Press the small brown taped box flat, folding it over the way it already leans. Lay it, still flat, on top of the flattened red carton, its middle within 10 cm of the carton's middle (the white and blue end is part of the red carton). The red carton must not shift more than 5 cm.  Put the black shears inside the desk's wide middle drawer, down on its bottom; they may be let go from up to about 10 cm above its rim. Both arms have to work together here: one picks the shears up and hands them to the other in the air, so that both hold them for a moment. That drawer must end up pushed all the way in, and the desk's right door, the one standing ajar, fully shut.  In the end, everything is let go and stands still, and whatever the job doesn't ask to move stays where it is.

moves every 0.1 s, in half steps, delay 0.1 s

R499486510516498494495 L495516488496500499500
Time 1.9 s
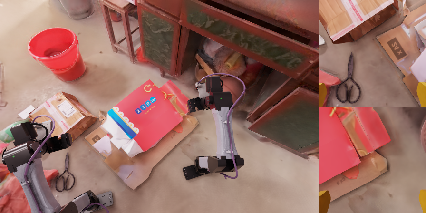C561 R547690362489589543597500525093 L378688312488588546597500526093

R496472522530494490495 L488532478492502498500
R493456531546492487490 L486546469488504498492
R493440536557490484493 L484542464490504499492
R496432541562490481490 L488536465494506500491
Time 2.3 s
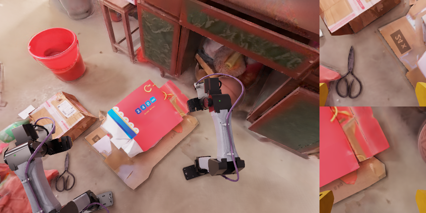C561 R546688364490584554596493528083 L376696308490592538596500527086

R499430546565492480493 L488532463494508500495
R499428552565492480491 L488534463494508498493
R499424552566492480494 L488536465494508498500
R499418552568492481490 L490538466494510498494
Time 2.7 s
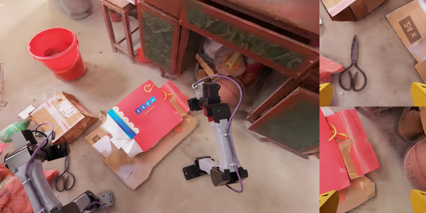C561 R545683368493569572593478530072 L373703302491595531596500527077

R496414549568492481493 L491538468494510498500
R496408549570492481491 L491538468494510498493
R494404548572492482494 L491538468494510498495
R494402546572492482490 L491538466492508498493
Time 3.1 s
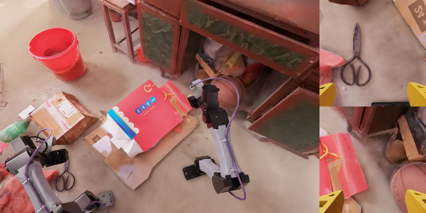C561 R544678376494546588588461526059 L370712296494597524597500524069

R494398542574492483493 L490538466492508498500
R492392539574492483490 L490540466492508498494
R492390535576492483493 L488542463490508497500
R493386531576492483491 L486542462490508499493
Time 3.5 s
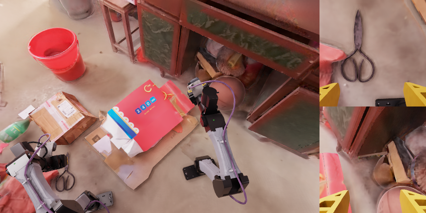C561 R543673382493526596584449520048 L368719291496598519597499523062

R492384527578490484494 L485544460488508498495
R491382524578488484490 L483546459488508498493
R491382522578488484493 L484548457485508500500
R491388522576488483490 L483550459484508497494
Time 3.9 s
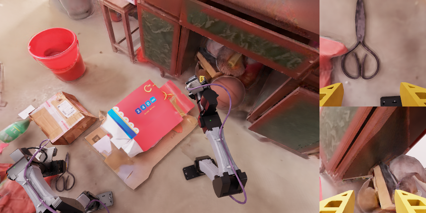C561 R542665387489499599578438508036 L365726286498599515598499521054

R489396522574488483494 L484552457482506497500
R488396517574486483491 L482552457482506497493
R488396511575486481493 L482554455482506497495
R488396505575486481490 L484552456482506497493
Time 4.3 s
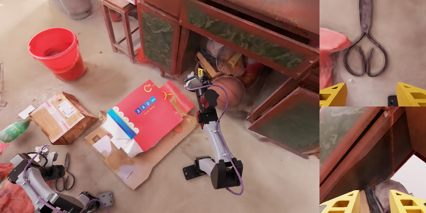C561 R541656396482471594573432492023 L362734280499600508598500520045

R487400500575486481494 L484554456481506494500
R488402498575486481491 L489536467485506495500
R489398495575488481493 L494522477490506497500
R489390488575488481492 L500508485494504498500
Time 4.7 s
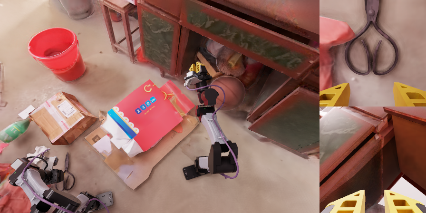C561 R540652402475453585569430481013 L360739277499600503598500518042

R490390478570490483495 L507506485495504496500
R491402474563492486500 L508506486493502496500
R494426471547494489500 L511506484493502494500
R497442476538496491494 L510504486495500494500
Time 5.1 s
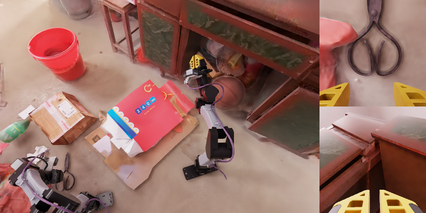C561 R537641403466434567565432466003 L359740276499600502599501517042

R501452484532498491494 L510502488495500494500
R500454492532498491500 L509502492
R501460498530498492500 L510502495
R501464498528498492500 L510502495
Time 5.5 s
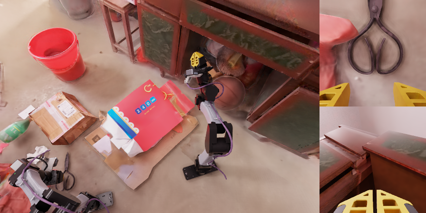C561 R537638403463428559564434460000 L359740276499600502599501517042

R503468497523498492500 L509500497
R504474493518500495500 L507500498
R505478491511500497500
R504484493509500498500
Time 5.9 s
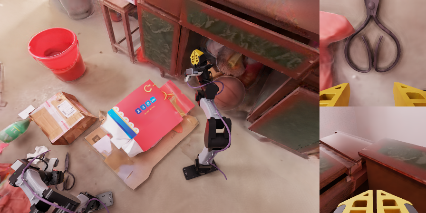C561 R536635403461425553563436456000 L360740275501600500599499517042

R506486495506500500500
R507486498
R506490500
R505494504
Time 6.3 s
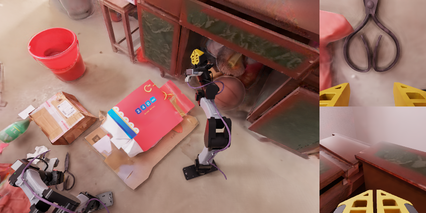C561 R537634402461423551563437454000 L360740275501600500599499517042

R501500502
R501502504
hold
hold
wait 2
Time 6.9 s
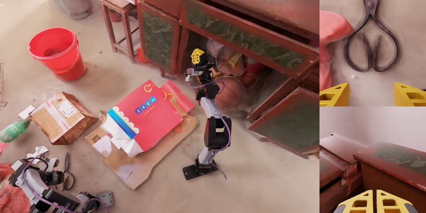C561 R537634402461423551563437454000 L360740275501600500599499517042

hold
R510486524501494496500 L498524499
R519472549502488494500 L499548498
R520476552502488494500 L499552498
R519482560496484493500 L491560502503500505500
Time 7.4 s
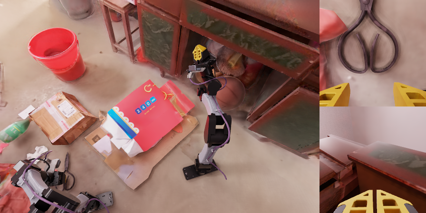C561 R540628407458421545563439452000 L363745273505600498598495517042

R514484563494480492500 L482560505505500510500
R511484560492482493500 L479554506507500511500
R509484555490478497500 L477552508507500511500
R503484547489476501500 L474544511507500512500
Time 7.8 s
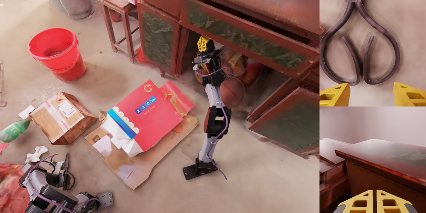C561 R543622413451421536565439454000 L364754273505600498598495517042

R502480540489476503500 L476542510505500510500
R504486537486480504500 L477534508505500510500
R505490533484484504500 L479524508505500510500
R503492532484488504500 L481518507505500510500
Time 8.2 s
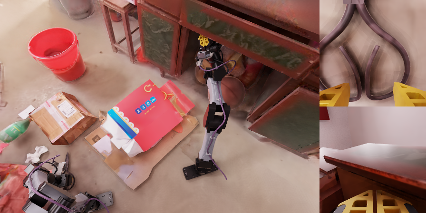C561 R543617414448420529568440458000 L363759273504600498598496517042

R502496534482490505500 L482516505506500508500
R504498535482494505500 L484518504504500507500
R504492528484496506500 L486518504505500506500
R505486525486498506500 L486518504503500505500
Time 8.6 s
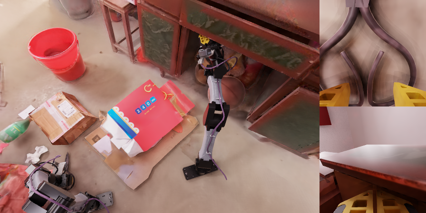C561 R543616416446421529570439462000 L363761273503600499598497518042

R506482521488500507500 L486518504505500506500
R507482517489500507500 L487514502504500507500
R509482513491502508500 L489512503504500507500
R509482511491502508500 L489512503502500507500
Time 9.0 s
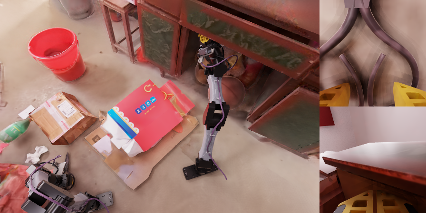C561 R542616417444422530569437464000 L362761273503600499598497518042

R510482509493502510500 L489512501503500505500
R510482509493502510500 L491512502503500505500
R510482509493502510500 L489512503505500506500
R508484507495502511500 L489512503505500506500
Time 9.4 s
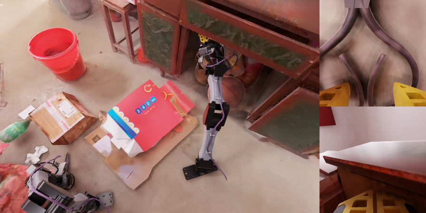C561 R542616418444423531569436466000 L362761273503600499598497518042

R508484502497502510500 L489512503505500506500
R507484498500502508500 L489512503503500505500
R506484493502502507500 L489512503502500507500
R503484489505502506500 L489512503502500507500
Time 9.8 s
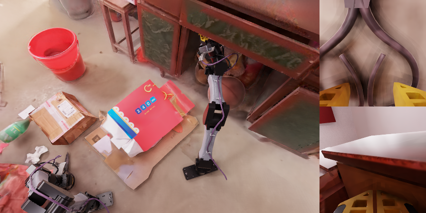C561 R543616420446423535570436468000 L362761273503600499598497518042

R502484486505502504500 L489512503504500507500
R504484487507502504500 L489512503505500506500
R504484487505502504500 L489512503505500506500
R501482482505502504500 L489512503503500505460
R500480479505502504500 L489512503503500505460
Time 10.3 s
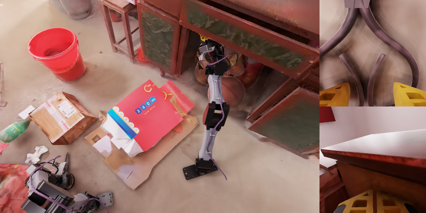C561 R543616420446423535570436468000 L361761274502600499598499518020

R494478471505502504500 L496512501503500503480
R488478465505502504500 L496512501503500503484
R477476451506502502500 L496510501503500503484
R468474438509502498500 L498510501503500503484
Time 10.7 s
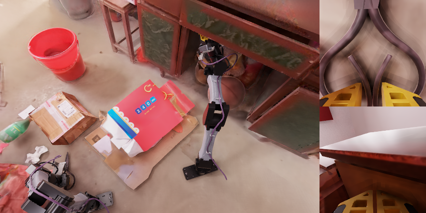C561 R544617421451422538573439469000 L361761274502600499598499518017

R458474425512500493500 L506482502
R448476415516498490500 L513454504
R440476407519498487500 L517432505
R431476396522496484500 L521408506
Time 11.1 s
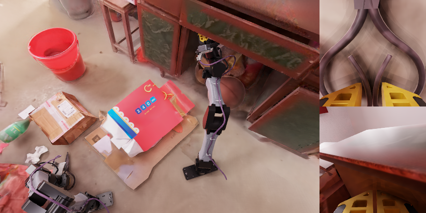C561 R542617418455422544575441470000 L363759273502600499598498517017

R424476385524494482500 L520392510
R423476383527494481500 L519394512
R414476370530492478500 L527394508
R421476380531492474500 L524424503
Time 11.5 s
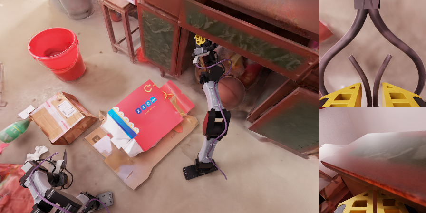C561 R537617412459422547577443472000 L365745275500600500599500516017

R413476372533490474500 L527420502
R412478369533490472500 L527418502
R421478380533490474500 L520430504
R414478370533490472500 L520420504
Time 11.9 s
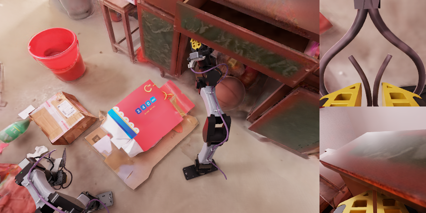C561 R532617406459422548576442471000 L368737275501600499599499517017

R409478364533490474500 L524414503
R417478373533488474500 L520424504
R413478367535488473500 L522420504505498504490
R410480362535488473500 L521444498
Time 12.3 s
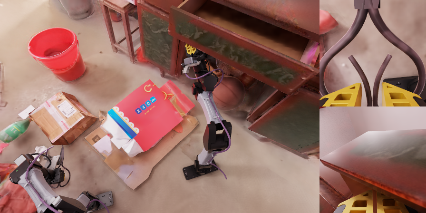C561 R526617399459423548576442471000 L369729275502600499599499517017

R424480373535488475500 L516456501
R418480369535486473500 L510470501
R422480372535486473500 L508474502505498506490
R430482379534486477500 L505474504507498506490
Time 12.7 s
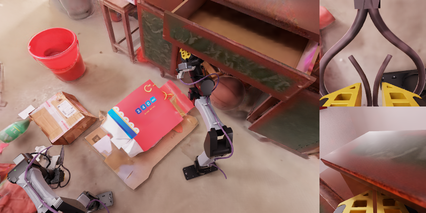C561 R520617392459423549575441470000 L371726275503600497599497517017

R430484379534484477500 L503474505507498506490
R436486387534484477500 L501476504507498506490
R441486392534486479500 L501484504505500504490
R445488398534486479500 L501494502
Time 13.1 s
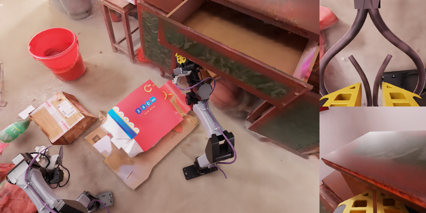C561 R515617385458423548574440470000 L371723275500600500598500518017

R450488401534486479500
R454488409533486481500
R456492411531484480500
R458496412531484480500
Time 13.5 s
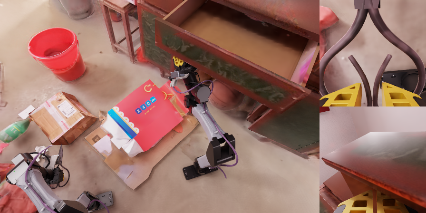C561 R513617383457423548574440469000 L371723275500600500598500518017

R458500412531484480500
R459500415531484480500
R459500421531484480500
R462498426531484480500
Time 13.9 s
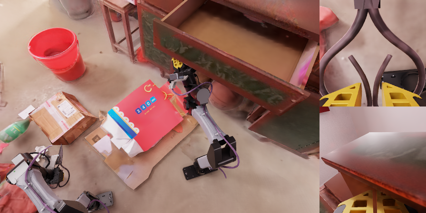C561 R512617380457423547573440469000 L372723275501600500598499518017

R463500428530484482500
R465500429530484482500
R465498429530484482500
R466496433529484481500
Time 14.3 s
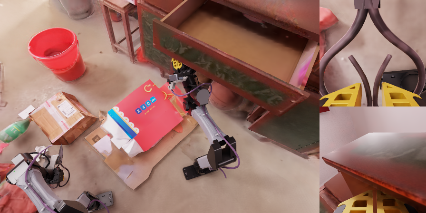C561 R512617379457423547573440468000 L372723275501600500598499518017

R468494440528484483500
R472494446526484483500
R476494455521486485500
R480494463517488486500
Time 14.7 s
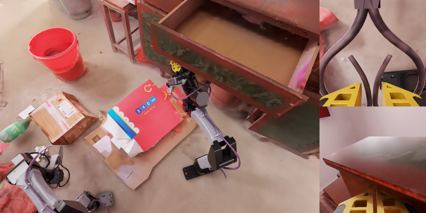C561 R510617375453421540572440466000 L372723275501600500598499518017

R485494473514490489500
R489496480509492492500
R493498489504496495500
hold
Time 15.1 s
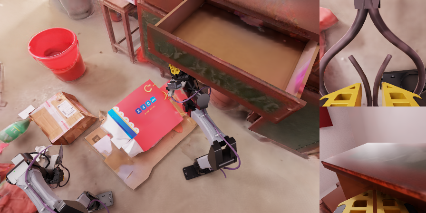C561 R508616371448421533571439465000 L372723275501600500598499518017

R500500506
R502502509
R502502509
R503502509
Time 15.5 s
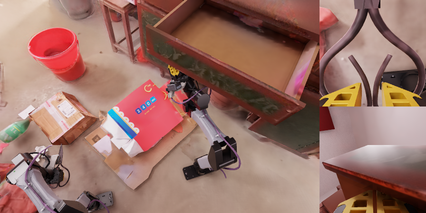C561 R507616370447422532570438465000 L372723275501600500599499517017

R503502509
R503502509
R502502509
R502502509
R502502509
R503522511 L521484515509506505490
R505544512 L539468529518512510490
R505568506 L559454541528518512490
R499588504 L567446541533516514490
R488598498488498498514 L569448540534512512490
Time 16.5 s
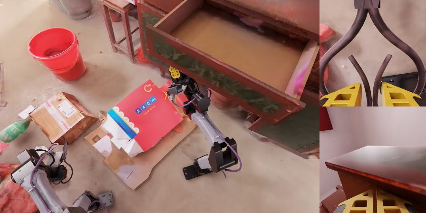C561 R509621367448420530571440464000 L378717281494599512600505505017

R478598491482496499506 L571452540531510509490
R484572499484496499500 L548468527520502504490
R489552507475494499500 L546470528520500502490
R492546520463490497505 L549470531522500504490
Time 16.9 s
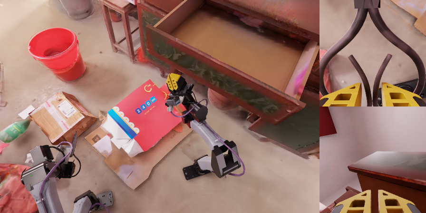C561 R506628360447421529573439468004 L388712287492597525600509496017

R486552531457488496505 L542474527521502506490
R478560537447482495506 L534470531528500511490
R469574549436478491500 L524470537533498514490
R461586553424474488506 L531470549537504517490
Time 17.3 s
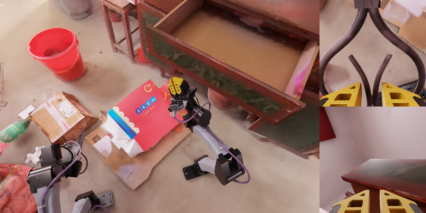C561 R507627353445423531576438481009 L399708291495593536598512485017

R460586551422472487500 L535470557540506518490
R458588548421472486506 L532474560540502518490
R455594551419472484500 L531478564541500517490
R453600553417472483506 L530480566543498517490
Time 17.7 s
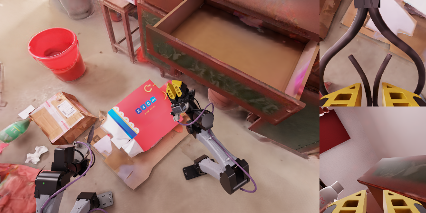C561 R505628350439431537576435504016 L408704296495587549595520474017

R454602549417470483505 L531478570545498516490
R454598542419470484506 L534474573548498514490
R456592535423470485500 L536468576550498513490
R455584526425468484506 L539466579551500511490
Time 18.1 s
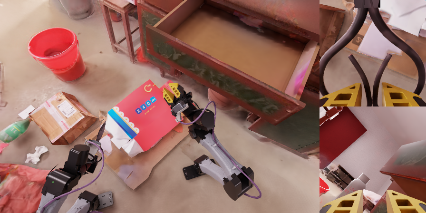C561 R501635350431445546571437532022 L417703303496579561590530467017

R455576518429466485505 L541466579551500511490
R457570510431464486507 L543466580551502511490
R457572506431464487500 L547462579551504511490
R457572504431464487506 L549462580551506511490
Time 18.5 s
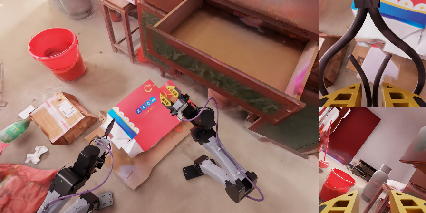C561 R498640347421460547562448559031 L426700311499565576584542465017

R458572502431464487500 L551460580553506512490
R458570500431464486506 L552458578553508512490
R459566496433464486500 L554454577553508510490
R461564492433462488506 L555448575554510508490
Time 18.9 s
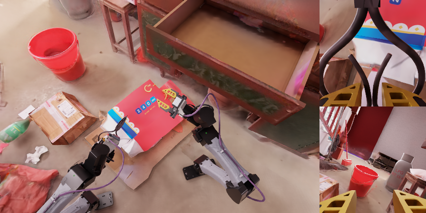C561 R495643345415472544552461576037 L435700319503555584577552463017

R461566490433462488500 L557448574554510508490
R461568490433462488506 L558448570552512507490
R462566495435466487505 L554448564551510505490
R466562502445472488500 L539450549544506501490
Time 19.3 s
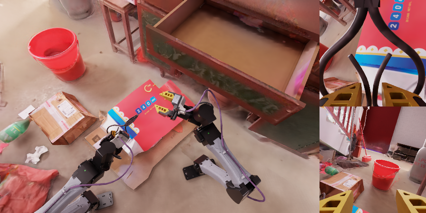C561 R493646340408482536539480590045 L444698328510541591568564464017

R468558503451476489500 L533450541540504498490
R470554503455478489500 L529454536537504496490
R472550504459480490500 L528460533533502495490
R474546509461482490500 L523468528529502494490
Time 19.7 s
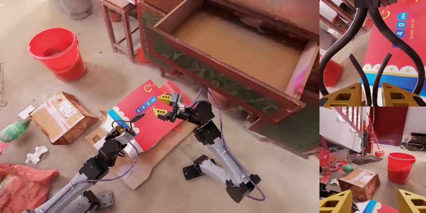C561 R491648338405488530530492595045 L449694334513530594564570468017

R476544510466484490500 L521470521527502494490
R478540512469486491500 L516474515523502492490
R476540510467484490508 L512476510519500491490
R475542507465482492508 L506480508516498490490
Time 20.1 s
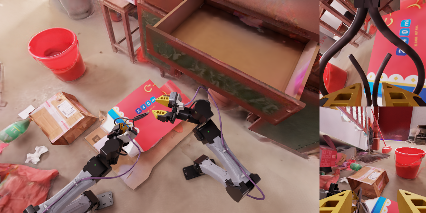C561 R490650336404491525525501597050 L451693336515525596562573472017

R475544505461480490500 L505482506514498489490
R475544505461480490500 L503486505512498489490
R479540508467484490500 L503486505512498489490
R482536511473488492500 L503486503511498491490
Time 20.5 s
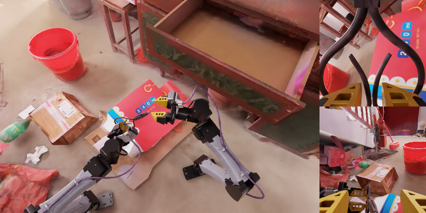C561 R489651335402494519519510598052 L452693336515523596562573473017

R483534514478492491500 L503482503509498490490
R485532516481494492500 L503480503509498492490
R485532516482494490500 L499484504506498493490
R485532516484494491500 L497490503504498495490
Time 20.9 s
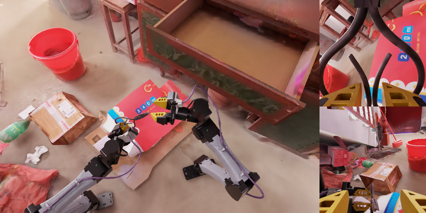C561 R488652335402496518517513598052 L453691336516519597565572475017

R487528515485496493500 L498496501
R493522510489498495500
R499510504 L496504501
R499504502 L496504501
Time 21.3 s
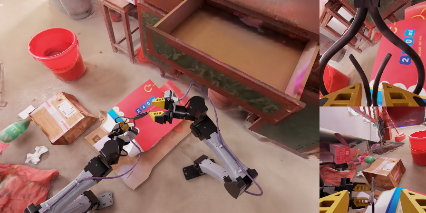C561 R486655336401499516516518597052 L453690336517518597565572475017

L496504501
L496504501
L498504499
hold
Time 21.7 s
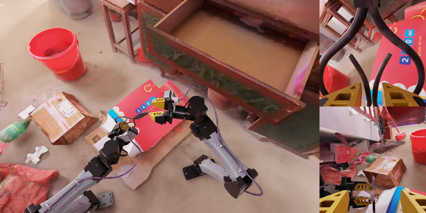C561 R486655336401500516516519597052 L453690336516518597566571475017

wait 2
R488512498
R474526496
R463536497
R463540504
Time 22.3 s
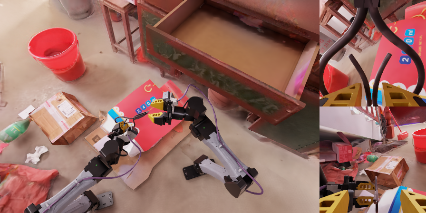C561 R483658334401501512512520597052 L452690336516518597566571476017

R469532512505508504500
R483514514507510504500
R486508512508508507500
R486504511508508507500
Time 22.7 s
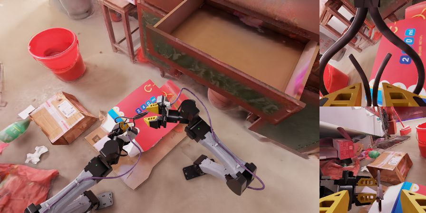C561 R480662334401502513513521597052 L452690336516518597566571476017

R483510507507506504500
R483512507505506504500
R484512510507508504500
R484514510507508504500
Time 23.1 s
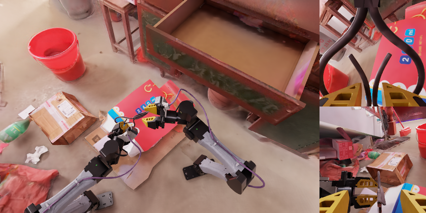C561 R478664333401502513513521597052 L452690336516518597566571476017

R489510509507506504500
R493504510507506504500
R497500510507506504500
R498500508507506504460
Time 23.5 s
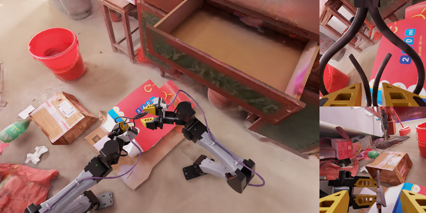C561 R477665334401502513513521597052 L452690336516518597566571476017

R498500508507506504460
R498500508507506504467
R497500503505504504487
R497496497503500503495
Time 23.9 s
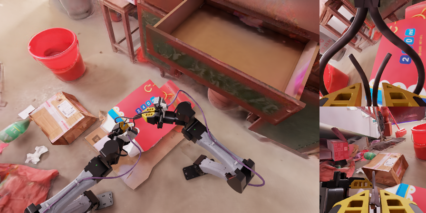C561 R476666335401501517517519597007 L452691336516518597566571476017

R497494495503498503495
R497494495501498502495
R499494496
R499494496
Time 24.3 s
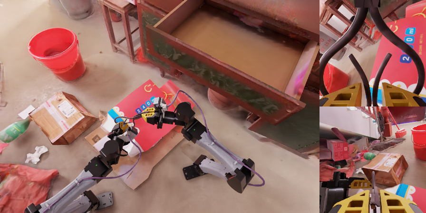C561 R476666335401501517517519597006 L452691336515519597566572476017

R499494496
R499494496
R499494496
R499494498
R501494498
R501494498
R501496498
R501494498
R501494498
R501494498
R501496498
R501496498
R500496500
R501496498
R501496498
R500496500 L500498500500500500524
R501496498 L500498500500500500524
L500498500500500500520
R505506506
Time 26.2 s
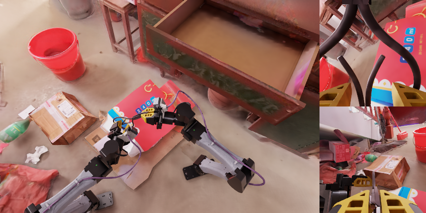C561 R476664334401498515515518597006 L452691336515519597566572476039

R504508507
R504508507
R503508505
R503508505
R503508505 L496494478
R503508505 L492490456
R503508505 L488488436
R501506504 L478490427
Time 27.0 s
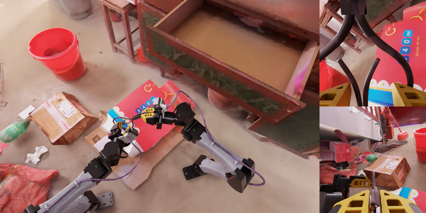C561 R476665334401499516515518597006 L454687332519517597566571475039

R496474501508502502495 L462510453497488495500
R488442498515504507495 L453532482495482488500
R482412497524506511495 L449542501495480482500
R484420497522506511495 L459536504496482486500
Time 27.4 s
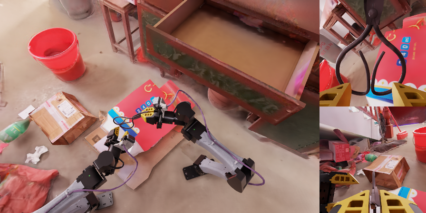C561 R475660334401497516515515598006 L452687326519515597570567476039

R487420496522508511495 L455514505503482478500
R486420498522510511495 L455500505509482471500
R484408499524512511495 L448500507510480466500
R487426500520510510495 L458500506508484473500
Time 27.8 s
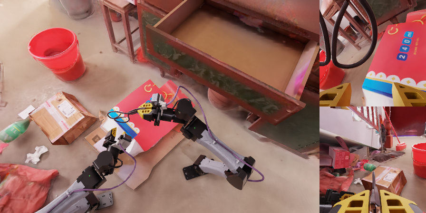C561 R473648333402490516515505599006 L447690327514513598578560481039

R492424500519512512495 L461500505509484471500
R492424500517514512495 L461500505507484469500
R490408497521514515495 L454504507508482465500
R494424498517514513495 L461502505508484473500
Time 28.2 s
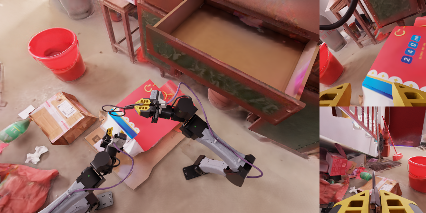C561 R471637331403483517518497598006 L443690328510510599586550487039

R501422498517516513495 L461502503509484471500
R501420498517516513495 L460500502509484469500
R501404498518516516495 L450502506508482465500
R502426499515514513495 L460502502509484471500
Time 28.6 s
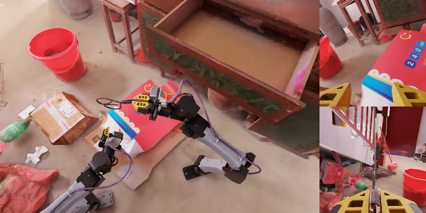C561 R471625330405475519522490597006 L439690330505506600592539493039

R507426498514516515495 L460502502509486471500
R507426498512518514495 L460504502509486469500
R509410497516520517495 L453504505508482465500
R509428498512518514495 L464504502506486473500
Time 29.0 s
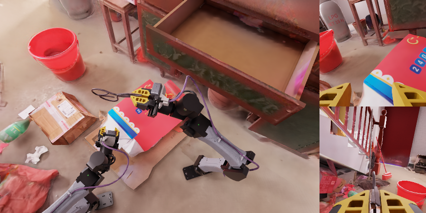C561 R472612328408466521528484595006 L434690331500503600597525499039

R517428499510518516495 L465504500509486471505
R519428499510520516495 L460508502507484471505
R520414498511522518495 L451510504508482467500
R517434499508518515495 L460508502506484475500
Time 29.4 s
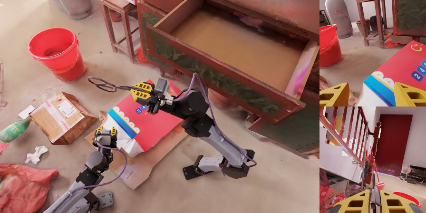C561 R475600327413457524535480591006 L430690332495500600599511505044

R523434501506520514495 L460510501506484473500
R528434504506522516495 L460512502507484471500
R531422501507524519495 L451516504505482468500
R525442501504520516495 L460516502505484476500
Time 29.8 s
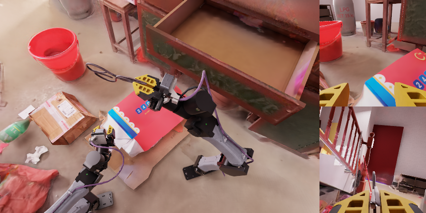C561 R480589325419448528544479587006 L426690333490498600599498510044

R533444502502522515495 L461516503504484474500
R538444505500524515495 L460518502504484472500
R544432505501526519495 L452522506503480468500
R534452506500522515495 L461524505503484476500
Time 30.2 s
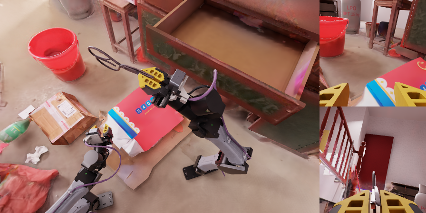C561 R486578324427440533553481583006 L422689334485497599598484514044

R539458508498522514495 L463526506501484475500
R544460513494524513495 L459526504502484473500
R555448510495526517495 L455524505503482470500
R543462509494520513495 L461522503503484478500
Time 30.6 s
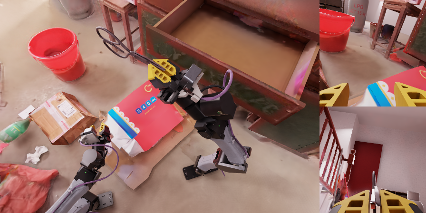C561 R493571324435434538561485578006 L418690335480497598594473518044

R549472511490522512495 L463524504503484476500
R549480517486524511495 L461524503502482473500
R557478519484526512495 L453526505503480470500
R538488520487520509495 L461522503501484477500
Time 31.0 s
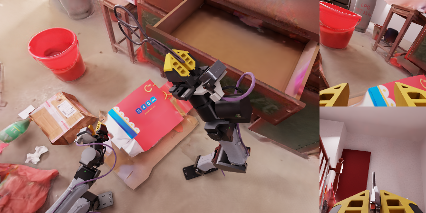C561 R504563323447428545570493571006 L415691336475498597589460522044

R542498525483522507495 L460522502502484473505
R547506533477524506495 L457520504503482470505
R555506533477524508495 L455520505503482470500
R571504536478530510495 L452522506502480465500
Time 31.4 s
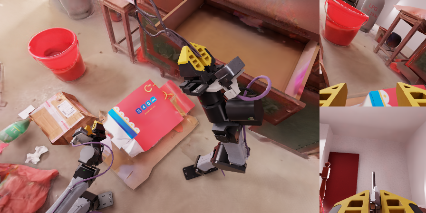C561 R515560326459427555577504563006 L409692337469499595580446526048

R574512545476536510495 L450518508503480463500
R556518544477532506495 L456516508502482467500
R560512531483530507495 L456514508502482467500
R567504520489528509495 L458514506502482467500
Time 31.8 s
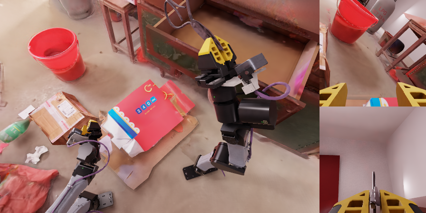C561 R525560330472429565586512550006 L404693338463502593569433529048

R574498512493528510495 L458516506501482469500
R585494501496530513495 L456516508502482465500
R580494497498530512495 L454518507501480463500
R559500505498526508495 L460518507500482466500
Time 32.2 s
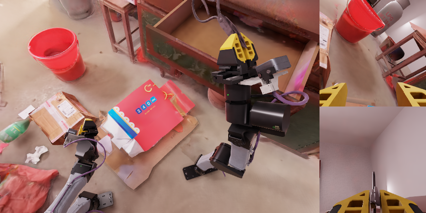C561 R542557329492427568593520532006 L398693340456506590552420530048

R560504510495532509495 L460520507501482463500
R557512517491534510495 L457526506502482459500
R557526532481536513495 L452528506501478454505
R560536543476536516495 L454528507502480451505
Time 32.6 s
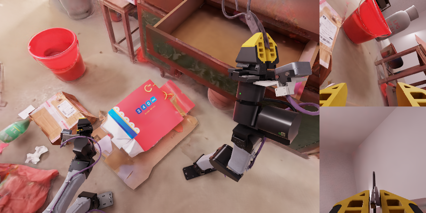C561 R552557329509427568596525514006 L392694341450511586534411531050

R558548551473534521495 L458530508502480451500
R559556553470532524495 L458534506503480449500
R533548550474516517495 L463538506501482448500
R510536545478506510495 L465538504502482446500
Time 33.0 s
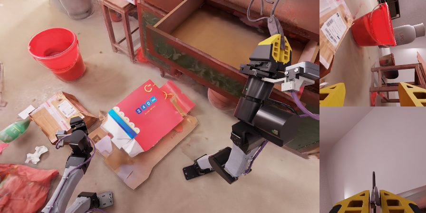C561 R564562332532436570593537491006 L385696343445520581505404527052

R495524530486498504495 L468536503502482446500
R488520532487496500495 L470538503502480446500
R486520533488496498495 L461558505498486460500
R483520537488496498495 L448576507496490472500
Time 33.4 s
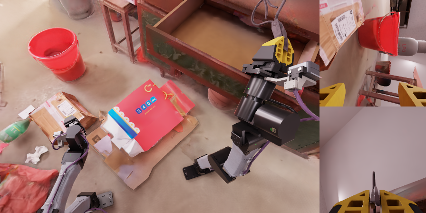C561 R565563333533438571592538491006 L381698345445528579482404522052

R489514524492496500495 L455572505493494483500
R493508517494498498495 L472586504492498491500
R496504507 L489588503495502496500
R503496490 L489590501
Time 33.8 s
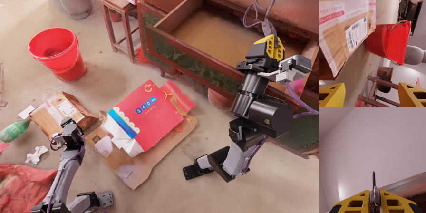C561 R563565339532442575592537489006 L376711346445535576475407525052

R500496492 L488564498
R503494489 L490546499
R503494489 L492538500
R503494489 L493546496
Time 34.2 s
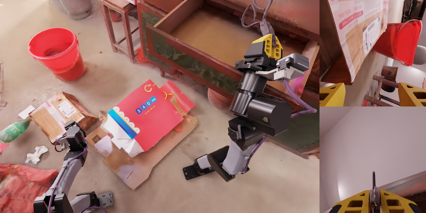C561 R563565339532442575592537489006 L375716346446534577474406524052

R503494489 L492550493
R503494490 L492542493
R503494490 L492536493
R502496492 L492536491
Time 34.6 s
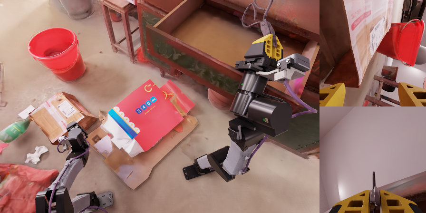C561 R563565338532441575592537490006 L375721347446534577474406523052

R501496496 L492538491
L493540489
R499500504 L493534489
R495502509 L493530489
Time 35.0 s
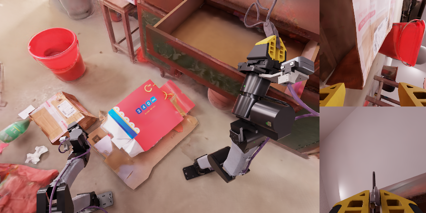C561 R564564336532440573592538491006 L375723347446534577474406523052

R494502513 L493524489
R495502511 L493524489
R496500507 L493526488494498500500
L493528488494498500500
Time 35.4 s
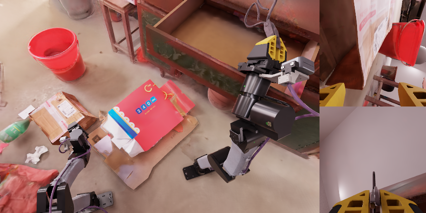C561 R564564336532440574592537490006 L375723347446533577474406522052

L493524489494498500500
L495514494
L497504497
hold
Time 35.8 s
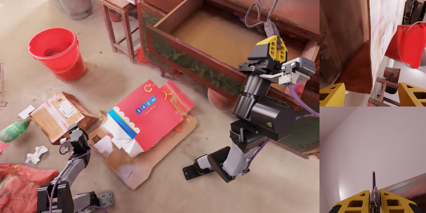C561 R564564336532440573592538491006 L374726345445535576474407524052

R499502504
R499502504
hold
R499502504
hold
R499502504500500500525 L481506521
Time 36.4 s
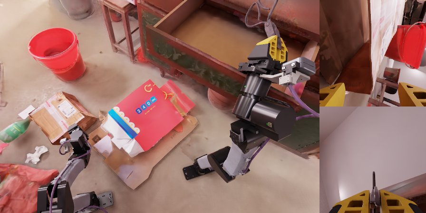C561 R564564336532440573592538491006 L374727345445535576474407524052

R497502503500500500525 L460514542499504502500
R499502502499500502519 L452514556
L456494568506506502500
R504500493 L467470576513506504500
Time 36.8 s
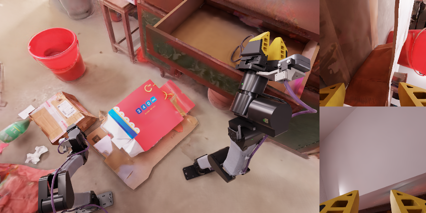C561 R563564338532440573592537491030 L367734349445540573473409530052

R504502495 L471468575513506504500
R474490496502494492500 L481472555511504503500
R450478493507486485500 L490476534508504502500
R442474491509484484500 L497474522508502502500
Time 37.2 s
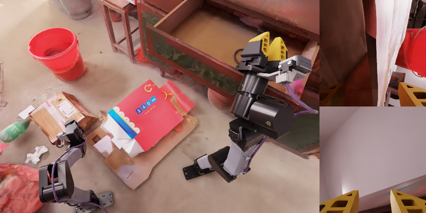C561 R558563336524437574594535499030 L363734356446538575474408528052

R439476486511488484500 L498474520508502502460
R437478479510488486500 L498474520508502502460
R435484487508490486500 L498474520508502502465
R439494488504494487494 L500484515504502501486
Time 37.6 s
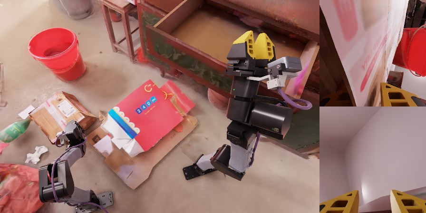C561 R545559333506431572595527517030 L363730358445534576475406524005

R439502488502494488494 L502500507
R437510494497492489495 L505518497492500498500
R431524506490498484490 L503514497495500496500
R436534512486500483490 L503508497
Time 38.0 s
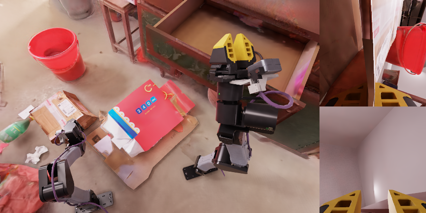C561 R533560331496430571595520525020 L363729359446533577476406523003

R442536514486500485495 L503508497
R444546519482502482493 L503508497
R446554521479502481493 L501508496
R452554519480502484500 L501508498
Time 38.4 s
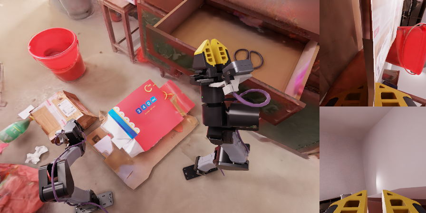C561 R522566333488436576596513526007 L363729359446533577475406523003

R458562521477500485493 L501506498
R460572521475500484494 L501506496
R469570520475500486500 L501506496
R473578519474498490500 L501506496
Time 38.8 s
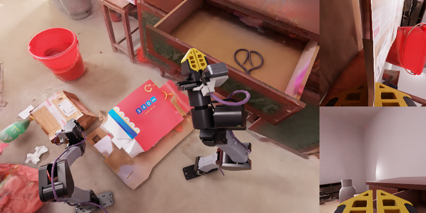C561 R514577336482446582597506525000 L363729359446534577475406523003

R476580518473498492500 L501506496
R476582518473498492500 L501506496
R484560512478500496500 L501506496
R488554513480500496500 L501506496
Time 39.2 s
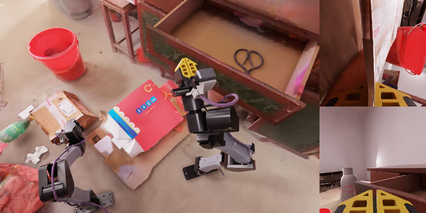C561 R511585337480454586597506525000 L363729359446534577475406523003

R490552512482500497500 L501506498
R490552512482500497500 L501504498
R493548510484500497500 L501504498
R493542508487500496500 L501504498
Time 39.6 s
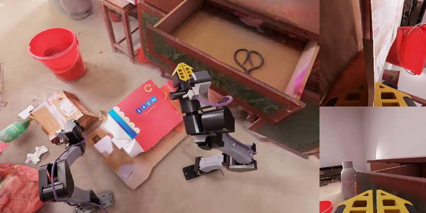C561 R510590339480459589596508525000 L363729359446534577475406523003

R492538506487498496500 L501504498
R492536506489498497500 L501504498
R492536506489500497500 L501504498
R492538506489500495500 L501504498
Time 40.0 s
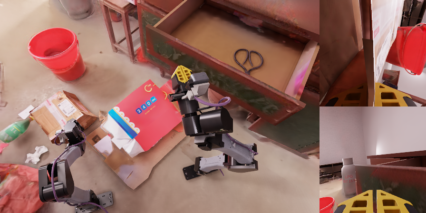C561 R510594339480462590596510525000 L363729359446534577475406523003

R492532506489500495500 L501504498
R494524505491500495500 L501504498
R495520503493500496500 L501504498
R497516503495500496500
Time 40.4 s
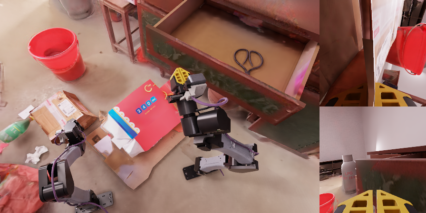C561 R509596340480464591596509525000 L363729359446534577475406523003

R498516501495500494500
R498516501495500494500
R498514501495500494500
R498510501
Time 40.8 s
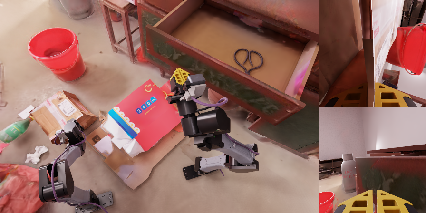C561 R509597340479465591596508525000 L363729359446534577475406523003

R498506501
hold
L501504498
hold
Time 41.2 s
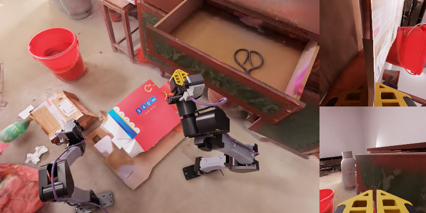C561 R509598340479467592597507525000 L363729359446534577475406523003

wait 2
R521500519500508500500 L488514486497500497498
R540504539501514498500 L477524472495500496498
R554504556501518498500 L467536463490500491498
R555502558503516497500 L466540460488502486498
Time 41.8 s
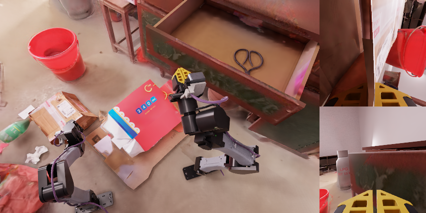C561 R516600347489468594599506514000 L358735354445539573470408527003

R550500555505512497500 L475538472484506483498
R546498556506510495500 L482532484485510481498
R549496559505508497500 L488522498491510483498
R560496564502512499500 L487514509494510486498
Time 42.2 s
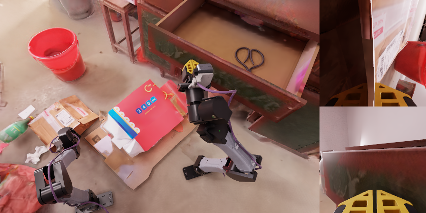C561 R523601355494467594600503507000 L356745347451556567459417539003

R554496556500512500500 L485500521498508491498
R554494558500512500500 L481498528503506497498
R555494560502512501500 L481498530506506500498
R553492560502512501500 L478496531510506503498
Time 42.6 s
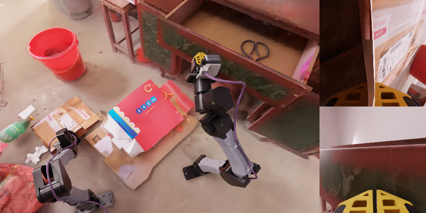C561 R532601364500467595600501500000 L356752344457566562452425546003

R559492562502514501500 L476496532513504506498
R564494565502516501500 L476504532512504510498
R561494560502516501500 L476508530511504512498
R567494562502520501500 L478506525509504511498
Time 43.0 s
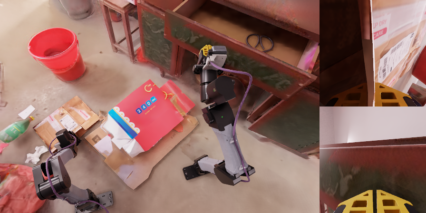C561 R540602374505468594600500494000 L355754346458564564451424544003

R570492567502520501500 L482504518506502508498
R567492562504520501500 L486504512505502506498
R572492566504522501500 L486504512503502505498
R576492567504524501500 L486504511503502505498
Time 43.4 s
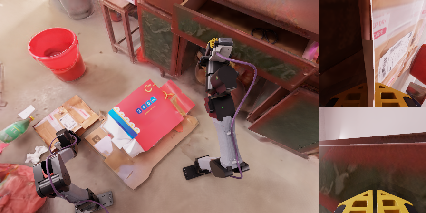C561 R548603383512469594599499487000 L354754347458563565452423543003

R571488563506520502500 L486504512503502505498
R568490560506518502500 L487504509
R563488554508514502500 L489502507
R547486539508510500500 L495502503
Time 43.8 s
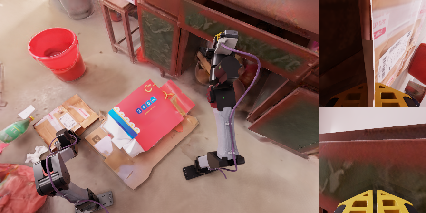C561 R556603391518470594598498481000 L353754348457561567455421542003

R543484536508508500500 L496502501
R540484533508508500500 L496502501
R538482532510506501500 L498504501
R532486526508506502500 L498504501
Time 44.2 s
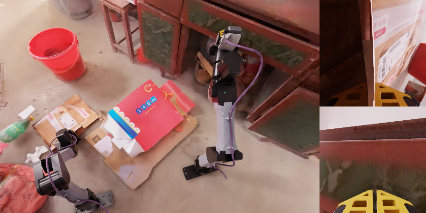C561 R559603396519470593598498479000 L353754348457561567455421542003

R530486524508506502500 L496502499
R530486524508506500500 L496502499
R532488526508506500500 L498502499
R533490529506506500500 L498502499
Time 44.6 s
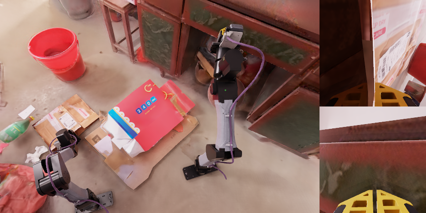C561 R561603397519470593598499480000 L353754348457561567455421542003

R535490529508506500500
R534490527508506500500
R529490521506506500500
R526490518506506500500
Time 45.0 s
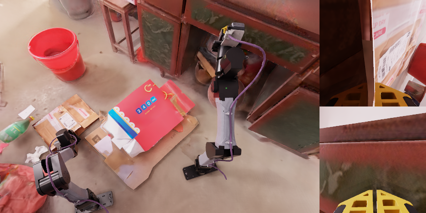C561 R562603399519469593598499480000 L353754348457561567455421542003

R525492516506506502500
R525494516506508502500
R525494516506508502500
R525496516504508499500
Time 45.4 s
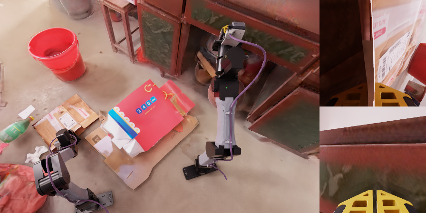C561 R562601399518468593598499481000 L353754348457561567455421542003

R525500516504508501500
R523504515502508501500
R522508517499510502500
R521512515498510501500
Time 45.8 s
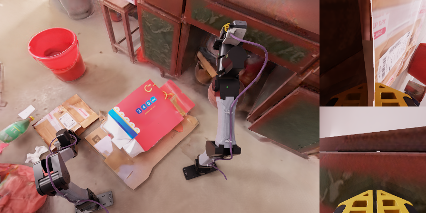C561 R562599399517465592598499482000 L353754348457561567455421542003

R521514515498510501500
R522520517495510503500
R522520517495510503500
R520522516493510502500 L496502501
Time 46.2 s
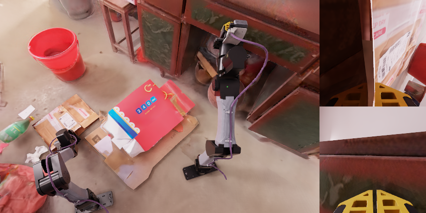C561 R562599399517464592598499482000 L353754348457561567455421542003

R522522517493510502500
R499522498493508504500 L498488501491502508498
R475522478493506504500 L499476502485504514498
R454524459490504505500 L501464502479506523498
R456522460489502503500 L500466500479506521498
R449510433491496502500 L499454496474506530498
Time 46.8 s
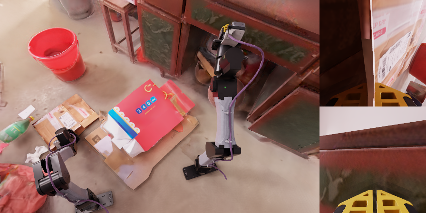C561 R561603400522468592597502478000 L353753350458563566455423545003

R446496402494492500500 L504442495471508535498
R436488374496490499500 L506432495466508542498
R447476386502490499500 L505444491473508536498
R466488385501492498500 L505446489470508537498
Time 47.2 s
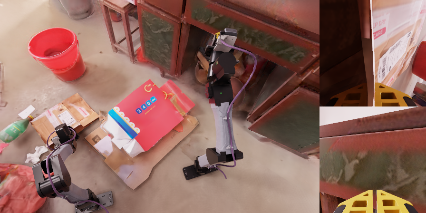C561 R554604389522471593598504478000 L353747351453563561465423553003

R478508393494494498500 L507444490470510537498
R471524389489494497500 L507434490465510542498
R474512406493492496500 L507446485469508534498
R490518403491494495500 L507448483468508536498
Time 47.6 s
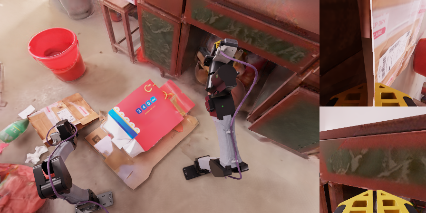C561 R553606379523474594597504478000 L354742353448563558474424559003

R502530404489496495500 L510446482466510536498
R501548398483496493500 L512438483463510541498
R494532415487492494500 L508450480466508536498
R515530423487498494500 L509450478466508538498
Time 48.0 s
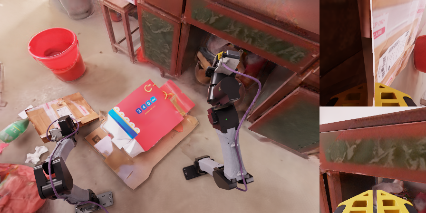C561 R555611369526478594597503474000 L355737355443561555483426565003

R534538435485504493500 L509448478464508537498
R546554439479508494500 L509442478460510542498
R557552436480512496500 L509442476458510544498
R556544433484512499500 L509444476457510546498
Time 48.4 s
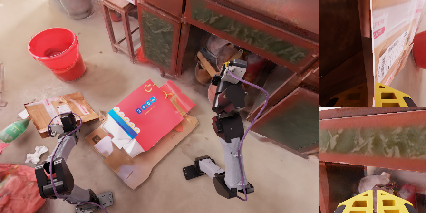C561 R566616363537484592593499462000 L357731357439559553494430571003

R553542436487512502500 L510444474457508546498
R548542439486510504500 L508442473453508546498
R543540440488510505500 L508442473451508546498
R536538442488508507500 L504442474451506544498
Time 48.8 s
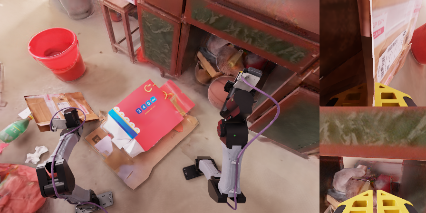C561 R581621355555490583583499445000 L359725359434555551508438578003

R531538440489506507500 L505440476452506542498
R527538439491508508500 L504438478451506539498
R519536443493506508500 L503440482454506536498
R517536444493504508500 L506438487456506535498
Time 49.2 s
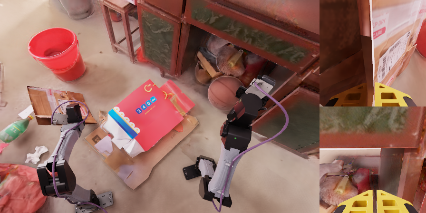C561 R594626347569496572572498431000 L361719360429555545520455587003

R523536444493506508500 L507434490458508535498
R519536449493506508500 L509432492460508534498
R515538458495502509500 L512430495464510531498
R513538462495498509500 L515426498468510530498
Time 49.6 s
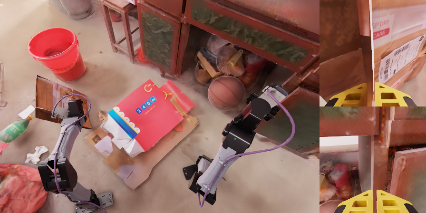C561 R605631338581501559559499419000 L362715360425555537528475593003

R520540462495500509500 L518424501469512528498
R496526480498490506500 L515434500479510523498
R492524491498484506500 L513436500480510523498
R501524490498484506500 L513438500478512525498
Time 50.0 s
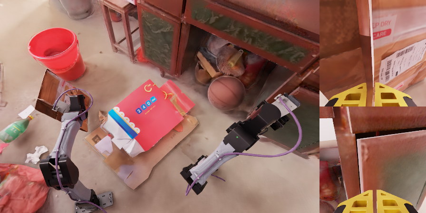C561 R615636330586507550550499414000 L363710361423554535534489593003

R520530481498490508500 L517432505475514526498
R502524501498484506500 L518440503480512523498
R507520512499476502500 L517442499479512523498
R512514510501474498500 L517442499476514524498
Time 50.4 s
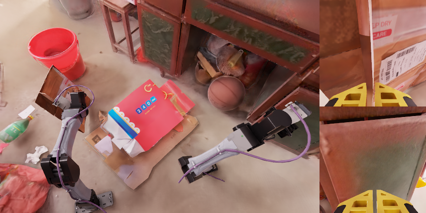C561 R624642325588514545545500411000 L364705363422552535540500592003

R521508500502478494500 L516440501475514526498
R506494514503474490500 L517446499478514525498
R481480530502472486500 L514440494482512520498
R462468535503472484500 L511434491485510516498
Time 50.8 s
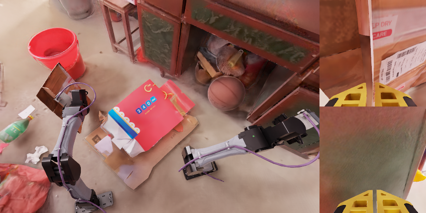C561 R633647320588518543544503410000 L366702365421550535545510589003

R456468535501476484500 L510430488488510513498
R458470529500478485500 L509430490493508510498
R458472527500480485500 L509432492497506510498
R458474527500480485500 L510436495502506509498
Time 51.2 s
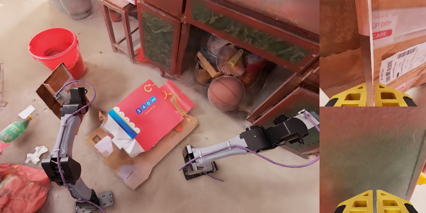C561 R632646321587516547548502412000 L366697363421551533549520585003

R462476522502484488500 L509438498504506507498
R468480515501488490500 L509434498507504506498
R481488513502492494500 L508432500508504507498
R495498509 L508434500511504505498
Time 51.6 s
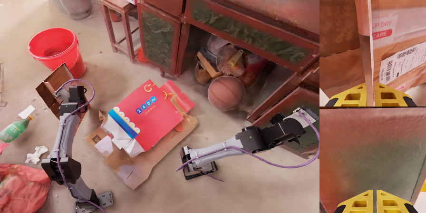C561 R628642323585510552552500415000 L366696363421552533550524583003

R503506505 L508438500515502507498
R506508502 L508440502517502505498
R504508499 L508442502517500505498
R504506499 L505442504517500505498
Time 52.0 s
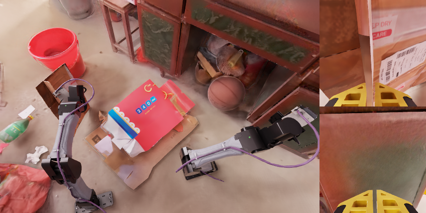C561 R627643324584510553554500416000 L366695363422553533551525582003

R504504499 L505442504517500505498
R504504499 L505444504519500506498
R505504497 L505448504519500506498
R503502497 L506454502517500505498
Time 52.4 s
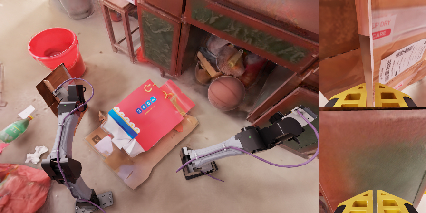C561 R628643324584511553554500416000 L367694363422553533552525582003

L504456501517498505498
L498458499517498505498
L495460496515496505498
L493468494511496503498
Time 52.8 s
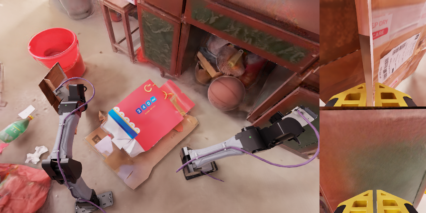C561 R628643324584511553554500416000 L367690364421550537552521583003

L495482494505498504498
L497494497
L498504499
L500510500
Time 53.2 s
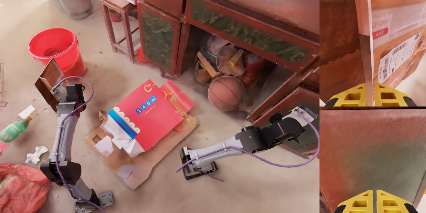C561 R628643324584511553554500416000 L367687364420548537551519584003

L500510500
L500510500
L500510500
L500510500
L500510500
L500510500
L500508500
L516484494498504499498
L533460489496510499498
L549436483496514501498
L544436484498512501498
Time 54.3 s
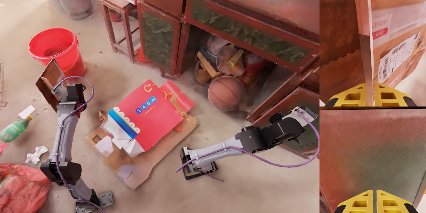C561 R628643324584511553554500416000 L370684364421548540554520582003

L549440477496516501498
L552448467491518502498
L562440462491522502498
L552442467496518501498
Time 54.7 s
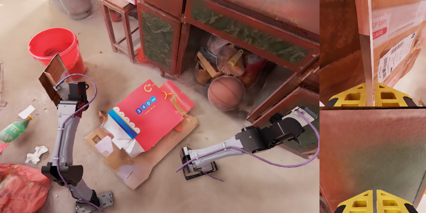C561 R628643324584511553554500416000 L380675362425547547561522576003

L555442464496520501498
L560448462494522500498
L572450461491526502498
L560460468494522500498
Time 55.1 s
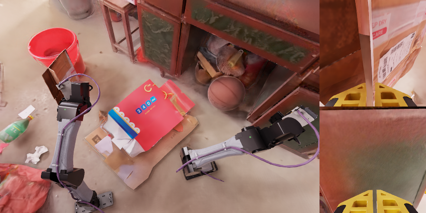C561 R628643324584511553554500416000 L388668359429546553568522570003

L558464465494524500498
L562468462494526500498
L577464460494532500498
L566470468494528498498
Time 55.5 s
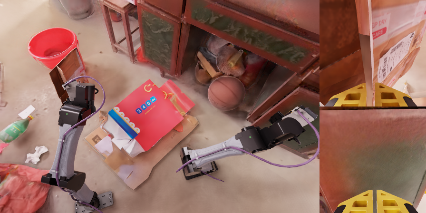C561 R628643324584511553554500416000 L398663355435545561575525561003

L566472468494528498498
L569476466494530498498
L581478462492534500498
L568482468494528498498
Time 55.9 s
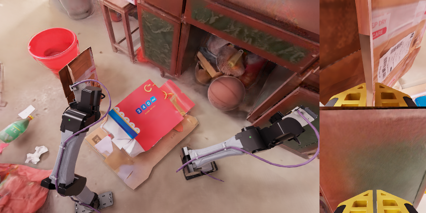C561 R628643324584511553554500416000 L409659352443545569582526550003

L566484468494530498498
L569488466494530498498
L582488462494536500498
L566494470492530498498
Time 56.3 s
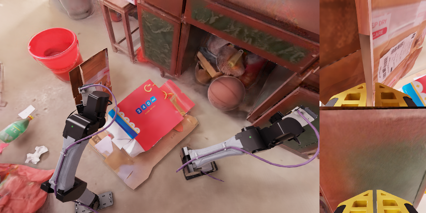C561 R628643324584511553554500416000 L420656347453544576588527538003

L565500472492530500498
L569504471492530500498
L585504467491536502498
L569506473492530500498
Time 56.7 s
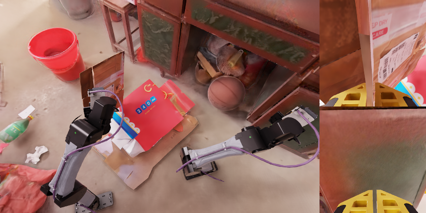C561 R628643324584511553554500416000 L431654344464544582593528525003

L566512474491530502498
L570516475491530502498
L586518472491536502498
L573512478494530498498
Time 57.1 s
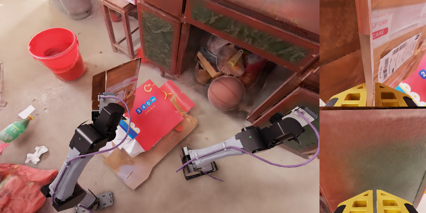C561 R628643324584511553554500416000 L442655340475546585594531511003

L573514480495530496498
L577514481497530495498
L592516478497536495498
L580512482498530493498
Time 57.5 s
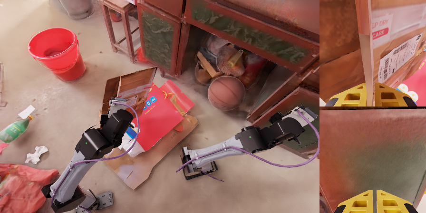C561 R628643324584511553554500416000 L452658336485547587594534498003

L580516484498530493498
L582522483498530493498
L596530479497534495498
L582520483498530493498
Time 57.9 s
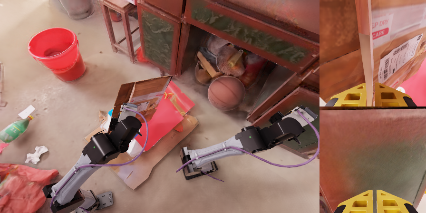C561 R628643324584511553554500416000 L463662333496548587593535485003

L577524486500526492498
L575532485500526492498
L585546482500528492498
L569530485500524492498
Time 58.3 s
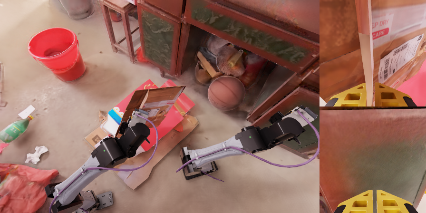C561 R628643324584511553554500416000 L472669330504549587590537475003

L544534501494512484498
L521544513487502475498
L508552523474494469498
L501550532465488462498
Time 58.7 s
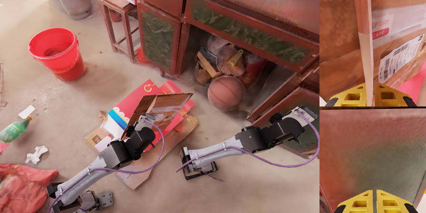C561 R628643324584511553554500416000 L476674331509551586591532472003

L497556539458486458498
L499564539454486457498
L499574537451490456498
L500580534449492453498
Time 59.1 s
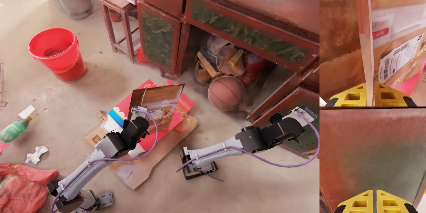C561 R628643324584511553554500416000 L471680338510561578597510479003

L501584532450498451498
L504588528450502451498
L505592526452510450498
L510592524455516447498
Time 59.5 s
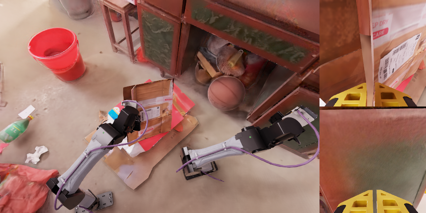C561 R628643324584511553554500416000 L465689344519572567598488485003

R520500523 L515584521461522442498
R541500544 L520568518466524440498
R540496541 L529538509478522449498
R545484532500506494500 L531530507481524446498
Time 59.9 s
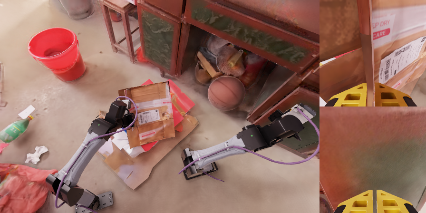C561 R631647330581516556557502418000 L460702349535577554593466487003

R542470525503508490500 L526536510479526444498
R532450526505506483500 L519544514477524439498
R534446527506506481500 L509548519475522436498
R534454527505506483500 L515552519475520438498
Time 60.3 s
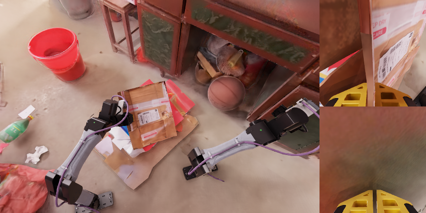C561 R638649335582519554555502417000 L457709352556570544581443487003

R530456526507506483500 L520554516474520440498
R525456520507504483500 L523548513476518447498
R521456515507504483500 L522542509478514456498
R517454512507504485500 L522538504479512465498
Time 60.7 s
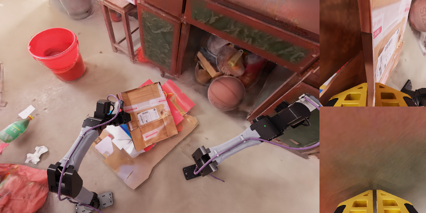C561 R641649338582519553554501416000 L457714354569562538569428490003

R518458516507502485500 L518536501480510471498
R518462518507500485500 L515534500481510473498
R518466522506498487500 L511534499480508475498
R519466527506498487500 L509534498480508475498
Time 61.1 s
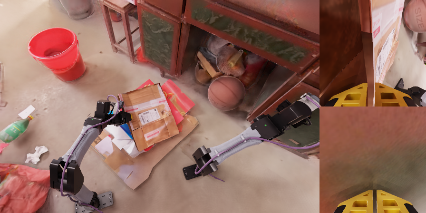C561 R641648337584518552552501415000 L457717355574558535564423493003

R521466527506498487500 L509536498480508475498
R520468529507496485500 L509534498482508478498
R517466528508496486500 L511528497485508481498
R517466528508494486500 L512522495486508483498
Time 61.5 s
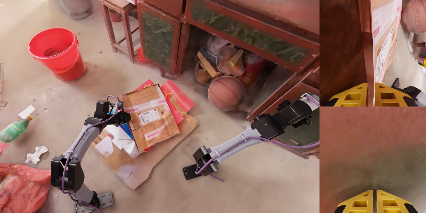C561 R642647337585518550551500414000 L457719356576556533560420497003

R517466528508494486500 L512520495488508486498
R517466528508494486500 L511520493488508486498
R517466528508494486500 L511520493488508486498
R517466528508494486500 L511518493489508488498
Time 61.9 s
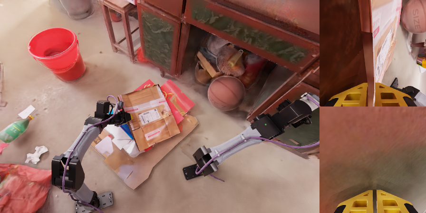C561 R642647337585518550550500414000 L457720356577555532558419498003

R517466528507494485500 L509510490493508489498
R517466528507494485500 L507506490493506494498
R517466528507494485500 L505502489495504496498
R515466527507494485500 L503502490
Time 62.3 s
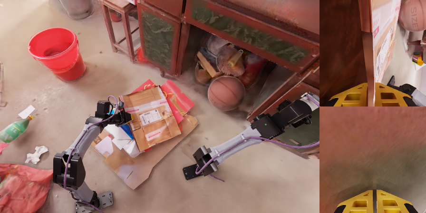C561 R642647337585518549550500413000 L458721356580552529555417498003

R515466527507494485500 L502502492
R515466527507494485500 L502504494
R515466527507492485500 L500504494
R515466527507492485500 L500504494
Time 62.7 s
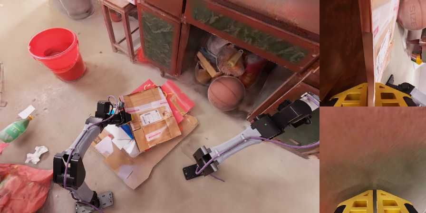C561 R642647337585518549550500413000 L458721356581552529555416498003

R515466527507492485500 L499504496
R515466527507492485500 L499504496
R514466529507492485500 L499502496
R515466527508492486500
R500500500500500500500 L500500500
L500500500
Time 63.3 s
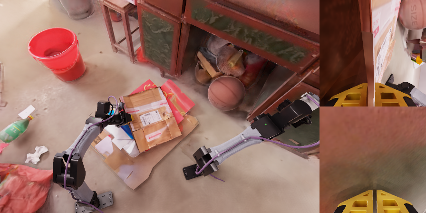C561 R642647337585518549550500413000 L458721355580552528555416499003

R505506504
R505506504
R505506504
R486492490499500502514 L499498502502500501514
R470478474499500502506 L499498502502500501514
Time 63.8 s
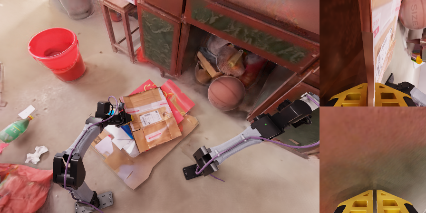C561 R642647337585519549550500413003 L458722355580553528555416500005

R450478458499498502528 L481490492502500501511
R435472445501496498523 L463482483
R422470435502496494540 L445476473
R418476438502496492530 L435466466
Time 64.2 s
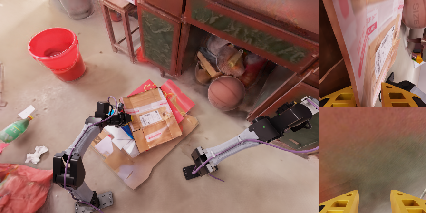C561 R634644327586519547548502412050 L453723354580554526555417503015

R441490466499494496518 L435440460509502498510
R468508488498492501500 L439418454511504497510
R490514505495492503500 L444402456511504497528
R499516504495494503500 L451392462511504499523
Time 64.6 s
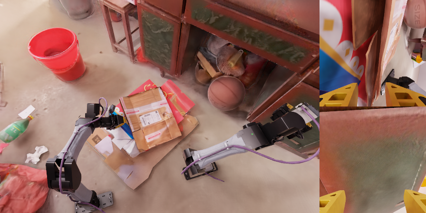C561 R628643324586518548549502413060 L443717349580554527555417505041

R499512502496496501500 L461388471513504498512
R499510502 L474406475513506498500
R500506500 L479418473511504499523
L481426473509504498523
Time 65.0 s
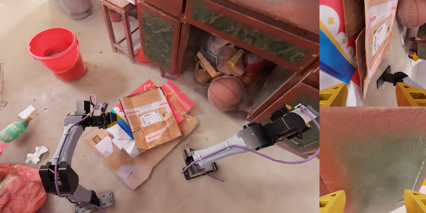C561 R629644324585519549550501413060 L439709347580554527555417503057

L480428477509502498512
L480428482511502499500
L484434483511502499500
L488440484511502499500
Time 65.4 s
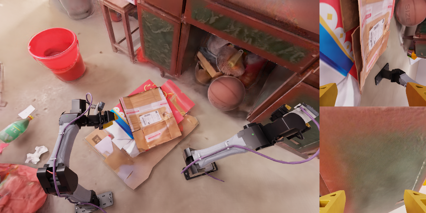C561 R629644324585519550550500414060 L436703346580554526555417503069

L488446484511502499500
L488448486511502499500
L487446488511502497500
L489450488511502497500
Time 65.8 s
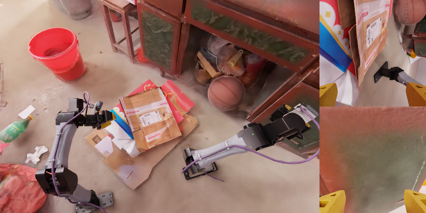C561 R629644324585519550550500414060 L435700344580554526555417503069

L492458491511502499500
L496464493511500499500
L497466495511500499500
L497466495511500499500
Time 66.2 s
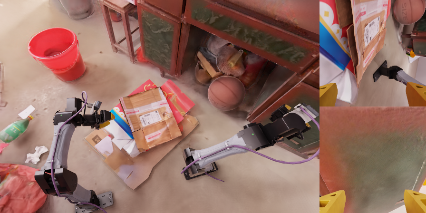C561 R629644324585519550550500414060 L434699344580554526555417503069

L497468495511500499500
L497468495511500499500
L497472495509500498500
L499478496506500500500
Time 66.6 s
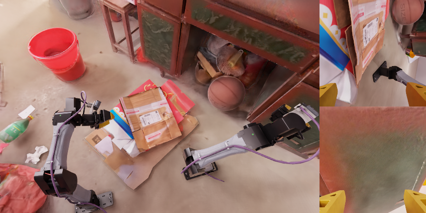C561 R629644324585519550550500414060 L434696343580553527555416500069

L501488498
hold
L500504500
L500506500
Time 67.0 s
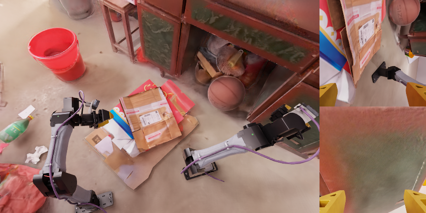C561 R628644324585519550550500414060 L434694343581552528555416499069

L500504500
L499504502
L499504502
L499504502
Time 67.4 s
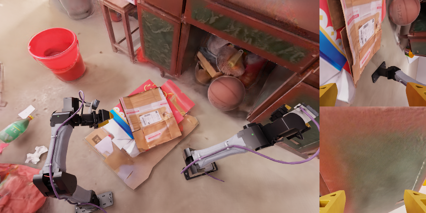C561 R628644324585519550550500414060 L434694343581552528555416499069

L499504502
L499504502
L499504502
L499504502
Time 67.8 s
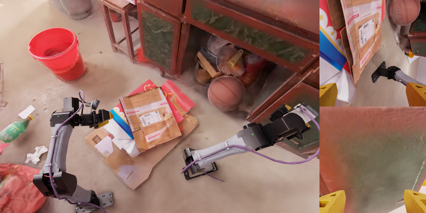C561 R628644324585519550550500414060 L434694343581552528555416499069

L499504502
L500504500
L499504502
L499504502
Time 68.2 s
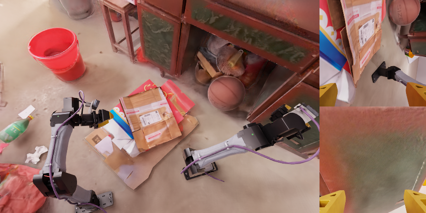C561 R628644324585519550550500414060 L434694343581552528555416499069

L499504502
done
